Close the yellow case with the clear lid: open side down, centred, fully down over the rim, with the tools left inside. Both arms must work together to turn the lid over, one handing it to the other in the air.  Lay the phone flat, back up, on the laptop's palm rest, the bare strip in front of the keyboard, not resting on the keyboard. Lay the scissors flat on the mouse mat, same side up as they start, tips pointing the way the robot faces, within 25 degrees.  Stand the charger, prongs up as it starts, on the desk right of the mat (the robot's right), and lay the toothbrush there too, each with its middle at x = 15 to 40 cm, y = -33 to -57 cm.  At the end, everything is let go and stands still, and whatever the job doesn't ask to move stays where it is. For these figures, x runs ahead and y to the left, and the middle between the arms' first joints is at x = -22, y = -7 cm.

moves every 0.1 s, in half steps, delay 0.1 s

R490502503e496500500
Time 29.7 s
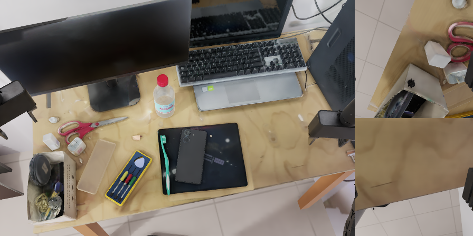C564 R607724340501600499600499492080e608703273 L392708346499600499579501561080e358696297

R461508510500500502500e484500504
R423516516501500506500e471502507
R388522522501500508500e457500509
R359526521501500508500e449498512
R335526514501500508500e441498512
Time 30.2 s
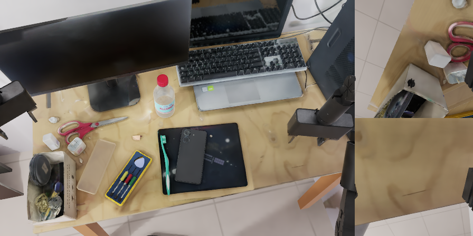C564 R586729344498600499599502489080e602703274 L392708346499600499579501561080e358696297

R316522506501500508500e435494515
R307518497501500508500e433492515
R305516485501500508500e433490515
R316510472501500508500e437488511
R331506464501500506500e443488510
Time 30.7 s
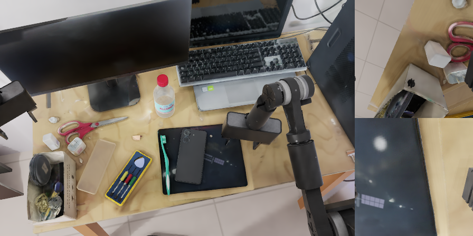C564 R543735343492600500599508485080e588702277 L392708346499600499579501561080e358696297

R355504461502500504500e451488509
R381502463e458490507
R410500470500498504500e468492505
R448496482e482496502
R477496492e492498501
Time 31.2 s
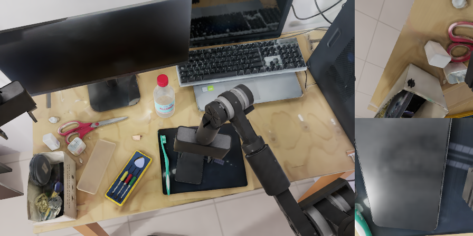C564 R512737334490599501598511484080e578699279 L392708346499600499579501561080e358696297

R490496499
R494496501
R496496500
R496496500
R496496500
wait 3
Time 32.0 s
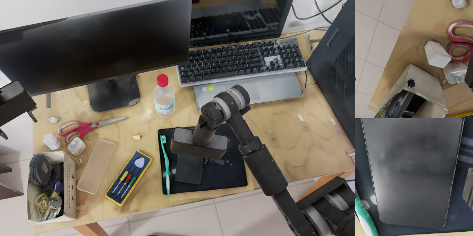C564 R511737334489599501598511485080e577699279 L392708346499600499579501561080e358696297

hold
R500512500
R502524498
R504520498
R502514498
R500516500
R496510500
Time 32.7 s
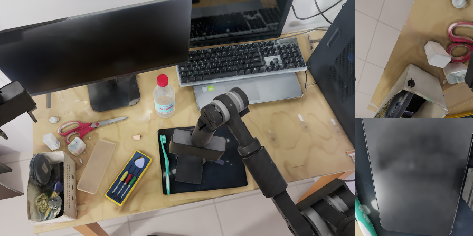C564 R510740334488599502598512485080e577699279 L392708346499600499579501561080e358696297

R490504499
R492504501499502494500
R496506500498502486500e490482523
R494506501498500484500e489476527
R496506502498498484500
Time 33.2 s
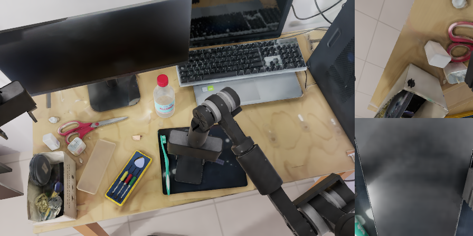C564 R510741335495600501598505483081e575698280 L392708346499600499579501561080e358696297

R498504500499498492500
hold
R498502500500500500484
R498502500500500500484
R500502498500498500491
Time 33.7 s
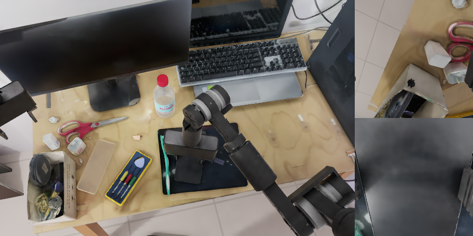C564 R509742335500600501599500484069e573695283 L392708346499600499579501561080e358696297

hold
hold
hold
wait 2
R500488500
R500476500
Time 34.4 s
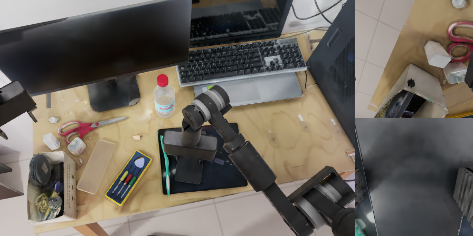C564 R509742334500600501599500484066e573695283 L392708346499600499579501561080e358696297

R498476502
R498476502
R500472502
R500474502e508486519
R498486502e510488515
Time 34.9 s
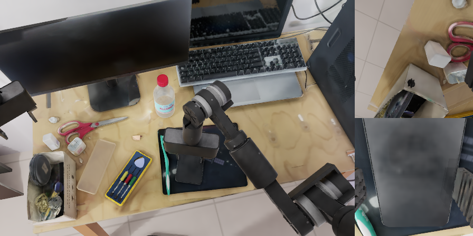C564 R509735334500600500599500484065e573694285 L392708346499600499579501561080e358696297

R502496504
hold
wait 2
R506504499500502504504
R512508499501500510504
R514510498501500510512
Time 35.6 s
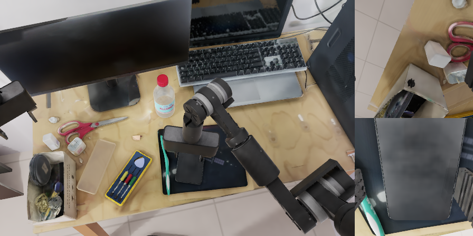C564 R509734334498600501599502485068e575693286 L392708346499600499579501561080e358696297

R514512498501500508511
R512510499501500506500
R512508499501500506500
R510508499501500506500
R510508499501500506500
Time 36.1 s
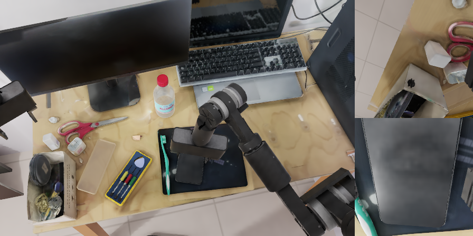C564 R512737334490599502598510485079e581697282 L392708346499600499579501561080e358696297

R504504500
R504506500
R500508500
R500508500
R500506498e506498503
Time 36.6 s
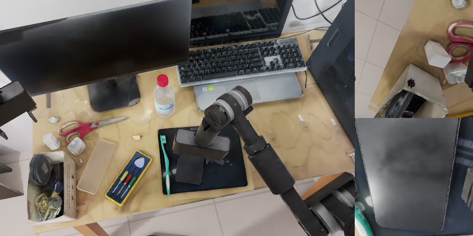C564 R512738334488599502598512485079e583698281 L392708346499600499579501561080e358696297

R500506500
R502506502
R502504500
R502504500
R500506500
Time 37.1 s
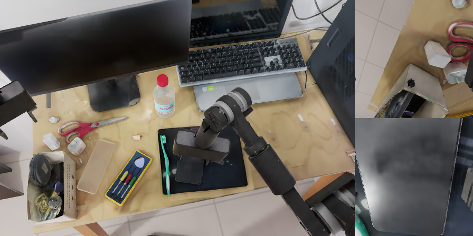C564 R513739334488599502598512485079e583698281 L392708346499600499579501561080e358696297

R500504500
R500504500
R500506500
R500506500
R500506500
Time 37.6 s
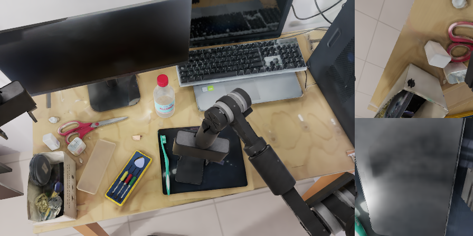C564 R512740334488599502598512485079e584699281 L392708346499600499579501561080e358696297

R500504500
hold
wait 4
R492502501
R486502502
R484500502
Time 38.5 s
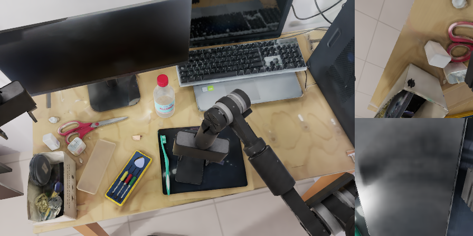C564 R512742334489599502598512485079e583698281 L392708346499600499579501561080e358696297

R484500502500498498500
R490502501499498492500
R494502501498500486500
R496502500498500486500
R496504500498500486500
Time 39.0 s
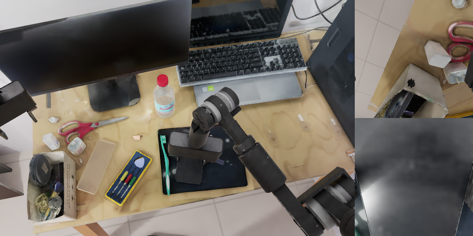C564 R510742334497600501599503486079e579696283 L392708346499600499579501561080e358696297

R496502500499500492500
R494502501
R500500500
R500500500
R498504502
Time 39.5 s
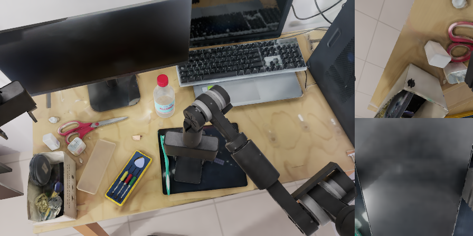C564 R510742334500600501599500486080e576695285 L392708346499600499579501561080e358696297

hold
hold
hold
R500500500500500500485
R500500500500500500485
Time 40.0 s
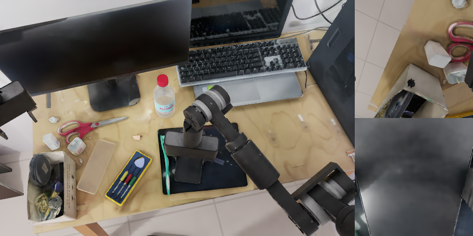C564 R510742334500600501599500486078e576695285 L392708346499600499579501561080e358696297

R500500500500500500487
R500500500500500500488
R500500500500500500488
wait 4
R500492498
R500482500
R500476500
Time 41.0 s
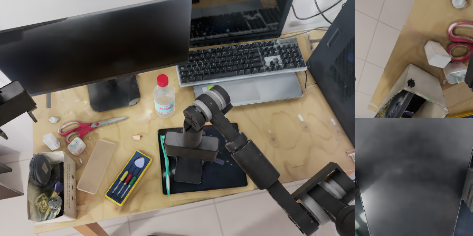C564 R510742334501600500599499486078e576694285 L392708346499600499579501561080e358696297

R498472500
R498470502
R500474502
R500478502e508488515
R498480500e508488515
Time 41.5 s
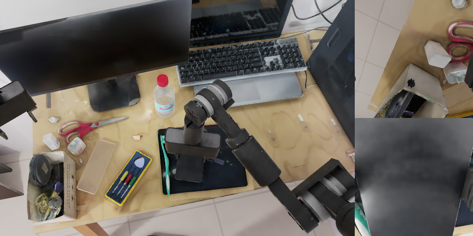C564 R510735334500600500599500485078e576693287 L392708346499600499579501561080e358696297

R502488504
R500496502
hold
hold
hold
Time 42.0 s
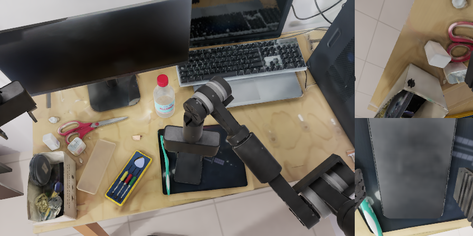C564 R510733334500600500599500486067e576692288 L392708346499600499579501561080e358696297

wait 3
R502504500500500504500
R504506500501500510500
R510510499502500514511
R514514498502500514511
R514514498502502514500
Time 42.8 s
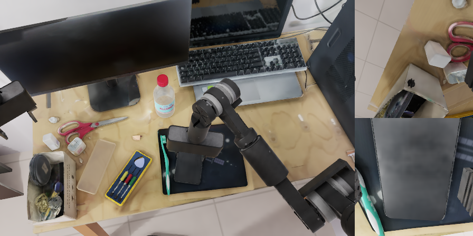C564 R510734334491600502599509486077e580694286 L392708346499600499579501561080e358696297

R512512499502502514500
R508510497501500508500
R508510497
R504510500500500502500
R502510500500500504500
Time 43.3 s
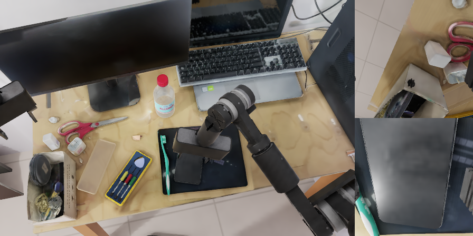C564 R512736334484599503598516486077e585698282 L392708346499600499579501561080e358696297

R504510500
R504508500500500502500
R502508500
R502508500500500504500
R502506498
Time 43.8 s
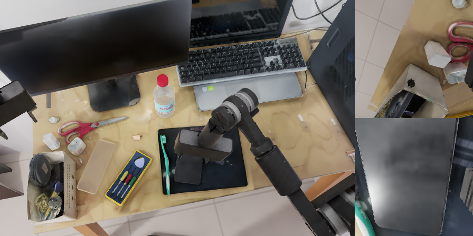C564 R512738334481598503597519486077e587699280 L392708346499600499579501561080e358696297

R502506498
R498504500500500498500
R496504500
R496504500500498498500
R498504500498498496500
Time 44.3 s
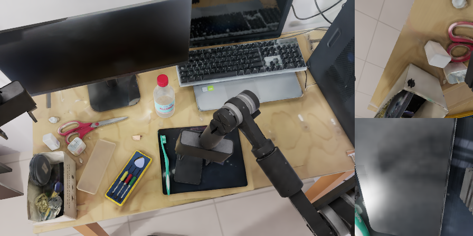C564 R513740334482598503597518485077e587700280 L392708346499600499579501561080e358696297

R496502500
R494502501500500498500
hold
R498502500500500498500
R496502500
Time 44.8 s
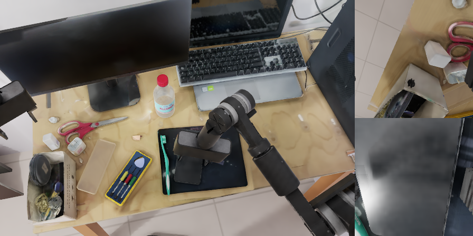C564 R512741334484599502598516486077e586699281 L392708346499600499579501561080e358696297

R494500501500500496500
hold
hold
hold
hold
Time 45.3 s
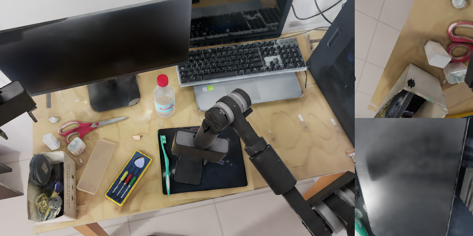C564 R511741334486599502598514486077e585698281 L392708346499600499579501561080e358696297

hold
R500502500500500498494
R500504500500500498494
hold
R498504500500500498508
R498506500500500496508
R498502500
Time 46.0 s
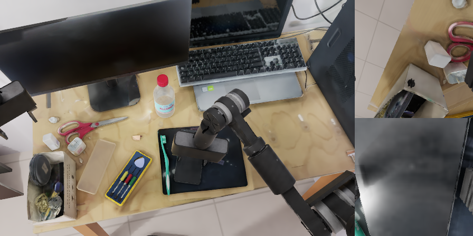C564 R511742334488599502598512485079e584698281 L392708346499600499579501561080e358696297

R496500500
hold
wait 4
R498500500
R494500501
R494500501
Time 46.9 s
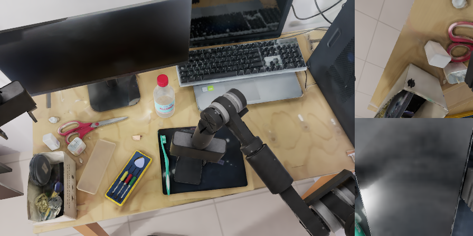C564 R510742334488599502598512485079e583698282 L392708346499600499579501561080e358696297

R496500500
R496500500
hold
R496502500499500494500
R496504500499500490500
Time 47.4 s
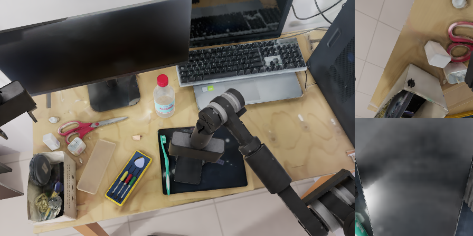C564 R510742334489599501598511485079e582697282 L392708346499600499579501561080e358696297

R494500501
R496500500499500494500
R498504500499500490500
hold
R496502500500500496500
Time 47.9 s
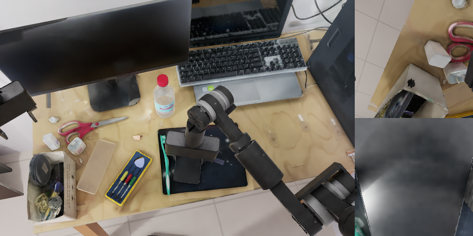C564 R509742335497600501599504486079e578695285 L392708346499600499579501561080e358696297

R498504500497500492500e494484517
R498502500499500494500e498486516
hold
hold
hold
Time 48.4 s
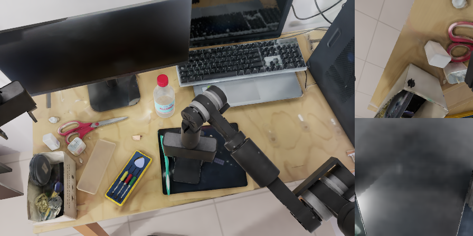C564 R509744334501600500599499485080e577693287 L392708346499600499579501561080e358696297

hold
R500500500500500500485
R500500500500500500485
R502500500500500500486
R500500500500500500486
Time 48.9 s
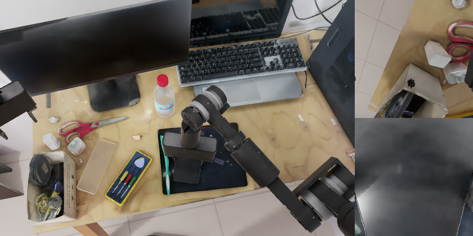C564 R509744334501600500599499485080e577693287 L392708346499600499579501561080e358696297

R500500500500500500486
R500492500
R500484500
R500476500
R500472502
R498470502
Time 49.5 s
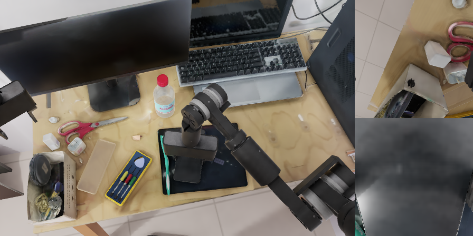C564 R509740334501600500599499485080e577692288 L392708346499600499579501561080e358696297

R498478502
R498482500
R500482500e505488513
R500488500e507490513
R502496504
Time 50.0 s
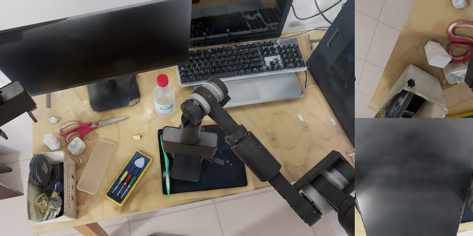C564 R508734334500600500599500485080e577690290 L392708346499600499579501561080e358696297

hold
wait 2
R506498517500510500490e498496504
R525496566502534500490e498486514
R553494619504562500490e497474526
R581492650504582502490e496464535
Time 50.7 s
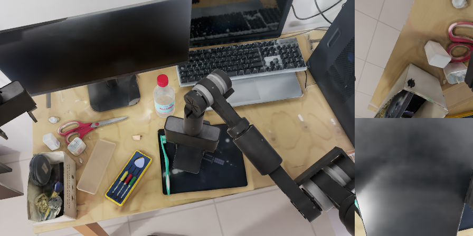C564 R514734347501600502592500461080e576686294 L392708346499600499579501561080e358696297

R604492658502594502490e496458541
R614494645500596502490e497452543
R614496622498592502490e499450542
R598502586494578503490e500454536
R575500560496560504490e501464528
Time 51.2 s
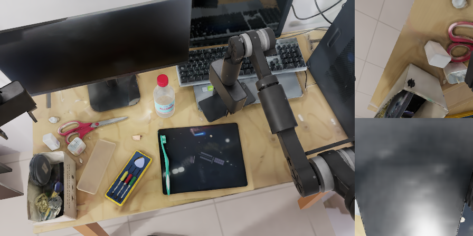C564 R542734382502600501531500405080e576676303 L392708346499600499579501561080e358696297

R542500532498536504490e502478516
R515502510498512500490e501490506
R504500502
hold
hold
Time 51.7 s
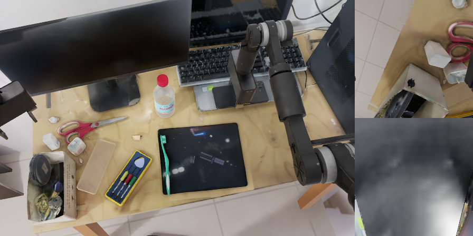C564 R548734387501600500515499401080e576672306 L392708346499600499579501561080e358696297

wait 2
R499508510
R498516518
R496516521
R494514521
R497514510
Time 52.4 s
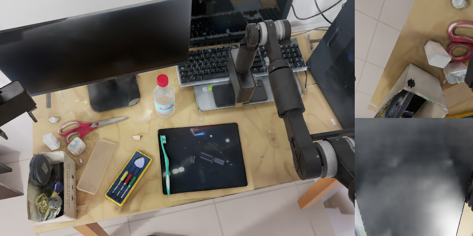C564 R548738391501600500515499401080e575668308 L392708346499600499579501561080e358696297

R498512504
R498510500
R498506500
R500504500500500500514e510496503
Re510498503
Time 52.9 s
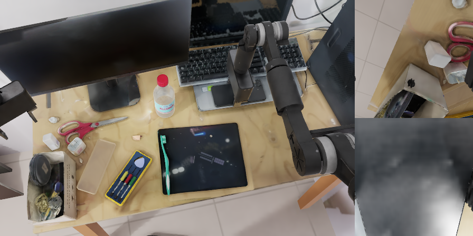C564 R547740391500600499515499401080e574666309 L392708346499600499579501561080e358696297

R506500501
hold
hold
R500488498
R500476498
R500474498
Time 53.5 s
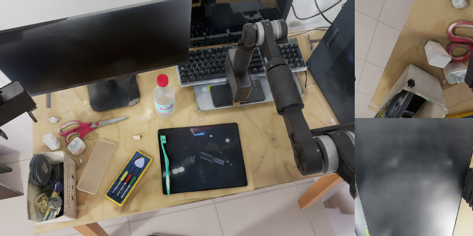C564 R547737391501600500516499401081e575666310 L392708346499600499579501561080e358696297

R500482500
R502484496
R503478490
R503476490
R503482494500500500460
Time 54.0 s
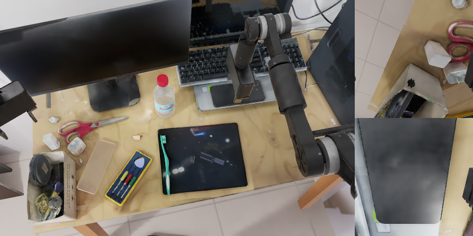C564 R547731389501600500516500401081e576667309 L392708346499600499579501561080e358696297

R502482500500500500460
R500490500500500500460
R500498500500500500478e510498503
R500500500500500500490e510498503
R504500502
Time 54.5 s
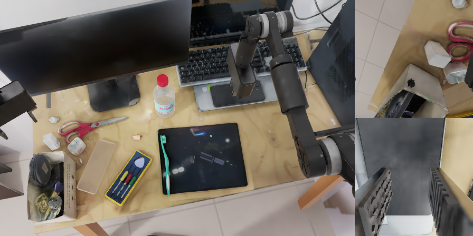C564 R547729389501600499516499401026e577667309 L392708346499600499579501561080e358696297

hold
hold
hold
R485502490500490502500e501512494
R449506459499464508500e500532480
R411512421498436514500e500554464
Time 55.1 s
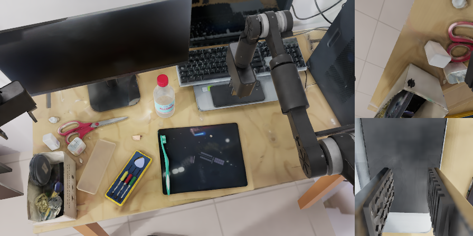C564 R542729386498600500528500404024e578670307 L392708346499600499579501561080e358696297

R394518391498422518500e499566454
R404514390498428516500e499558456
R435512417497450510500e499538468
R474506465498480504500e498516486
R495502492
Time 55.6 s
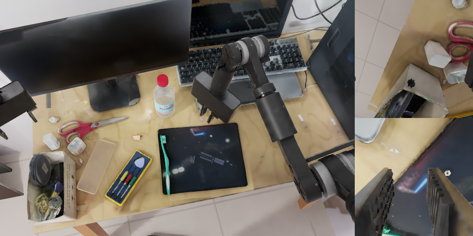C564 R523731365488599493571504430024e577681299 L392708346499600499579501561080e358696297

hold
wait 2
R483502488502488500500e494504497
R442508452506460495500e476508486
R400516408509428491500e459514478
R372514379511410491500e445514472
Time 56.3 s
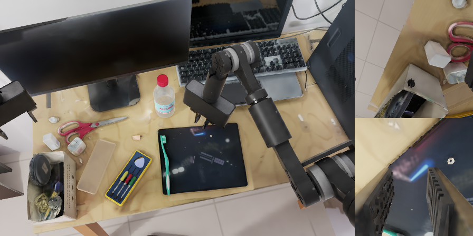C564 R513733355493600495589503454024e573682297 L392708346499600499579501561080e358696297

R373510371513406491500e444514470
R393506383511418493500e451510471
R435502421506448495500e468506481
R472500467502480498500e487502493
R493500495
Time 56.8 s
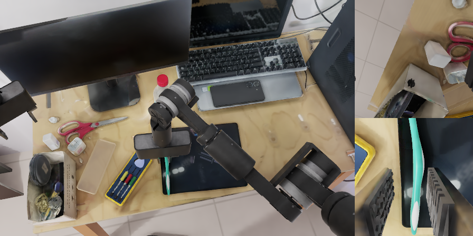C564 R490734331500600500599500512024e563685291 L392708346499600499579501561080e358696297

hold
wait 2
R506512499500504500500
R510522501
R512526501500504500500
R512524501500506500500
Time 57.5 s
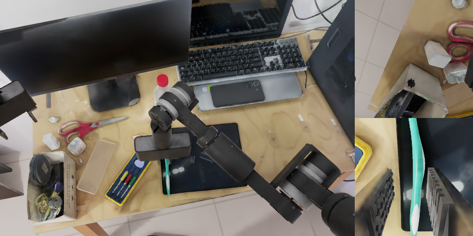C564 R491738331500600500600500510024e564686291 L392708346499600499579501561080e358696297

R510522499e519502504
R508520499500504500500e519500506
R508518501
R504516502
R502512500
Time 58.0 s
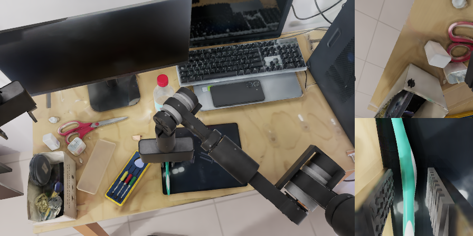C564 R493743331500600500600500506024e567687290 L392708346499600499579501561080e358696297

R500504500500500500475
R500502500500500500475
R500500500500500500489
R500500500500498500490
R500500500500500500490
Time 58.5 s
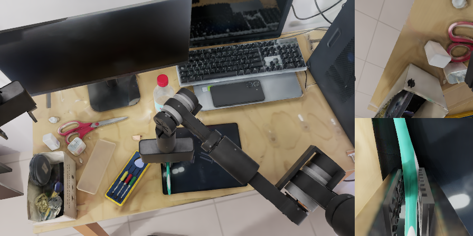C564 R493743331500600500600500506011e567687291 L392708346499600499579501561080e358696297

R500488500
R500476500
R500478502e506484517
R498476502e508482519
R502472504
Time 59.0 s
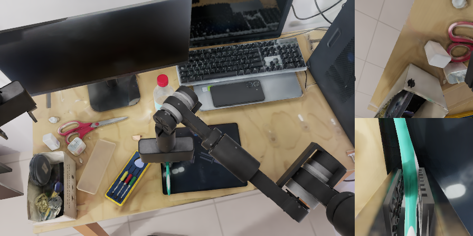C564 R493739331500600500600500506011e568686292 L392708346499600499579501561080e358696297

R500476502
R498488500
hold
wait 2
R506500503e504502500
R524500514496498502490e515512494
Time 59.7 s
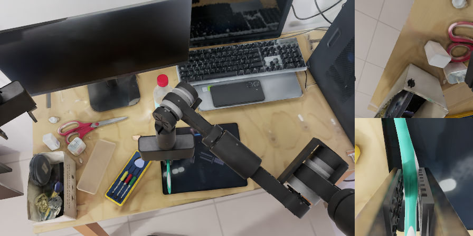C564 R493736331500600500600500506011e569685293 L392708346499600499579501561080e358696297

R549500527495496507490e531522487
R581504538495500509490e546534479
R610508546495502509490e557540474
R640512549495502509490e567544467
R672516550497502506490e576546460
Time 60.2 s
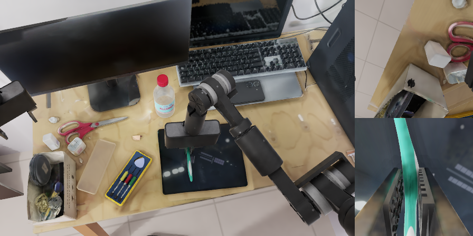C564 R516736342493600496599508510011e580692288 L392708346499600499579501561080e358696297

R694518543500504502490e580544457
R711516533502506500490e581540453
R717514517504506496490e581534451
R715510501503506492490e579530451
R694504489503504490490e570522456
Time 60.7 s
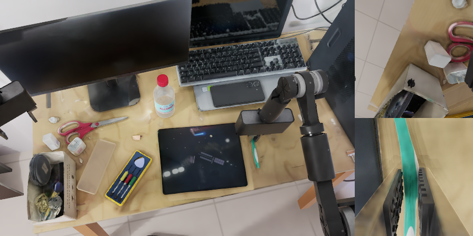C564 R564738349493600498599507509011e597701278 L392708346499600499579501561080e358696297

R667500484503504490490e560516461
R625496484503504492490e545510471
R573498486e526506481
R531500493e511502493
R508500499
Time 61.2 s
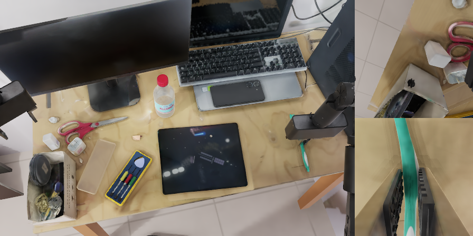C564 R596738347500600501600500507011e609704271 L392708346499600499579501561080e358696297

hold
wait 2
R500512500
R500524500
R500526498
R500518498
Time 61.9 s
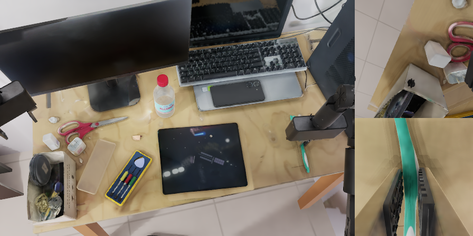C564 R597741347500600501600500507011e610705270 L392708346499600499579501561080e358696297

R500512498
R498510498
R498506500500500500516
R500502500500500500516
R500500500500500500507
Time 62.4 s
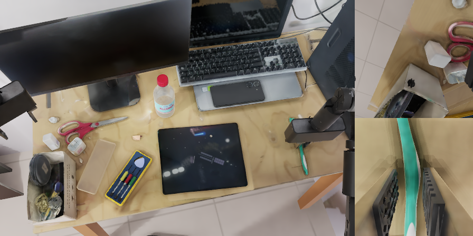C564 R597743346500600501600500507026e609705268 L392708346499600499579501561080e358696297

hold
hold
hold
R500488500
R500476500
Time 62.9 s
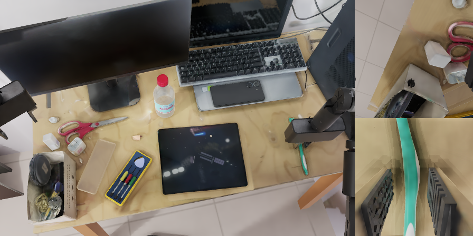C564 R597743346500600500600500507026e609705269 L392708346499600499579501561080e358696297

R500476502
R500476502
R500474500
R500478502
R500480502500500500534e515490510
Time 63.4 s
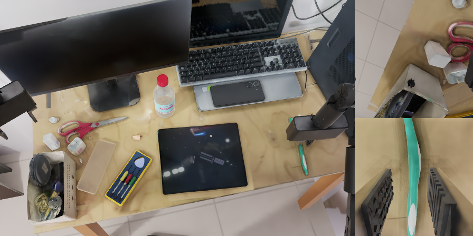C564 R597737346500600500600500507026e610704271 L392708346499600499579501561080e358696297

R500480502500500500534e515490510
R504488502500500498518
hold
hold
hold
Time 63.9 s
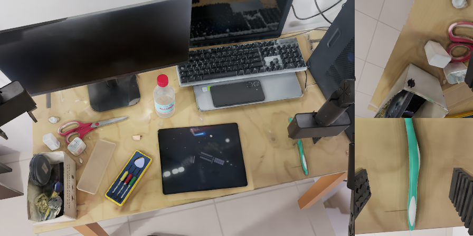C564 R597734346500600500600500507060e611703272 L392708346499600499579501561080e358696297

hold
R488498499502498502500
R476496499504496504500
R480496498
R480498498504498502500
R474496497504496504500
R471496495504494504500
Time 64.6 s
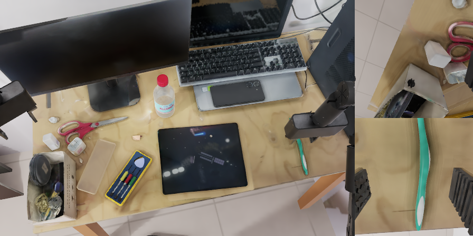C564 R592733346498600504600501510060e610704271 L392708346499600499579501561080e358696297

R472496497504494504500
R470496497504494504500e504502496
R470496497504494504500e506502495
R477496496504496502500
R476496499504496502500
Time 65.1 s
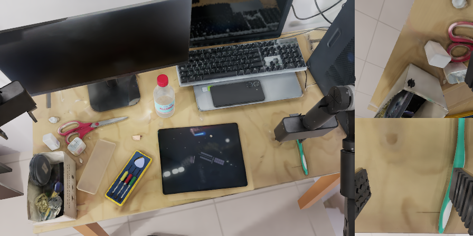C564 R584731345495600508599504515060e609705270 L392708346499600499579501561080e358696297

R472496497504494504500
R472496497504494504500
R472496497504496504500
R472496497504496504500e508500495
R469496495504494504500e510500495
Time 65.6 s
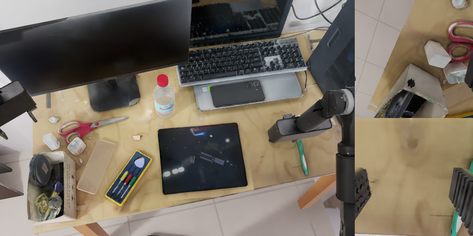C564 R576730344491599512598507519060e607706269 L392708346499600499579501561080e358696297

R472496497506494503500
R478496498504496504500
R477498496502496502500
R474496497504494502500
R470496497504494504500e508500497
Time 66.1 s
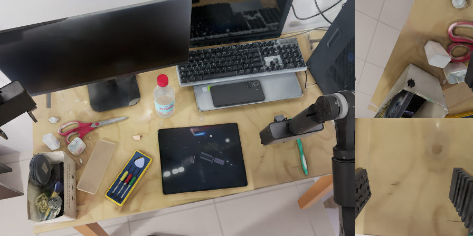C564 R571729344489598515597508524060e607706268 L392708346499600499579501561080e358696297

R470496497504496504500e512498497
R472496497506494503500
R474496497506494503500
R474494497504496504500
R475498497502496502500
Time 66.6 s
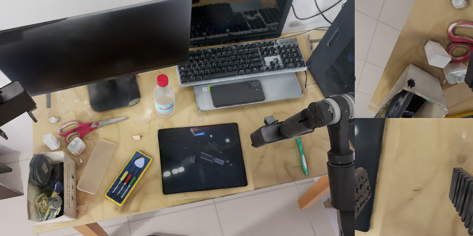C564 R564728344485597520595509528060e607707267 L392708346499600499579501561080e358696297

R474498497504494502500e508496501
R472496497504494504500e512496501
R474496497504494504500
R472496499504496504500
R472498497504496504500
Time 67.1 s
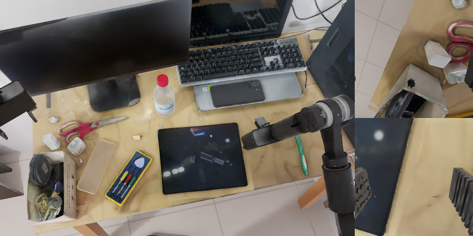C564 R556727343481596523594511533060e607707266 L392708346499600499579501561080e358696297

R472498497504494504500e508498501
R472498497504494504500e512496503
R478498498504496502500
R478498498504496502500
R472498497504494504500
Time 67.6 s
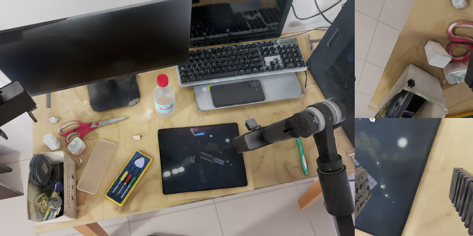C564 R549727342477594525592512538060e607707266 L392708346499600499579501561080e358696297

R472498497504494504500e508496503
R470498497504496504500e513494505
R472498499506494501500
R474498499506494501500
R472498497504496504500
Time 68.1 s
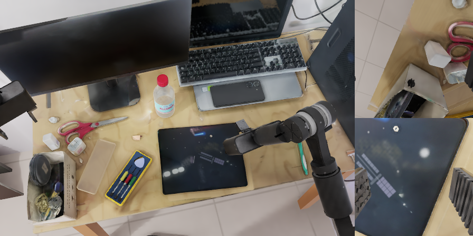C564 R542726342473592529590513543060e607706266 L392708346499600499579501561080e358696297

R475498497504496504500
R475498497504494502500e511494507
R474500497504494504500e515492510
R472498499504494504500
R474500499504496502500
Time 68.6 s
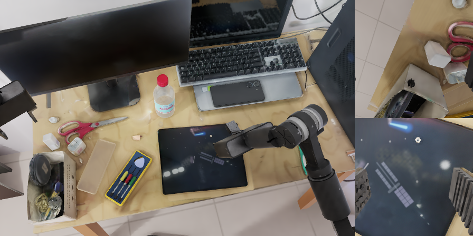C564 R534726341469590531587514547060e608706266 L392708346499600499579501561080e358696297

R470500499504496504500
R470500497504494504500e505496506
R472500497504494504500e511492509
R478500498504496502500
R480500498504496502500
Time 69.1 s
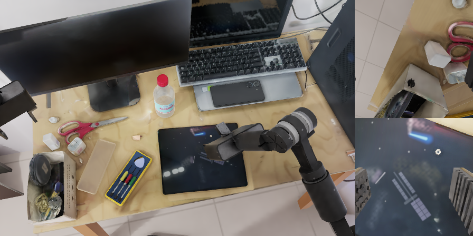C564 R527726341465587534585514551060e607706267 L392708346499600499579501561080e358696297

R474500499504494504500
R472500499504494504500e503494508
R470500499504496504500e505492511
R474502499504496502500
R472502497504494502500
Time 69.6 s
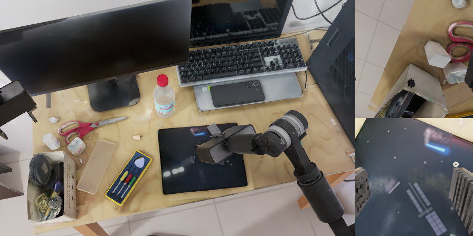C564 R520726341461585536582514555060e607705267 L392708346499600499579501561080e358696297

R470500497504494504500
R476500499504496504500
R476500499504496502500e507492509
R474502497504496502500e507490513
R474502499504494502500
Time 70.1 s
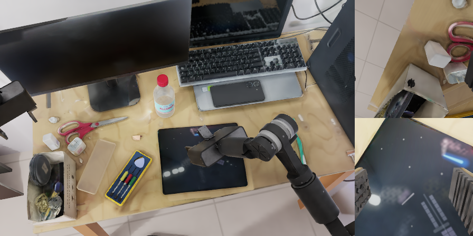C564 R513726340458582537579514559060e606705268 L392708346499600499579501561080e358696297

R472500497504494504500
R470500497504494504500
R472502497504494504500
R472500499504496504500e501494508
R475502497504496502500e505492513
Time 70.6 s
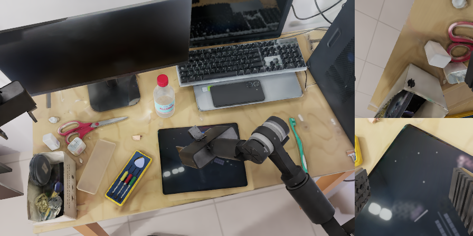C564 R505726340453579539576514564060e605705269 L392708346499600499579501561080e358696297

R477502496504494502500
R474500499504496504500
R472500499504496504500
R470500497504494504500
R470502497504494504500e497494510
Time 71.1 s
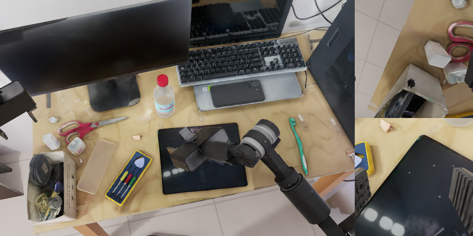C564 R499726341449576541573512568060e604704270 L392708346499600499579501561080e358696297

R472502497504494502500e499494512
R474502499504494502500
R476498499504496504500
R475500497504496504500
R472502497504496504500
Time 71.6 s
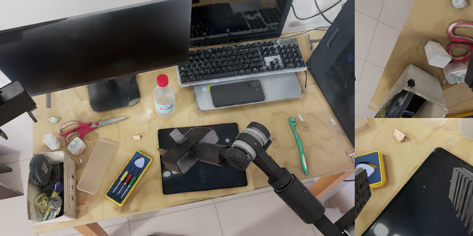C564 R492726340445573542569511571060e602704271 L392708346499600499579501561080e358696297

R472502497504496502500e493496509
R472500497504494502500e495494513
R472500497504494504500
R470500499504496504500
R470500497504494504500
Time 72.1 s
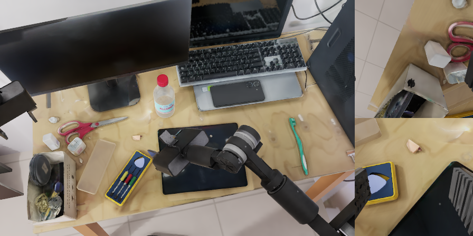C564 R485726340442570542566510574060e600704271 L392708346499600499579501561080e358696297

R474500499504494504500
R478502498504496502500
R474500497504496502500
R470500497504496504500
R470500497504494504500e491496507
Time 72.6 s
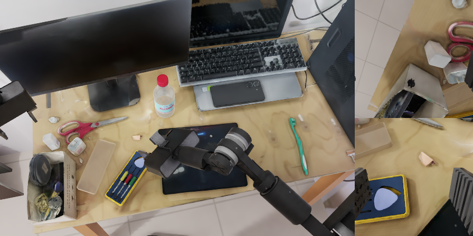C564 R477726340438566543562509578060e596704272 L392708346499600499579501561080e358696297

R472502497504494504500e493494509
R472500499504494502500
R472500497504494502500
R474498499504496504500
R476502499504496504500
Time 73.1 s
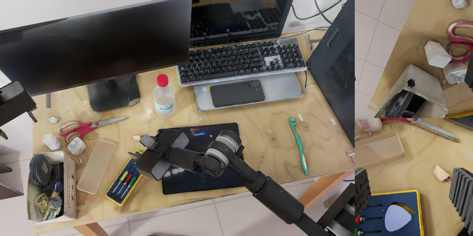C564 R470726339434562542558507581060e593704273 L392708346499600499579501561080e358696297

R474502499504496504500
R472500497504496502500
R470500497504494502500
R470500497504494504500
R470500497504496504500
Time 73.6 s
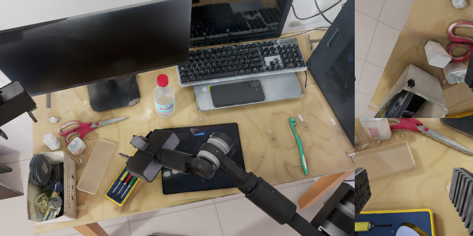C564 R464727339431559542555505583060e590704273 L392708346499600499579501561080e358696297

R472500497504496504500
R475500497504494504500
R476502499504496502500
R474502499504496502500
R470500497502496504500
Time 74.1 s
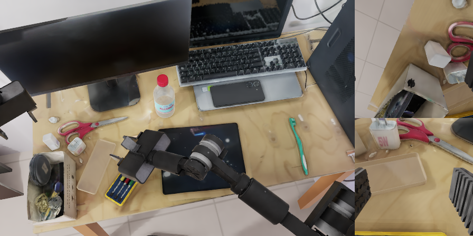C564 R456727338427555541551503586060e586703273 L392708346499600499579501561080e358696297

R470502499502496502500
R470502499504496502500
R470500499504496504500
R472502499504496504500
R478500498
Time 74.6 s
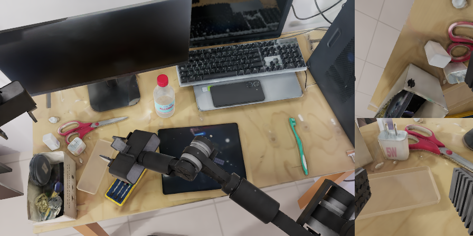C564 R449728338425552541548501588060e582702274 L392708346499600499579501561080e358696297

R476502499502498500500
R472504501
R474504501
R476502501
R478502500500498502500
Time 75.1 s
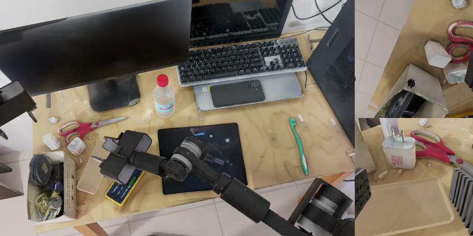C564 R442729339424551540547501588060e577701275 L392708346499600499579501561080e358696297

R482504500
R484504502
R484502500
R486502500
R488502499
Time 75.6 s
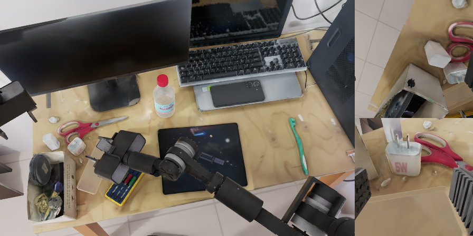C564 R438730339423551540547501589060e573700275 L392708346499600499579501561080e358696297

R488502499
R488500501
R492500501e499494510
R494500501e501492512
R494500501
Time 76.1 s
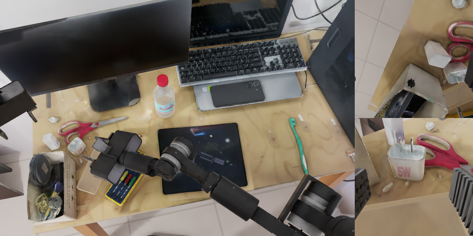C564 R436730339423551540546501589060e571699276 L392708346499600499579501561080e358696297

R494502501
R492500501
R494500499
R494500499
R494502501
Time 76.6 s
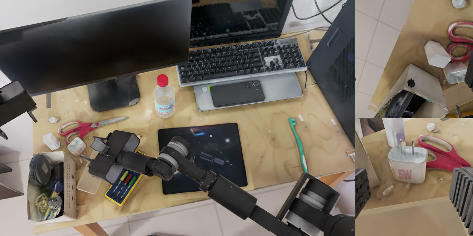C564 R435730339423551540546501589060e570699277 L392708346499600499579501561080e358696297

R494502501
R496500500
R496500500e501494510
R494500499e501492510
R494500501
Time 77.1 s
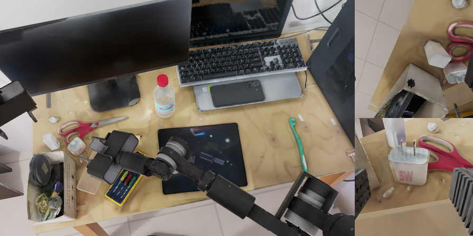C564 R433731339423551540546501589060e569698278 L392708346499600499579501561080e358696297

R494500501
R496502500
R496502500
hold
hold
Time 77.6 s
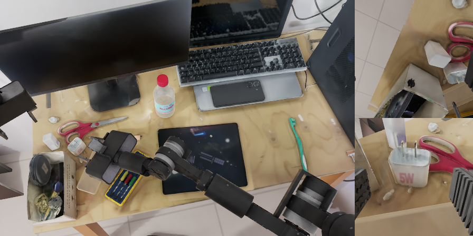C564 R432731340423551540547501589060e568697278 L392708346499600499579501561080e358696297

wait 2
R490506505
R481512510
R479514510
R479514510
R485512510
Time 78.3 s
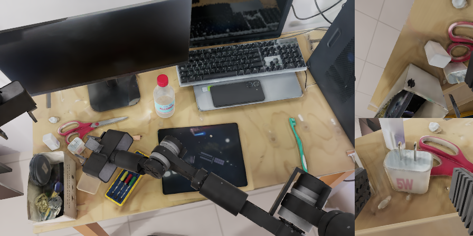C564 R429734342423551540546501589060e564695279 L392708346499600499579501561080e358696297

R483510510
R479512510
R477514511
R477514511
R483510508
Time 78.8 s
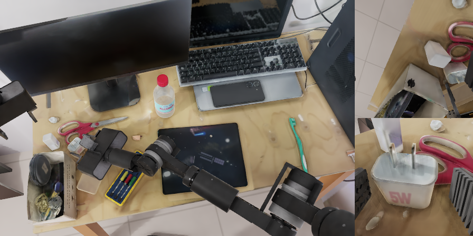C564 R424738345423551540546501589060e559692281 L392708346499600499579501561080e358696297

R485506506
R485508508
R490504503502498500470
R496502500502498500470
R500500500500500500486
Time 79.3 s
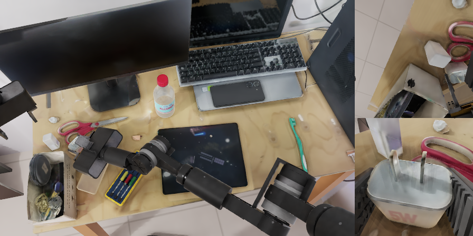C564 R421739346423550540546500589045e555689282 L392708346499600499579501561080e358696297

R500500500500500500486
R500500500500500500486
R506490499
R512480497
R514476498
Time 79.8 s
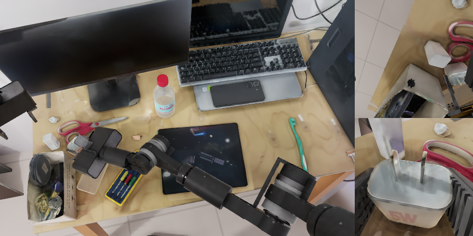C564 R421735345423550539545500589045e556690282 L392708346499600499579501561080e358696297

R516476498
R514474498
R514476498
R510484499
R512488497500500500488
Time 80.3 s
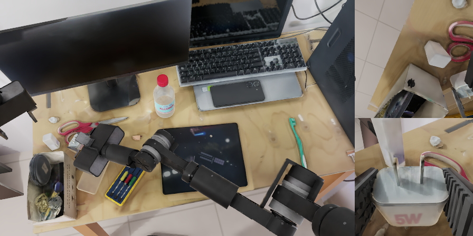C564 R424730345423550539545500589035e561691282 L392708346499600499579501561080e358696297

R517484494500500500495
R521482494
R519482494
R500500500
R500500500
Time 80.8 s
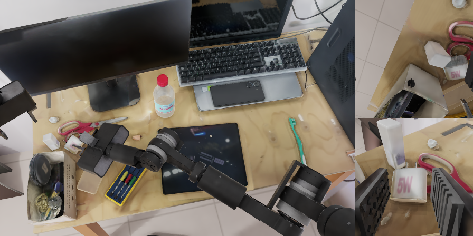C564 R428727344423550540545499589031e564693282 L392708346499600499579501561080e358696297

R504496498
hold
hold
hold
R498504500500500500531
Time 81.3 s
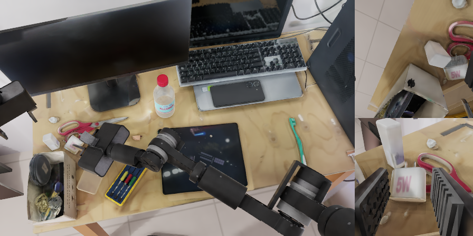C564 R428726343423550539545499589031e564693282 L392708346499600499579501561080e358696297

R496508502502500500531
R492514503502500498516
R488516503
R488512501502498500500
R492506501
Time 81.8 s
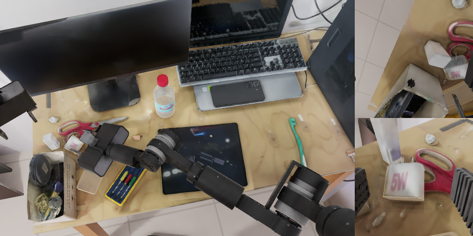C564 R426730344423550540545498589061e562693282 L392708346499600499579501561080e358696297

R494510501
R492510503502500498500
R492510503
R490506501502500500500
R492508501
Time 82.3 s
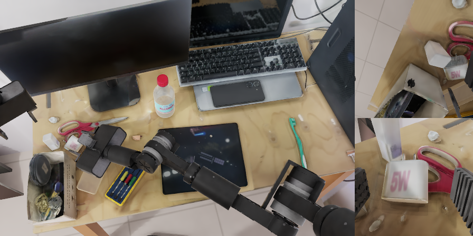C564 R425732345424551540545497589061e561692282 L392708346499600499579501561080e358696297

R494508501502500500500e497490508
R498504500e499492510
R496502502
R496504502502498498500
R496506500
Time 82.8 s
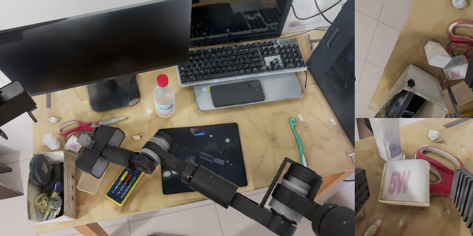C564 R424734345424551541545495589061e559690283 L392708346499600499579501561080e358696297

R496504500
R496504500
R496504502
R496504500
R496502500
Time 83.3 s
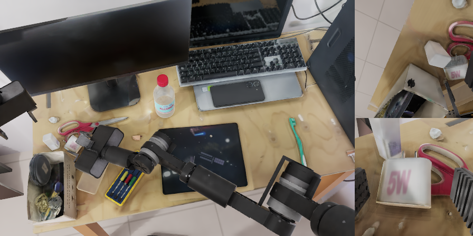C564 R423735346424551541545495589061e558689284 L392708346499600499579501561080e358696297

R496502500
R496504500502500500500
R498504500
R498504500
hold
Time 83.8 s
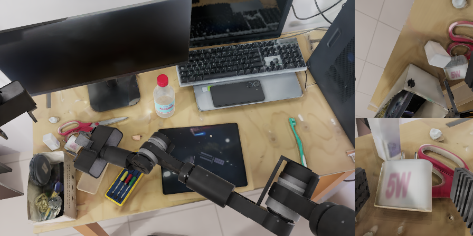C564 R422736346424550541545494589061e557689284 L392708346499600499579501561080e358696297

R498504500
R496504500
hold
hold
hold
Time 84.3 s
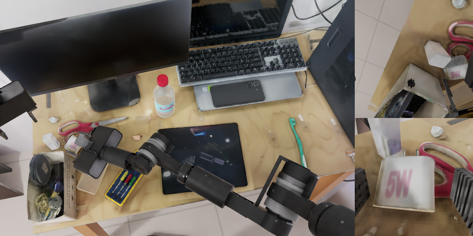C564 R422737346424550541544494589061e556689284 L392708346499600499579501561080e358696297

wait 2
R498500500
R496502502
R496504502
R496504502
R496504500
R496504500
R496502502
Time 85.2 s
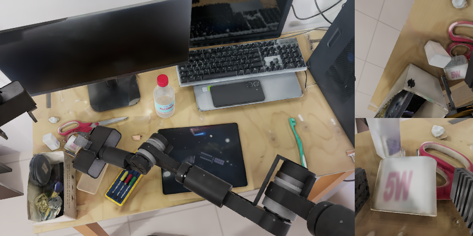C564 R421738346424550541544494589061e555688284 L392708346499600499579501561080e358696297

R496502500
R496502500
R496502500
R498502502
R498504502
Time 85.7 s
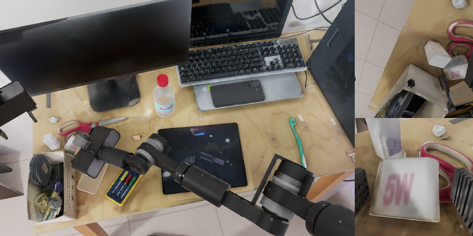C564 R420738347424550541544494589061e554687284 L392708346499600499579501561080e358696297

R496504502
R496502500
R496502500
R496502502
hold
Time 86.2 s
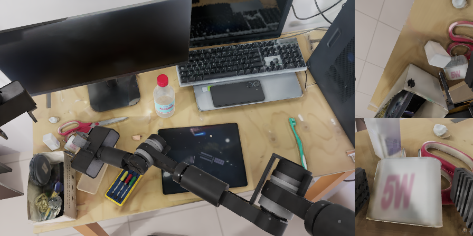C564 R419739347424550541544494589061e553687284 L392708346499600499579501561080e358696297

hold
hold
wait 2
R500500500502500500460
R500500500502500500460
R500502498500500500460
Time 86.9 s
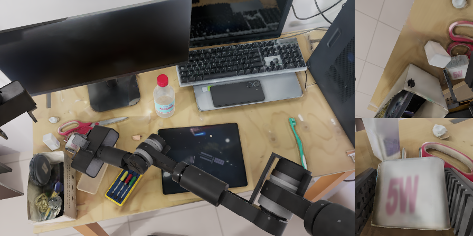C564 R419739347424550542544493589045e553686284 L392708346499600499579501561080e358696297

R500500500500500500460
R500500500500500500460
R500500500500500500460
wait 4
R500494500
R502486500
R508480499
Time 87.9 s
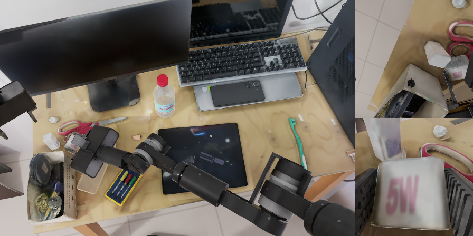C564 R418737347424550541544493590045e553687284 L392708346499600499579501561080e358696297

R514476498
R516478500
R512482501
R514482498
R518480496
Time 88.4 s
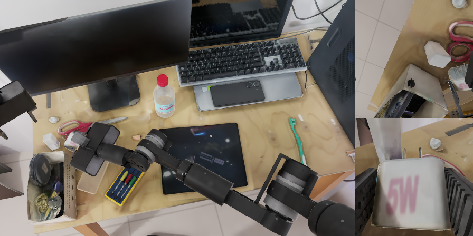C564 R421731346424550541544493590045e557688285 L392708346499600499579501561080e358696297

R520480496
R520480496
R516484496
R516484496
R516484496
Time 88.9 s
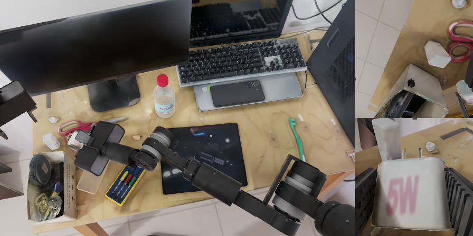C564 R426726345424550541544493590045e562690285 L392708346499600499579501561080e358696297

R510492499
hold
hold
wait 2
R506500503e504504498
R527504509494502499490e511514489
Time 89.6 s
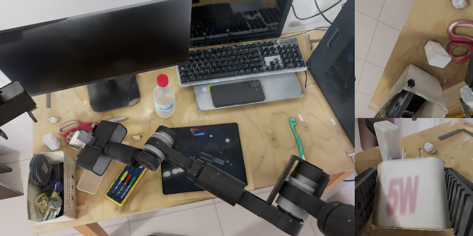C564 R427725345424550541544493590045e565692283 L392708346499600499579501561080e358696297

R554510516488504497490e524526477
R585514525484506498490e537538466
R616518528481506496490e547546455
R646524528479506496490e556552444
R670528524481504496490e563554433
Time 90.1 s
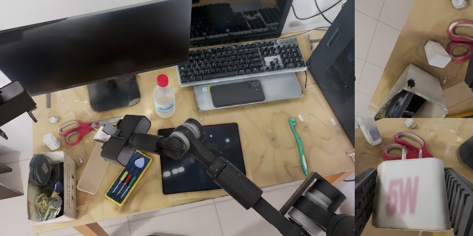C564 R447727350427557536546503589045e573700276 L392708346499600499579501561080e358696297

R691530516485502496490e569552428
R705530502489498495490e574548424
R714528487495496492490e576542419
R706522472501494490490e572534422
R695518461503492488490e568526426
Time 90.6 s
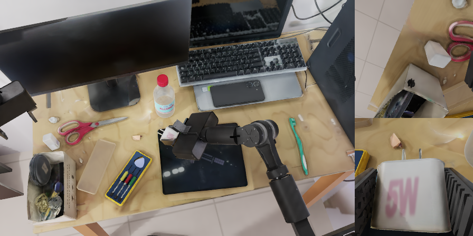C564 R503733349429565527542508590045e591712257 L392708346499600499579501561080e358696297

R672514453505490487490e563518433
R640508453507490489490e552512442
R602506461505492489490e539508455
R558504476501496494490e523504475
R523500491e511502489
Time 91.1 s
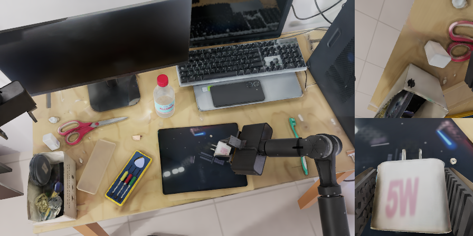C564 R535735338433570524535501594045e603715244 L392708346499600499579501561080e358696297

R506502497
hold
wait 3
R500508500
R500518500
R500520500
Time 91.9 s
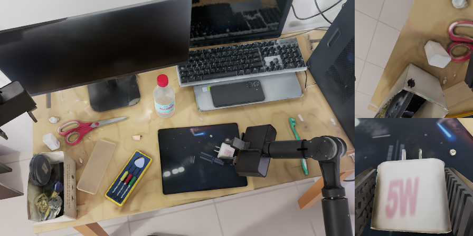C564 R535736338433570525535500594045e604716242 L392708346499600499579501561080e358696297

R500518498
R500514498
R500510498
R500508500e514498498
R500506500e514498500
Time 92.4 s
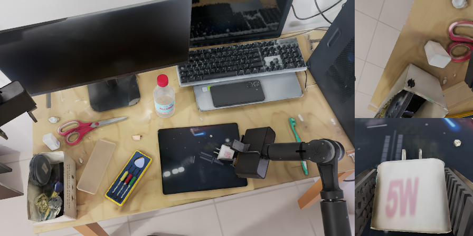C564 R535740338433570525535500594045e604716241 L392708346499600499579501561080e358696297

R502504500
R500500500500500500532
R500500500500500500532
R500502500500500500524
hold
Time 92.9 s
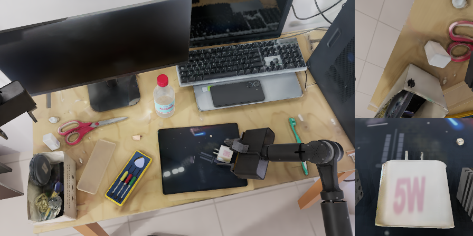C564 R535740338433570524535501594075e605716241 L392708346499600499579501561080e358696297

hold
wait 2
R502496500499500494500
R502494500497500488500
R500488502494500481500
R498484502491500473500
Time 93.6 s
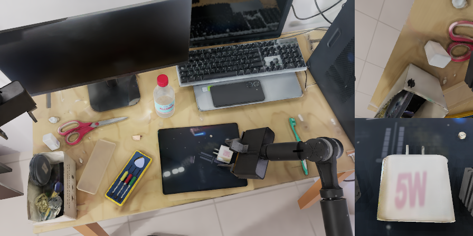C564 R537741337440577522535501594075e605714246 L392708346499600499579501561080e358696297

R496484504491498471500
R495486507491498471500e494476571
R494488505491500469500e492472573
R497490506491500469500
R493490507491498469500
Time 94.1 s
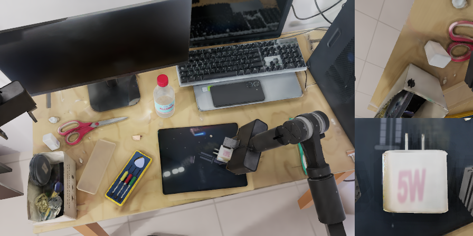C564 R538739337466593512536501593075e602709262 L392708346499600499579501561080e358696297

R490490505491498469500
R492490505491498471500
R492490505489498469500
R492492505489500469500
R490490505491500469500
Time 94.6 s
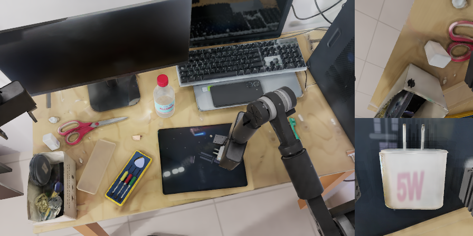C564 R538738337493600502535500594075e594702276 L392708346499600499579501561080e358696297

R492492505491498469500
R492492505489498469500
R492492503489500471500
R492492501489500469500
R492490503489498469500
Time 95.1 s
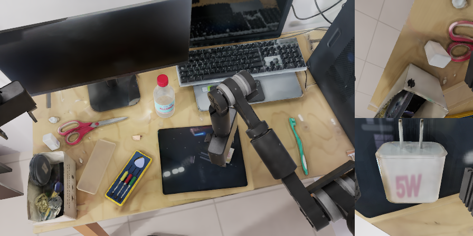C564 R538737337526596490535500594075e580691289 L392708346499600499579501561080e358696297

R492492503489498469500
R492492503489500469500
R492492501491498473500e449450532
R492492501494498481500e466460524
R496494504497500488500
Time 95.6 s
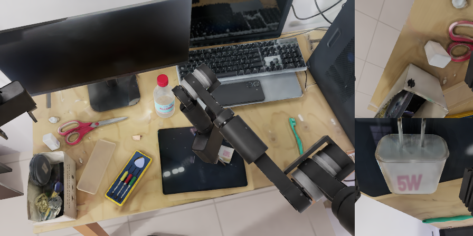C564 R537736337548586483535500594075e569682296 L392708346499600499579501561080e358696297

R496496502
hold
hold
hold
R502508500
R506516499
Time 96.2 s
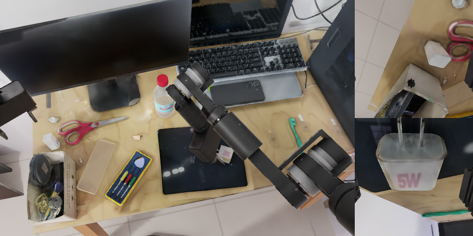C564 R537736338551584482535499594075e566679297 L392708346499600499579501561080e358696297

R508520499
R508520497
R506520497
R504516498
R504510498
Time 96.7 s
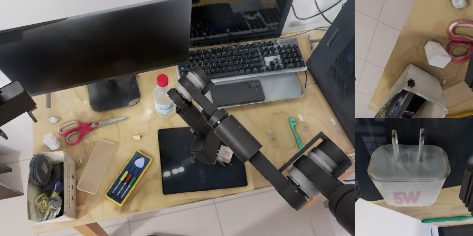C564 R537740338551584482534499594075e567680297 L392708346499600499579501561080e358696297

R502510500e505494506
R502506500e505494506
R504500500
R500500500500500500460
R500500500500500500460
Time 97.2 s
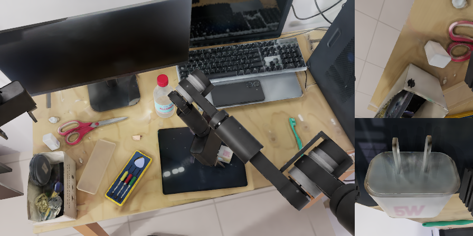C564 R538742337551584482534500594059e568680297 L392708346499600499579501561080e358696297

R500500500500500500460
R500500500500500500460
R500500500500500500460
R500500500500500500460
R500494500
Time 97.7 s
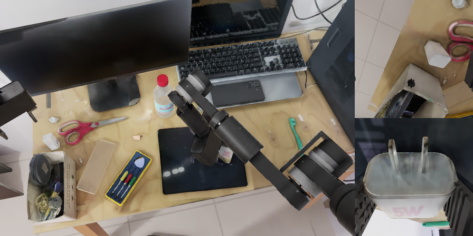C564 R538742337551584482534500594043e568680297 L392708346499600499579501561080e358696297

R500488500
R500480500
R500474502
R500476502
R500482502
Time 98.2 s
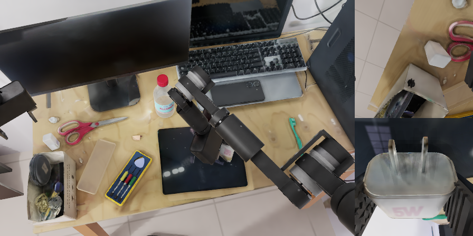C564 R538737337551584482535499594043e568679298 L392708346499600499579501561080e358696297

R500486502
R500492502
Re505492508
Re505492506
hold
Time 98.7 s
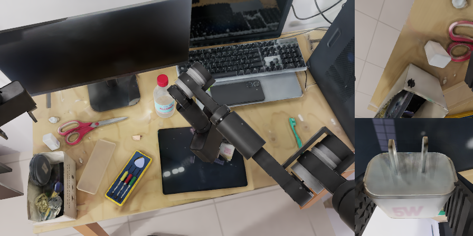C564 R538735337551584482534500594043e569678299 L392708346499600499579501561080e358696297

hold
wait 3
R504500502502500504490
R508500503505502508490
R519502506509506513490
R525502509514508521490
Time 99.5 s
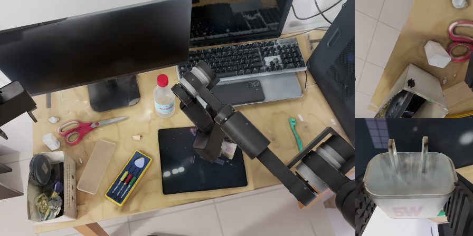C564 R539734338546588485536497593043e574680298 L392708346499600499579501561080e358696297

R521504508510506515490
R523504508509506513490
R523502510514506519490
R521502508514506517490
R527504507512508517490
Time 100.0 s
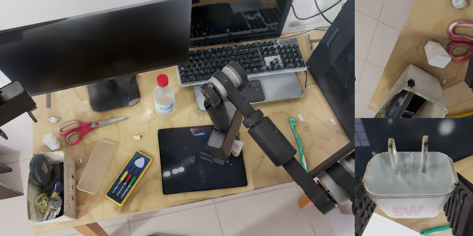C564 R544735341532595493541493591043e586686295 L392708346499600499579501561080e358696297

R527502509514508521490
R525504507512506517490
R525504507512506517490
R527502509514508521490
R525502507512506517490
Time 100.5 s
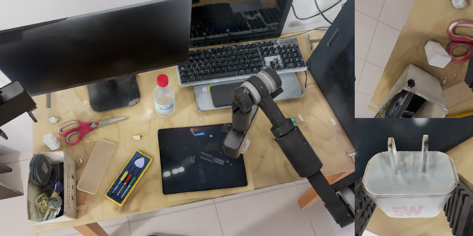C564 R549735344511599505549490587043e600693287 L392708346499600499579501561080e358696297

R527504505512506517490
R527504509514508519490
R527504507512508515490
R527504505512508517490e552512464
R525502507514508521490e560512457
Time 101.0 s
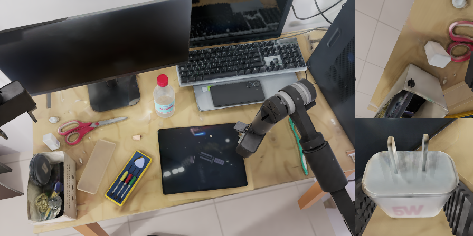C564 R554735347495598517556489582043e612698277 L392708346499600499579501561080e358696297

R529504507512506515490
R527504505512506515490
R527502507514508521490
R527504505512506517490
R527506505510506515490e548502457
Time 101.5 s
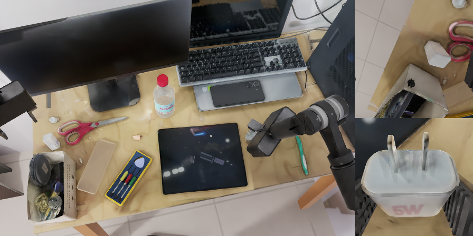C564 R560735349481594529562489578043e622701267 L392708346499600499579501561080e358696297

R527504507512508521490e553500450
R529504505512506515490
R529506505512506515490
R527502507514508521490
R526506503510508515490
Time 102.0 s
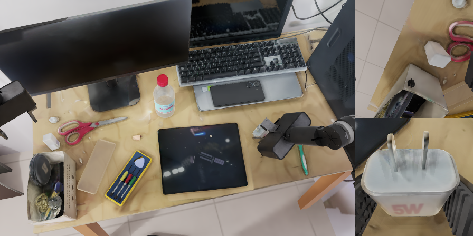C564 R565734352466584542568491573043e633703254 L392708346499600499579501561080e358696297

R526506503510506515490e537496452
R525502507514506521490e540494443
R526506503510506515490
R526508503510508515490
R527504507514508521490
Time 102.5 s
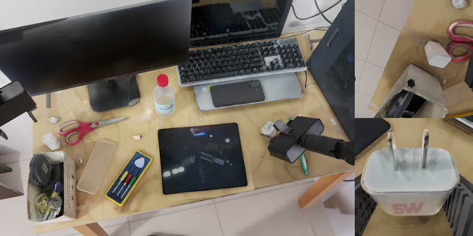C564 R571734354456572553573495568043e640703241 L392708346499600499579501561080e358696297

R524508501510506517490
R524512501510506515490
R525510507514508519490
R518514500505506513490e511496471
R506524495e509496491
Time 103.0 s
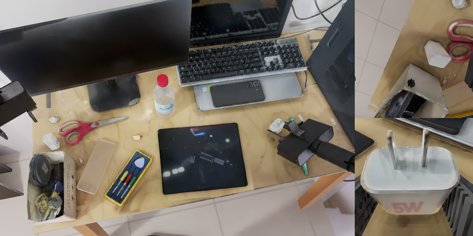C564 R576734357448557564578500563043e642704230 L392708346499600499579501561080e358696297

R504528500
R500520500
R498512498
R498510498
R500506500
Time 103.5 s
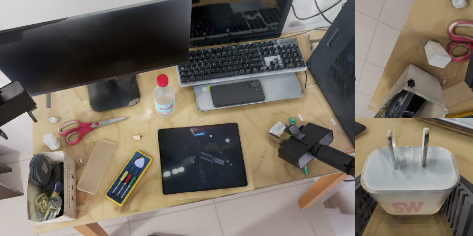C564 R578739357449557564578500562043e643703228 L392708346499600499579501561080e358696297

hold
R500500500502500500525
R498500500502500500525
R498502500500500502519
hold
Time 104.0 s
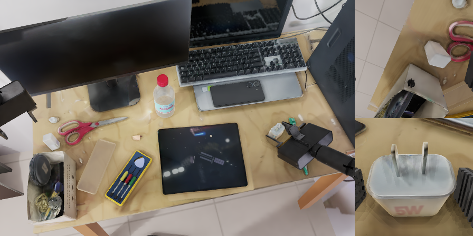C564 R578740357448556565578500562067e642703228 L392708346499600499579501561080e358696297

hold
hold
R504488496
R507478491
R509476489
R511476489
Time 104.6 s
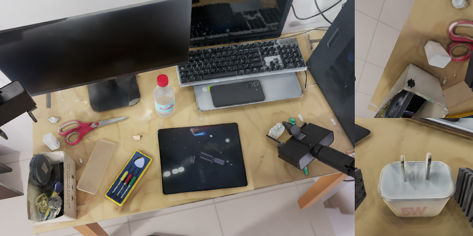C564 R578737356448556565578501562067e643703227 L392708346499600499579501561080e358696297

R507484493
R506484495
R505478493e522484502
R507472493e526482501
R509474493
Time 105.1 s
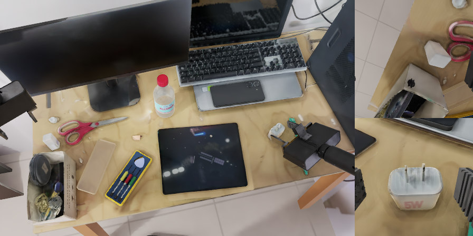C564 R580731353448556565578501562067e648700226 L392708346499600499579501561080e358696297

R507474493
R507474493
R507474493
R506474495
R506474495
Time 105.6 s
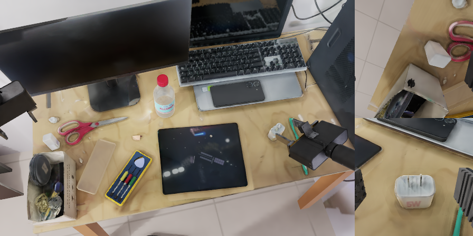C564 R581724352448556565578501562067e652697226 L392708346499600499579501561080e358696297

R506474495
R504476498500500500463e521482506
R502480500500500500463e519482508
R502490500500500498479
R502496500500500498494
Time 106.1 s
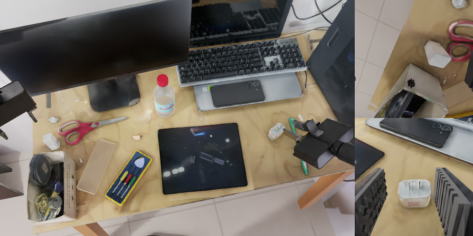C564 R582719351448556565578501562033e656694227 L392708346499600499579501561080e358696297

hold
hold
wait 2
L502500502e500500500
L506502503500508500500e500498502
L511504507500516500500e500498504
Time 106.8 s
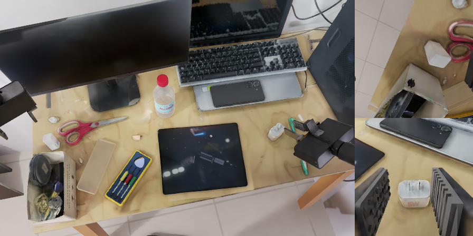C564 R582719351448556565578501562030e656693227 L392709346499600499581501559080e358696298

L517506510500522500500e501496506
L523508512500528500500e501494508
L528510513500536500500e501492510
L532512517500540498500e501492512
L534514516500544498500e501490512
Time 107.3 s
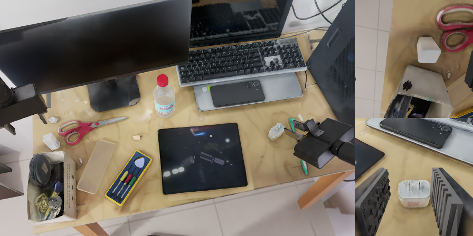C564 R582719351448556565578501562030e656693227 L399711349500600499595500532080e358694300

L536516516502548500500e502490514
L538518518502550500500e504488516
L540520518500554500500e504488518
L540522516500556502500e504486518
L540524516500556502500e504486518
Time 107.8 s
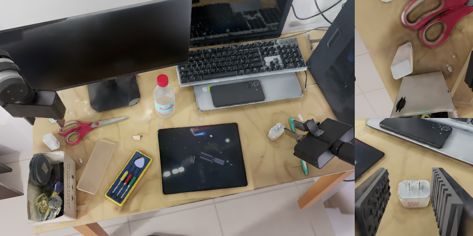C564 R582719351448556565578501562030e656693227 L410716354501600500598500482080e359691304

L540526514500556500500e504486518
L538528514500558500500e504486518
L534528512500556502500e504486518
L536528512500556502500e504484518
L531528511500554500500e504486516
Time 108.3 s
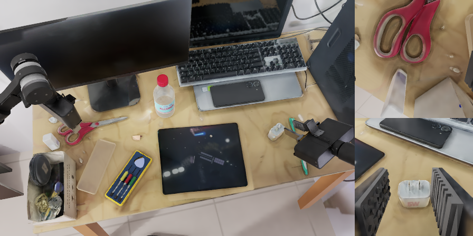C564 R582719351448556565578501562030e656693227 L419723357501600500577499436080e360688307

L529528511500552500500e504486516
L525528509500548502500e506486515
L521526508500544502500e505488513
L519524508500540500500e503488512
L517522506500536500500e503490512
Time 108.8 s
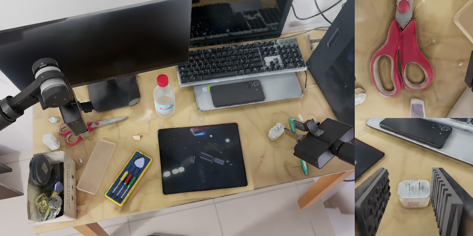C564 R582719351448556565578501562030e656693227 L427731359501600500539500408080e361685311

L513520507500532502500e505490511
L511518505500528502500e505492510
L509514505500522502500e503494508
L504510504500514500500e503496506
L502506502500508500500e500498502
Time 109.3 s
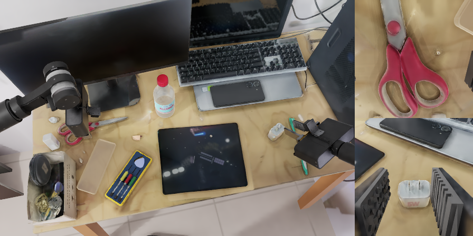C564 R582719351448556565578501562030e656693227 L430735361501600500512500401080e362683313

Le502498502
hold
hold
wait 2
L506504503500496500471
L513510507500492500471
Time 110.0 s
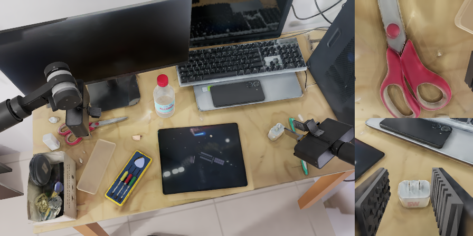C564 R582719351448556565578501562030e656693227 L430736361500600500512500401065e362683313

L511508505500494500486
L510506503500496500500
L510508503500494500500
L511510505500494500500
L511510505498494500500
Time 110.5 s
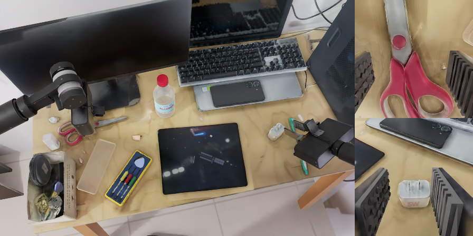C564 R582719351448556565578501562030e656693227 L433738363500600500518500402052e365684314

L510508503498494500500
L508508503
L506506501500496500500
L506504501
L506506501
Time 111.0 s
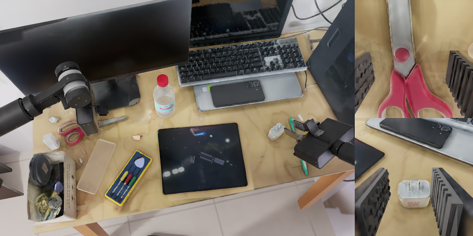C564 R582719351448556565578501562030e656693227 L435740363500600499522499402052e367684314

L502506502
L502506500
L502506500500498500500
L502506500
L500506500
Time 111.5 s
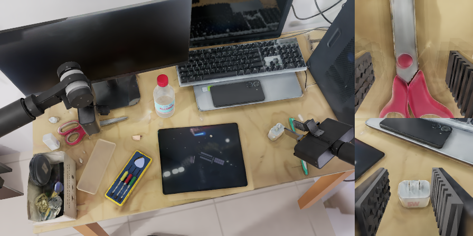C564 R582719351448556565578501562030e656693227 L435741364500600500523500403052e368684314

L500506500
L502506500
L502504500
L502504500
hold
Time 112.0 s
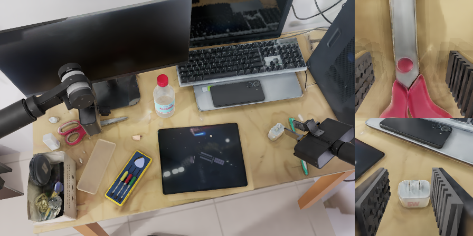C564 R582719351448556565578501562030e656693227 L436742364500600500523500403052e368685314

L500504498
L500506498
L500506500
L500504500
L500504500
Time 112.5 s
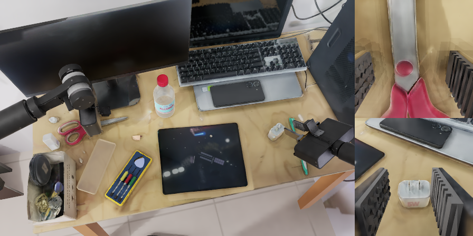C564 R582719351448556565578501562030e656693227 L436743364500600500523500403052e368685314

hold
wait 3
L500502500
L500504500
hold
L500504498
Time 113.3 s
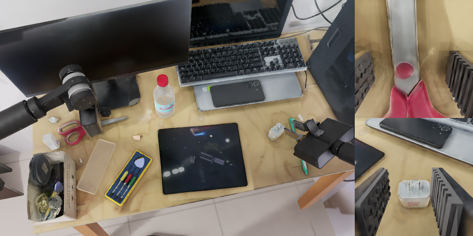C564 R582719351448556565578501562030e656693227 L436744364500600500523500403052e368685314

L500504500
hold
hold
hold
L502500500500498500460
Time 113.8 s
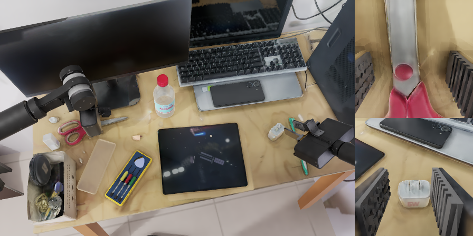C564 R582719351448556565578501562030e656693227 L436745364500600500523500403052e368685313

L500500500500498500460
L500500500500500500465
L500500500500500500481
L500500500500500500482
L500500500500500500482
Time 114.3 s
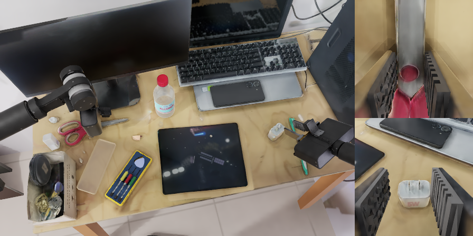C564 R582719351448556565578501562030e656693227 L436745364500600500523500403019e368685314

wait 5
L500492500
L500486500
L500478500
L500472500
L502470500
L502470500
L500470500
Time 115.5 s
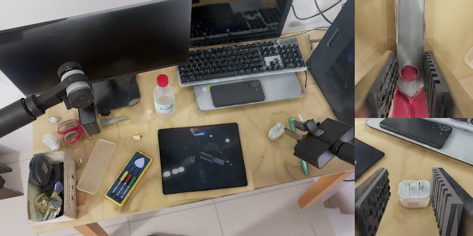C564 R582719351448556565578501562030e656693227 L436739363500600499523499403019e368684315

L500470500
L500480502
L500492502
hold
hold
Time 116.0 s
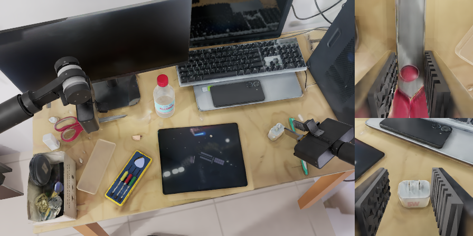C564 R582719351448556565578501562030e656693227 L436735363500600499523499403019e368682316

hold
L506500499e502498502
L526498497500498498490e511494509
L551498492499494494490e522488518
L577496486497494494490e535480524
L592494480495492494490e548472533
L610492474495488492490e558464538
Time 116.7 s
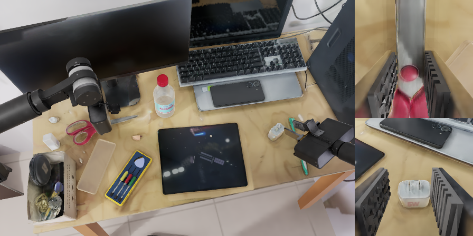C564 R582719351448556565578501562030e656693227 L451734360505600497530495405019e375678321

L615492467493486495490e565458541
L620492461494484497490e575448542
L620492457494480499490e581442542
L612494454492478503490e584436537
L605496452492474505490e590428532
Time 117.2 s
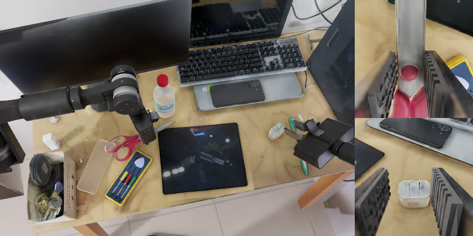C564 R582719351448556565578501562030e656693227 L482733348509599489548487413019e393665330

L596500455497470506490e587426527
L584502459497466508490e589422521
L571504466499466510490e586424513
L560506477503462510490e585424505
L549508487505460511490e580426499
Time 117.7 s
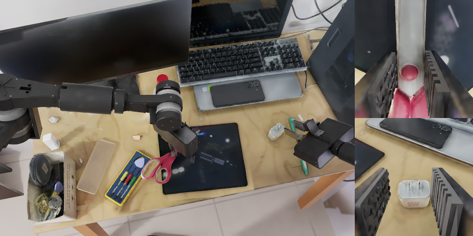C564 R582719351448556565578501562030e656693227 L503735336506599488576488437019e415646335

L538508498505462511490e576430494
L535508506507462509490e569436488
L526506515511464507490e561442485
L520504518511468505490e553450484
L517502522511470505490e547458485
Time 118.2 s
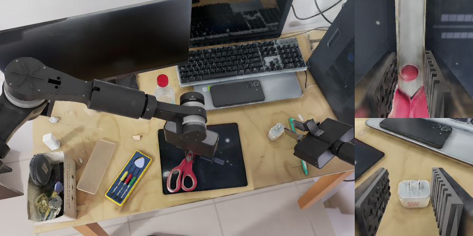C564 R582719351448556565578501562030e656693227 L511738337502600494595497469019e432631333

L514500521508476503490e539466486
L510498515506484501490e527476489
L505498511504490502490e515486492
L501498506e508496497
L500500502
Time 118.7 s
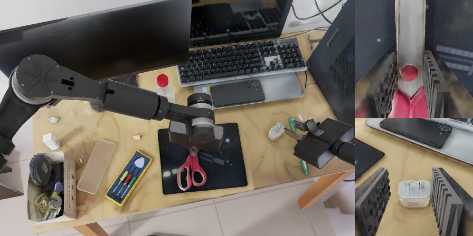C564 R582719351448556565578501562030e656693227 L513738341500600499598500482019e438625331

hold
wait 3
L500512500
L500522500
L500524498
L500520498
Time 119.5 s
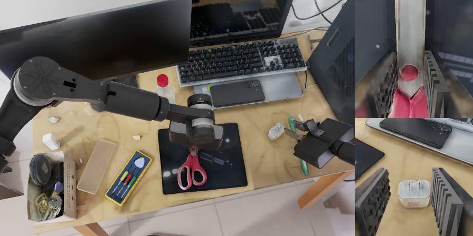C564 R582719351448556565578501562030e656693227 L513740341500600499599500483019e439626330

L500514498e490532501
L500510498e486532503
L501508494
hold
L500500500500500500524
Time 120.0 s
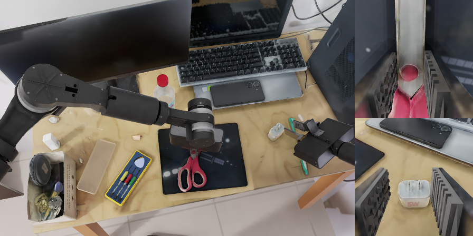C564 R582719351448556565578501562030e656693227 L514743341500600499598500482019e438631330

L500500500500500500524
L500500500500500500516
hold
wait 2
L500488500
L500476502
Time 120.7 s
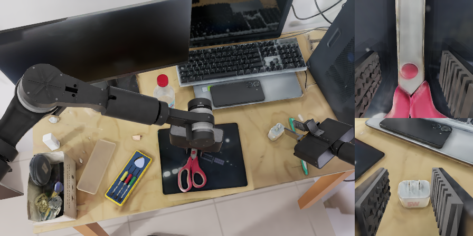C564 R582719351448556565578501562030e656693227 L513743341500600499598500482042e438631330

L500480500
L500478502
L500474500e485502508
L500478502e485508506
L502484500500500498538
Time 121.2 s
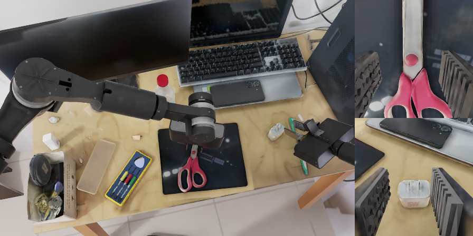C564 R582719351448556565578501562030e656693227 L514736342500600500598500482042e436629331

L500484498500500500538
L500488500500500500522
L500496502
hold
hold
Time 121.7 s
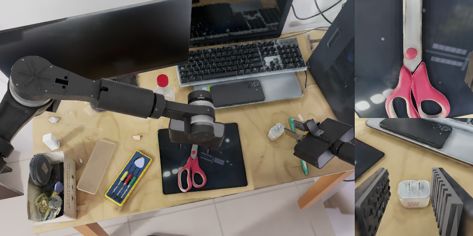C564 R582719351448556565578501562030e656693227 L513735341500600499598500482080e433629333

hold
L500498496498502500500e496502500
L496490484494506499500e483508508
L493478471489510493500e462516516
L488464461485514490500e440526523
L482450460484516486500e424536524
L474432467484518482500e406544524
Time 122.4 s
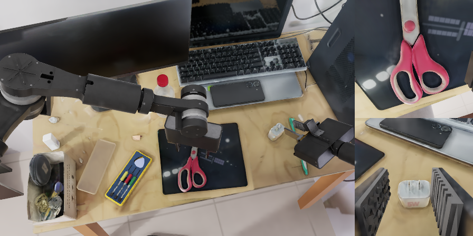C564 R582719351448556565578501562030e656693227 L511726333506599490595491472080e422634336

L464418480485520477500e395548519
L453406497491518473500e383554513
L433396517499516470500e372562504
L419392535505512469500e369562494
L401394551513508470500e369560482
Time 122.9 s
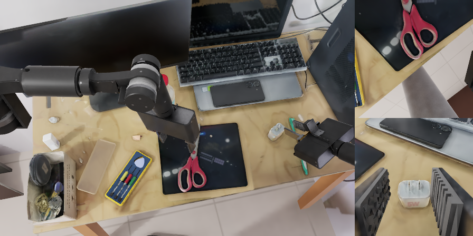C564 R582719351448556565578501562030e656693227 L499703333525595483585470456080e397646338

L382398561519504472500e368560472
L370408562521498476500e375554463
L364418561524494481500e387546458
L365426553527492485500e399538457
L374442542525490489500e413532457
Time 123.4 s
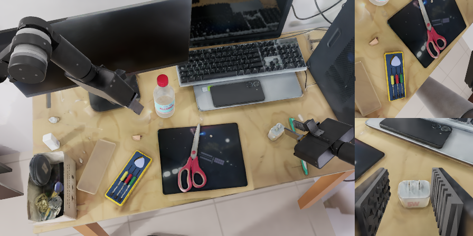C564 R582719351448556565578501562030e656693227 L463675350545589504576464447080e365660330

L389454532521490494500e431524461
L414468521516492496500e450518469
L451482511508496499500e472508483
L480494504e489502493
hold
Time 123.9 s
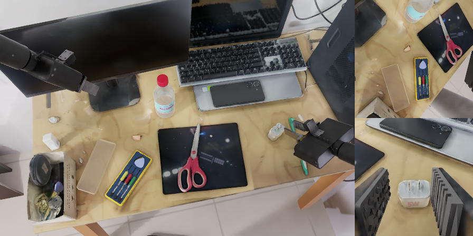C564 R582719351448556565578501562030e656693227 L445668355547586518578468447080e352664324

hold
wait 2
R494502503500500502500e496502502
R479508510499500506500e487510511
R456516521493500513500e471520529
R429520532490498517500e457528547
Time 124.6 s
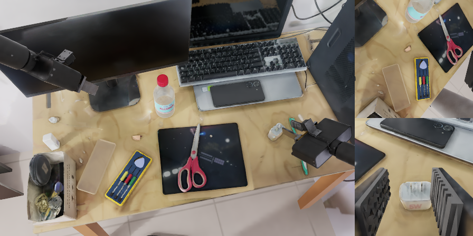C564 R578721352446556563578505562030e653695231 L445668355547586518578468447080e352664323

R400520539490496519500e444532562
R366520541488494521500e430532580
R337516538486488522500e420526595
R308506531486482520500e411518610
R281498522487476513500e401504623
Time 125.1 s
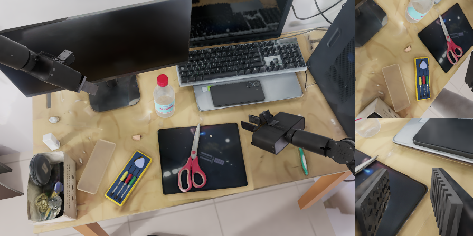C564 R547727360434553553572525565030e638701248 L445668355547586518578468447080e352664323

R265490505489470507500e396488632
R265484489492468503500e392472632
R276482472497466494500e391456628
R292486458502464486500e391440625
R318490455508464479500e394426616
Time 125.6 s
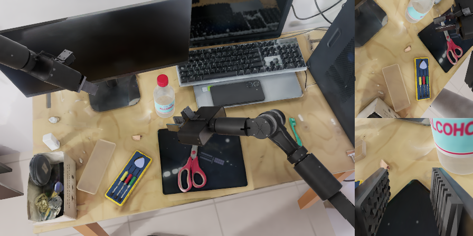C564 R486728356423558526550531581030e610693282 L445668355547586518578468447080e352664323

R349498458511468475500e399418604
R380502467515472472500e407414589
R411508473517476474500e417418569
R436506489519480476500e430422556
R459506496518484478500e442436540
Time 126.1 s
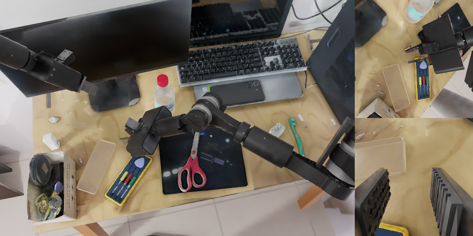C564 R458731348434573517534509593030e588675303 L445668355547586518578468447080e352664323

R472502503514490484500e457452527
R484500504509494491500e473470515
R494498501e489488505
hold
hold
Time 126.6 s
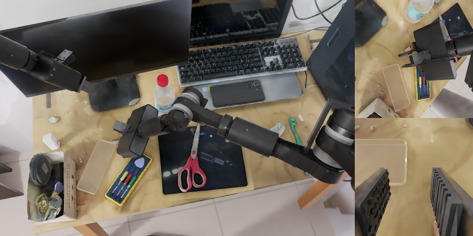C564 R455732349439577519530500595030e581667308 L445668355547586518578468447080e352664323

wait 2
R490506501
R480514502
R478514500
R480514500
R480514500
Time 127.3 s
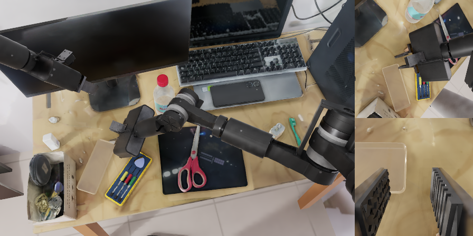C564 R451734350439577519530500595030e577667307 L445668355547586518578468447080e352664323

R482512500
R482510500500502500500
R484510502
R486510500
R488508499
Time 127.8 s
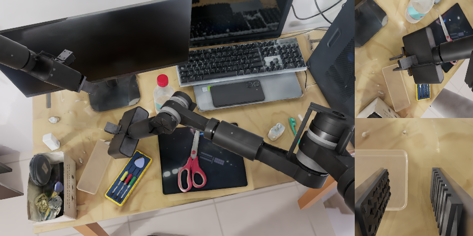C564 R447737350439577520531500595030e572669306 L445668355547586518578468447080e352664323

R490508499
R490506501e487514489
R494504501e491514489
R494504499
R494506501
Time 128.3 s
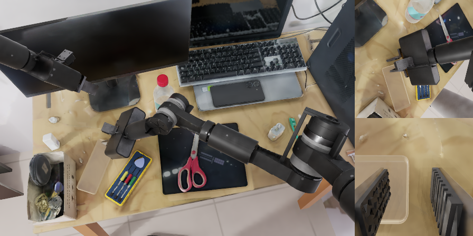C564 R445739351439577520531500595030e569670304 L445668355547586518578468447080e352664323

R494506501
R496506500
R496506500
R496506500
R496504500
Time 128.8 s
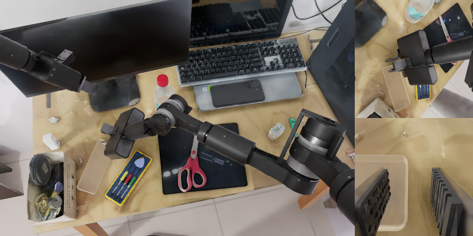C564 R444740351439577520531499595030e567671303 L445668355547586518578468447080e352664323

R496502500
R496502500
R496504500
R496504500e493512491
R496504500e493512491
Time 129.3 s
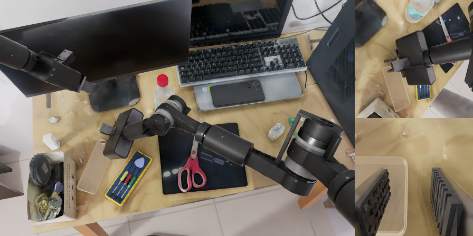C564 R444741352439577520531499595030e566671303 L445668355547586518578468447080e352664323

R498502498
R498502498
R498504500
R496504500
R496502500
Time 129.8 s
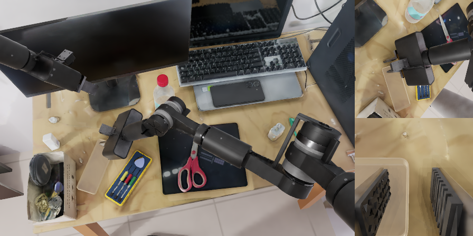C564 R443742351439577520531499595030e565672302 L445668355547586518578468447080e352664323

R498502500
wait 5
R500502500
hold
hold
R500500500500500500470
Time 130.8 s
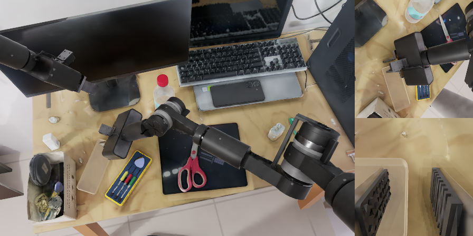C564 R443743351439577520531499595030e564672301 L445668355547586518578468447080e352664323

R500500500500500500470
R500502500500500500486
hold
hold
hold
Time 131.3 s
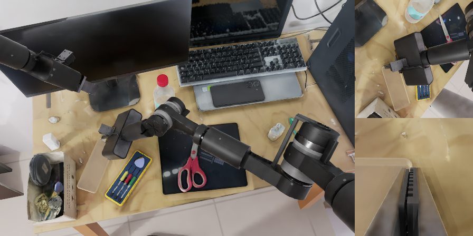C564 R443743351439577520531499595001e565672301 L445668355547586518578468447080e352664323

R502492498
R506484497
R510480499496500500500
R512476499494500501500
R514474500494502503500
R510476499494502503500
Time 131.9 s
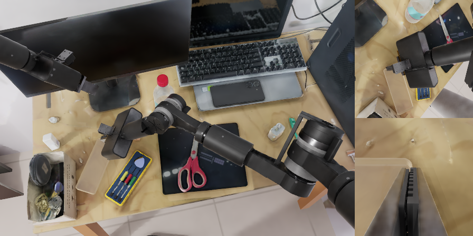C564 R443737349438577517530504595001e567671303 L445668355547586518578468447080e352664323

R514478498490500503500
R514476498488500503500
R514476500488502503500
R514474498489500505500
R512480501490500503500
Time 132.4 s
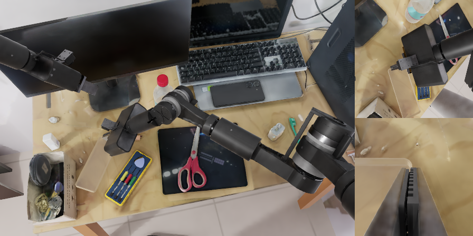C564 R446731348435576509530515594001e571671304 L445668355547586518578468447080e352664323

R512484501490502503500
R510480499490500503500e508504499
R506490501
R500494502
hold
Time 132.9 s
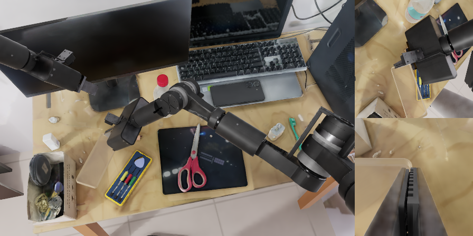C564 R448727348434575505530520593001e573671305 L445668355547586518578468447080e352664323

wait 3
R500500500498502500500e502502500
R500500496494506503500e502504498
R499498492486510503500e502508496
R499498488478514504500e499510494
R497496486472518505500e499512492
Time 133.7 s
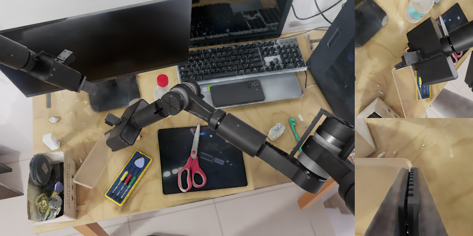C564 R448726346433574502536530588001e573672304 L445668355547586518578468447080e352664323

R496496482466522506500e501514490
R496494480463526508500e503518490
R498492478459528509500e505520487
R497492476452530507500e502520486
R497488476448532506500e500522484
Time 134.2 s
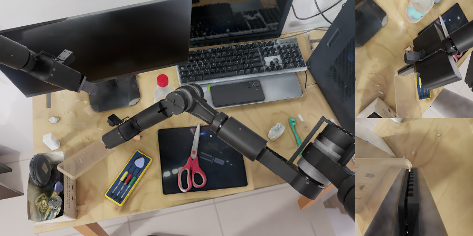C564 R447724341428568492552562559001e573676301 L445668355547586518578468447080e352664323

R497486476444532506500e500524482
R497484476443532508500e502524482
R500484478440532506500e502524482
R504482479438532505500e502524480
R504478481438530505500e502524480
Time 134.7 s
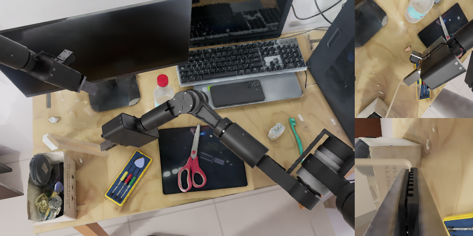C564 R447719335420557481558582499001e573682296 L445668355547586518578468447080e352664323

R506478483436528503500e500524478
R507478487436528503500e500524480
R507476489438526503500e502524478
R511478489438522503500e502522478
R511478491440520502500e502520480
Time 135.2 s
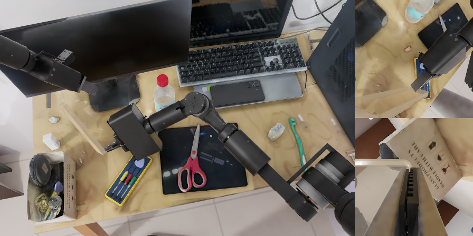C564 R449712331413540472548563440001e574688291 L445668355547586518578468447080e352664323

R513480493440520501500e502520480
R514480497446516502500e502520480
R514482498450514501500e502518482
R514482498452512501500e502516484
R516486498458510501500e502514484
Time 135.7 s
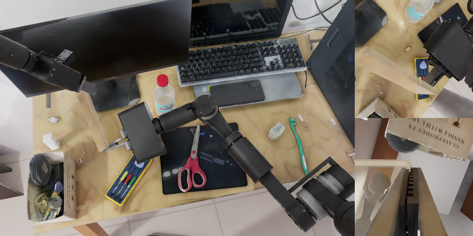C564 R452707330408524469536523410001e574693286 L445668355547586518578468447080e352664323

R514486500464508500500e500512486
R512488501470506501500e499510488
R508492501476504503500e499508492
R506496501482504502500e501506494
R504496502490502499500e502504496
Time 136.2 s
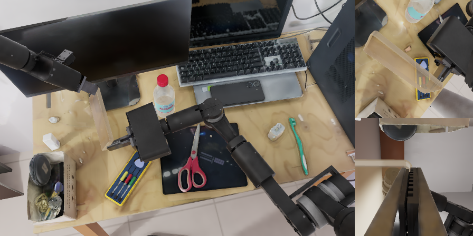C564 R455704330406515469532499405001e574695284 L445668355547586518578468447080e352664323

Re500502498
hold
hold
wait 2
L504506496495498494500e501514492
L514524482484494484500e505548473
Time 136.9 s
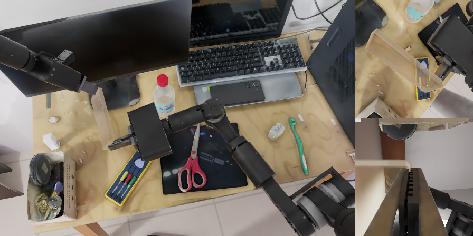C564 R455704330406514469531497405001e574695283 L445668355547586517578468447080e352666322

L523548469471488471500e512590444
L526566457460482462500e517620414
L521578449449476457500e520634385
L509584451445470456500e521632361
L493586454445466458500e520616347
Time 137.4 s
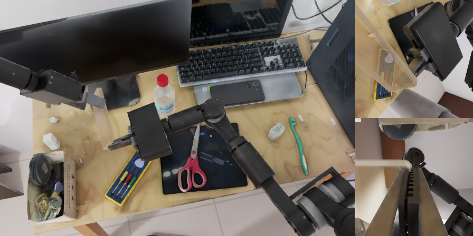C564 R455704330406514469531497405001e574695283 L450683346574567501566427482080e356692300

L481582458448468465500e518592353
L478570466459474474500e515562378
L486544479476482484500e510534423
L495520489489494495500e505512467
L500506496
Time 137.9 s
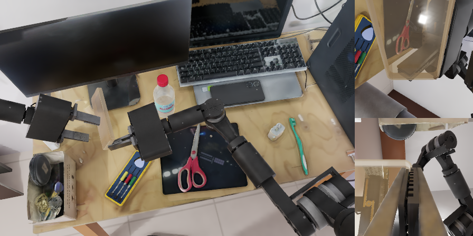C564 R455704330406514469531497405001e574695283 L446697339586550499550415518080e359709274

hold
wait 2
L506502501
L510504503
L512504503
L512504503
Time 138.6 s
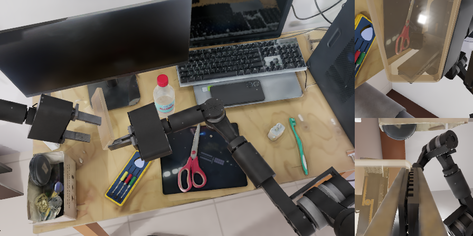C564 R455704330406514469531497405001e574695283 L447698339586550499550415519080e360709273

L510504501
L510504501
L508504501
L508504501
L506504501500498500500
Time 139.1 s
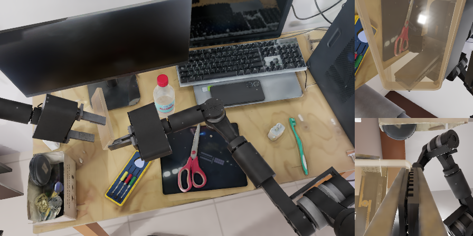C564 R455704330406514469531497405001e574695283 L450699340586550499550415519080e361709274

L506504501
L506504501
L506502501
L504502500
L504502500
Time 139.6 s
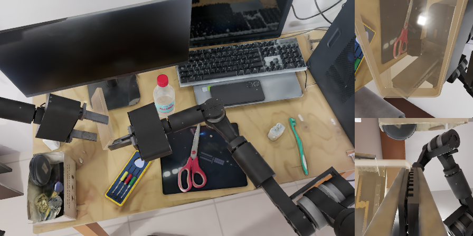C564 R455704330406514469531497405001e574695283 L451699341586550500549415518080e362710274

L504502502
L504502502
L504504502
L504504502
hold
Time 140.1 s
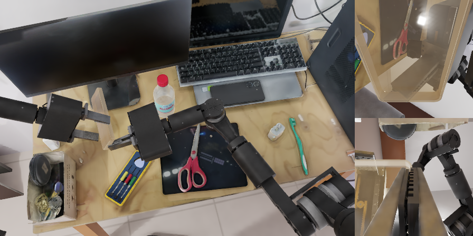C564 R455704330406514469531497405001e574695283 L452700341586550500549415519080e363710274

L504502500
L504502500
L504502500
L504502500e512504499
Le512504499
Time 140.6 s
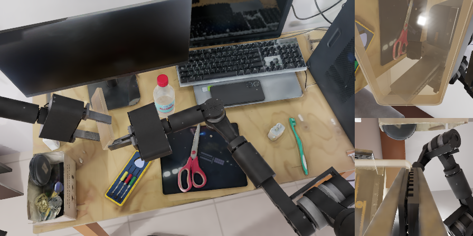C564 R455704330406514469531497405001e574695283 L453700341586550500549415518080e364710274

hold
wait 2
L500502500
L498504500
L498504498498498500500
L498504498
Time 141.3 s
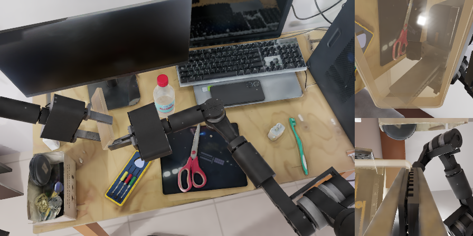C564 R455704330406514469531497405001e574695283 L453701341586550500549415519080e365710274

L498504500500500500470
L500502500500500500470
L500500500500500500485
L500500500500500500490
L500500500500500500491
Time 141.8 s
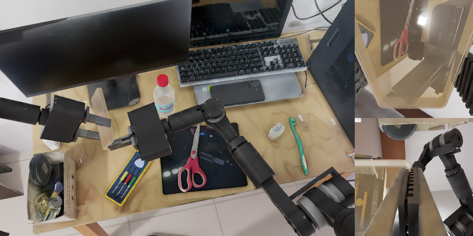C564 R455704330406514469531497405001e574696283 L453701341586550500549415519060e365711273

L500500500500500500491
hold
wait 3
R500502500500500500525
R500502500500500500525
R500500500500500500512
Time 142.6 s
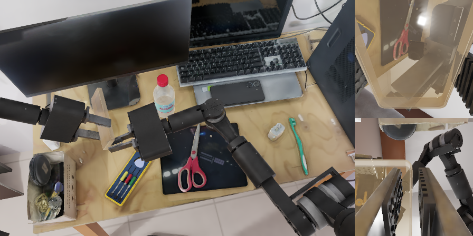C564 R455704330406514469531497405018e574696283 L453701341586550500549415519060e365710273

hold
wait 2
L492494497
L485490496
L483490496
L485490496
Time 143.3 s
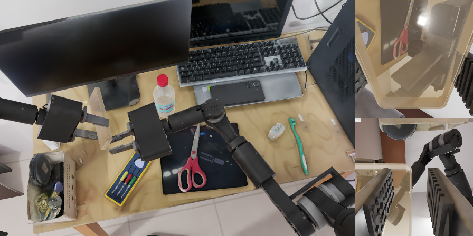C564 R455704330406514469531497405025e574696283 L451700340587550500549415519060e364710273

L492494499
R500500500500500500525 L496494496
R500500500500500500525 L497492492
R500500500500500500510 L497492490
Re511496507 L497492490
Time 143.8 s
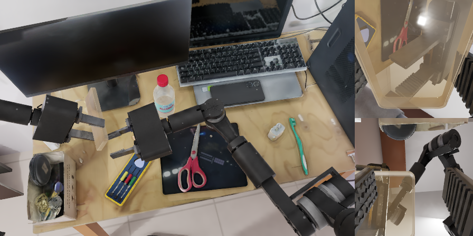C564 R455704330406514469531497405049e574695283 L449698339587550500549415519060e362710272

Re511496507 L497494492
R502504498 L497494494
L497494494
L499494494
L499496494
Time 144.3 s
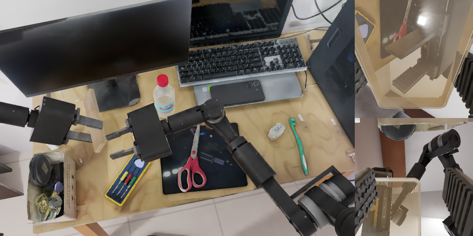C564 R455704330406514469531497405049e575695284 L449696337587550500549415519060e362710272

L498496496
L498496496
L500496496
L500498496
Re509494507 L500498496
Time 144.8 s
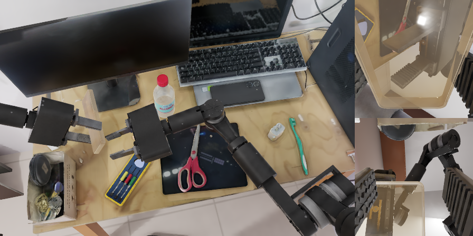C564 R455704330406514469531497405049e576695284 L449695336587550500549415519060e361710272

Re511494509 L498496496
L498496496
L500498496
L500498496
L498496496
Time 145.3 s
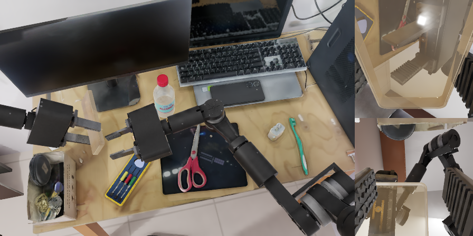C564 R455704329406514469531497405049e577695285 L448695335587550500549415519060e361710271

L498496498e508504499
L500498498e510504497
L502498498
hold
hold
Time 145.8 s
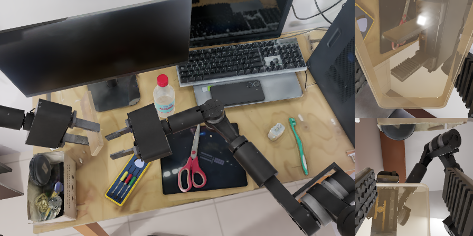C564 R455704329406514469531497405049e580695285 L448694334586550500549415519060e362710271

hold
R515508504506500497500e512502501
R552528516527500491500e544504501
R600552531550500482500e585506501
R641566541565498473500e616504497
R670568546575494466500e634498493
R680560547575492464500e637490487
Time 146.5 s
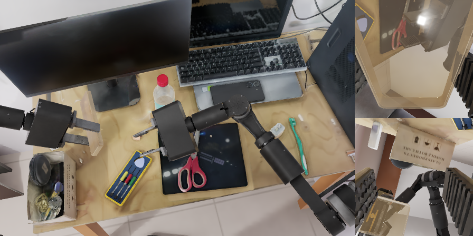C564 R478715336411540478536531412049e595695284 L448694334586550500549415519060e362710271

R673546542569490464500e629482484
R642532531553490468500e603480485
R591516520532494478500e563486489
R537504508511498493500e526494495
R508502501
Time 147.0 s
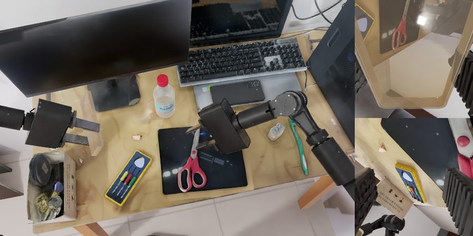C564 R512725344426567498553556437049e620692281 L448694334586550500549415519060e362710271

R500500500
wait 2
L506498499e500500504
L517496494502506500490e502496514
L535494488504514504490e503490530
L551492484505518506490e505484548
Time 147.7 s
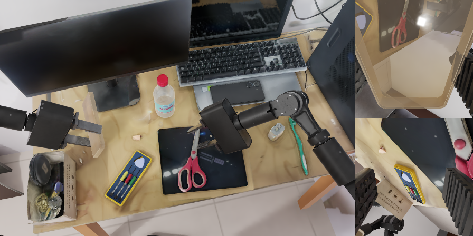C564 R512725344426567497553556437049e621692281 L451694332586551497551416516060e362709274

L562490477507522507490e508480557
L569494468507526511490e509474567
L574498462509530513490e511466579
L572506458510530517490e513458583
L567516450510532521490e516450589
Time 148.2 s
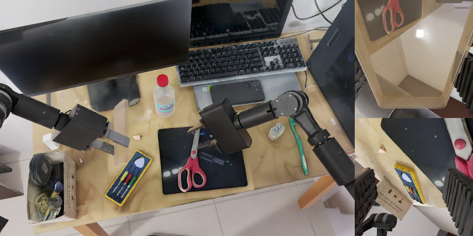C564 R512725344426567497553556437049e621692281 L468693324579559481560420500060e365703289

L559526449513534523490e516442591
L545540451513532527490e518438589
L529550455511530531490e519432586
L514558460512528533490e521426582
L497568470514526535490e520424576
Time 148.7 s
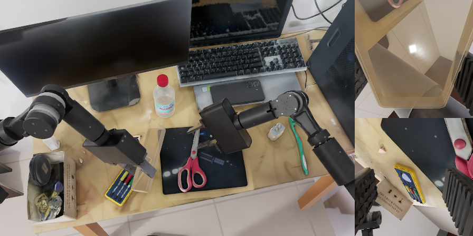C564 R512725344426567497553556437049e621692281 L481705309551579467574440471060e370686313

L482572480512524537490e520420570
L467570492512520537490e519422562
L454570505512516535490e516422555
L447564512512512533490e513426547
L440558519512508533490e514432541
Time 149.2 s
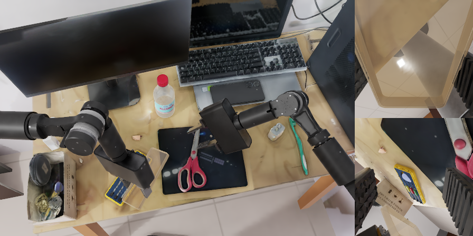C564 R512725344426567497553556437049e621692281 L472724306517594470583470453060e374667328

L440548525511506531490e514438535
L444540526509504525490e511446527
L452530523508504519490e508456519
L462520520506502515490e505470513
L477512513503500510490e505482508
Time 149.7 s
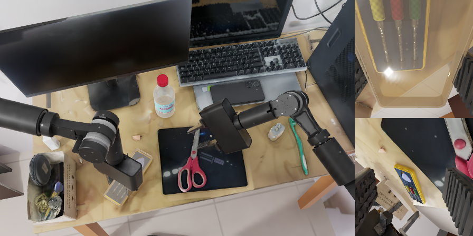C564 R512725344426567497553556437049e621692281 L460733311497597476585490448060e377655335

L493504507e502492504
hold
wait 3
L500504500
L500508502
L500508502
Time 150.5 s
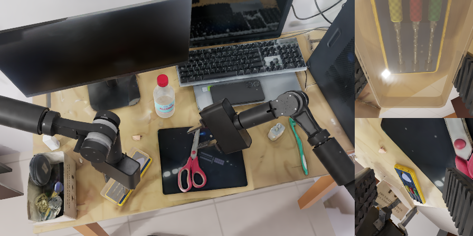C564 R512725344426567497553556437049e621692281 L458735312494597477585493448060e377654335

L500506500
L500506500e495522490
L500506500e495526489
L502506496
L502506498502500498490
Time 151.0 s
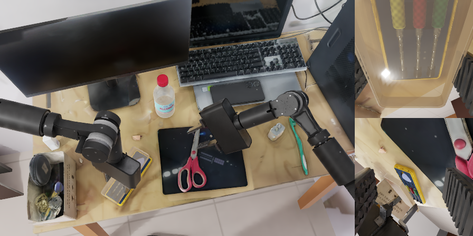C564 R512725344426567497553556437049e621692281 L458736313494597477585493448060e377656334

L500506500
L500506498
L500504500
L500504500e499520490
L500506500e499524488
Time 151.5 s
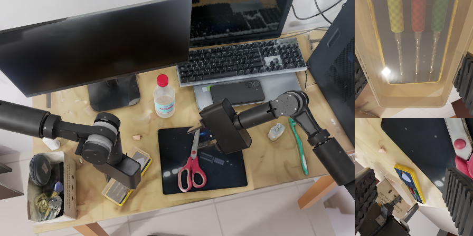C564 R512725344426567497553556437049e621692281 L458737313495598478585493448060e377658334

L502506498
L502504500
L502504500
hold
Le497512494
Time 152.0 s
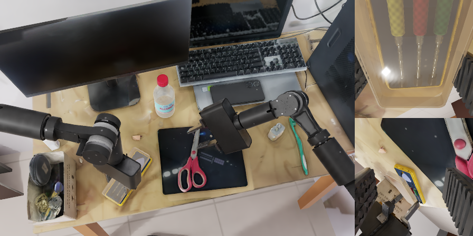C564 R512725344426567497553556437049e621692281 L458738313495597478585493448060e376661332

Le497512494
hold
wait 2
L500502500
L500504498500498500490
L498504498
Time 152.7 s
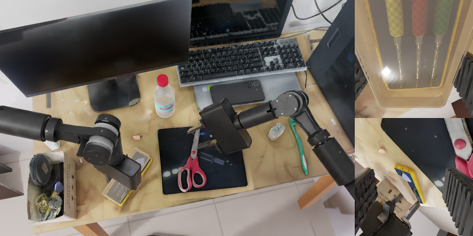C564 R512725344426567497553556437049e621692281 L458739313495597478585493449060e376662331

L498504498
L500504498e499518490
L500504498e499520488
L502506496
L500506498
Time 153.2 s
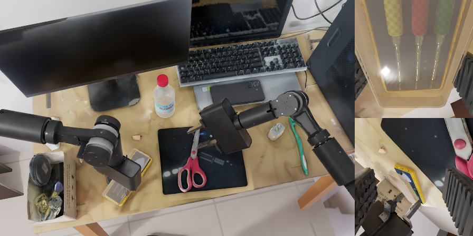C564 R512725344426567497553556437049e621692281 L458740312495597478586493449060e376665330

L500504500
hold
Le501512492
Le499512492
hold
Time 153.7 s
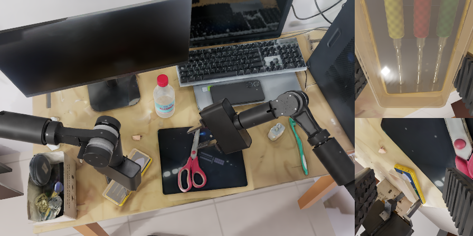C564 R512725344426567497553556437049e621692281 L458740312495597478586493449060e376666329

hold
hold
L500502502
L500502502498500502490
L502500504
L505500508
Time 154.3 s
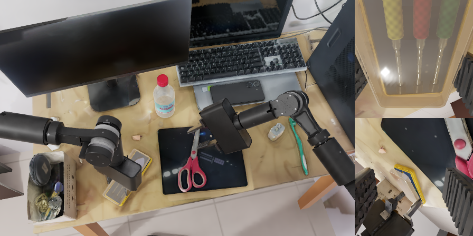C564 R512725344426567497553556437049e621692281 L458741313495597477586493449060e377667329

L503502506496500502490
L502502504e509512493
L504502502496500502490e509516493
L504502498494500503490
L504502500
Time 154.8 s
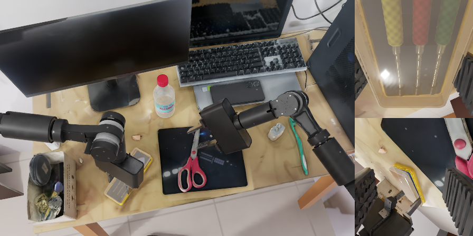C564 R512725344426567497553556437049e621692281 L459741314493596475586493449060e379668329

L506502499
L506500497
hold
L502500500
L504502500
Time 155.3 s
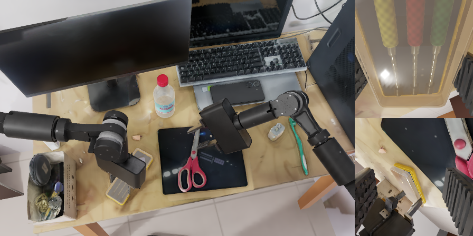C564 R512725344426567497553556437049e621692281 L460741313493596474586493449060e380669329

L504502498502500504490e511512495
L502502498503500506490e515512494
L506504495500500504490
L504504500503500506490
L502502500503500506490
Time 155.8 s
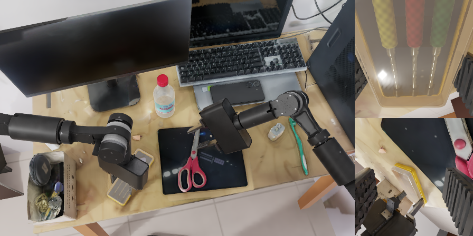C564 R512725344426567497553556437049e621692281 L461741313489597476586497449060e383670328

L502502500
L500504500500500504490
hold
hold
hold
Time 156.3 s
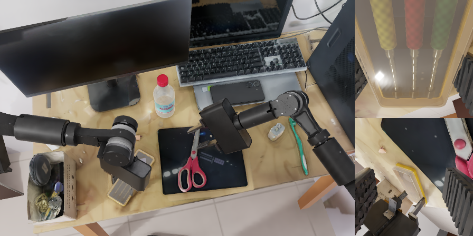C564 R512725344426567497553556437049e621692281 L461742313487596477586499449060e385670328

hold
hold
L500502500500500500521
L500502500500500500521
L500500500500500500510
hold
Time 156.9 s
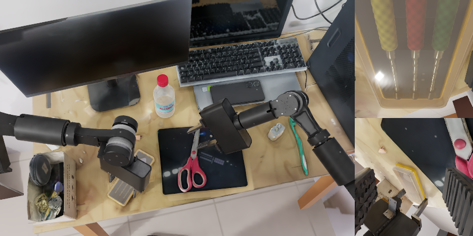C564 R512725344426567497553556437049e621692281 L461742313487596477586500449080e385670328

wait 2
L500488500
L500476500
L500484500
L502482502
L500474500
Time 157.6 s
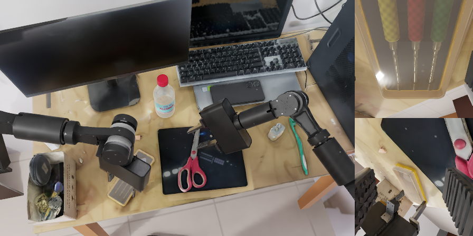C564 R512725344426567497553556437049e621692281 L461739313486596477586500449080e385668329

L502470502
L502472502
L502472502
L500482500e502504498
L500482500e502506496
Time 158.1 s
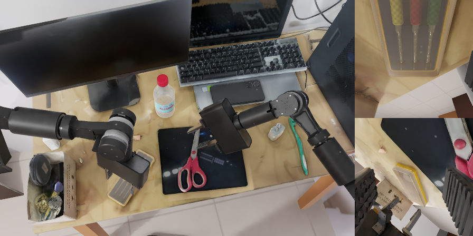C564 R512725344426567497553556437049e621692281 L461732313486596477586500449080e385666331

L502474500
L502482500
L502496500
hold
hold
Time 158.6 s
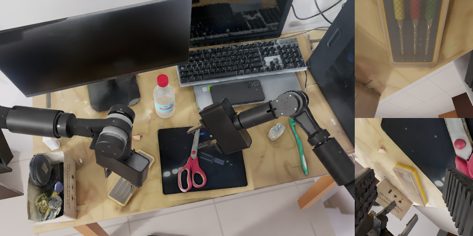C564 R512725344426567497553556437049e621692281 L461729313487596477586500449080e386666330

hold
hold
hold
hold
hold
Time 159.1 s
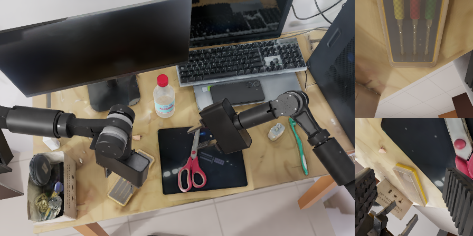C564 R512725344426567497553556437049e621692281 L461729313487596477586500449080e386666330

hold
hold
hold
hold
hold
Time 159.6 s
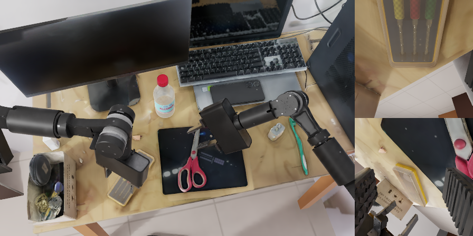C564 R512725344426567497553556437049e621692281 L461729313487596477586500449080e386666330

done
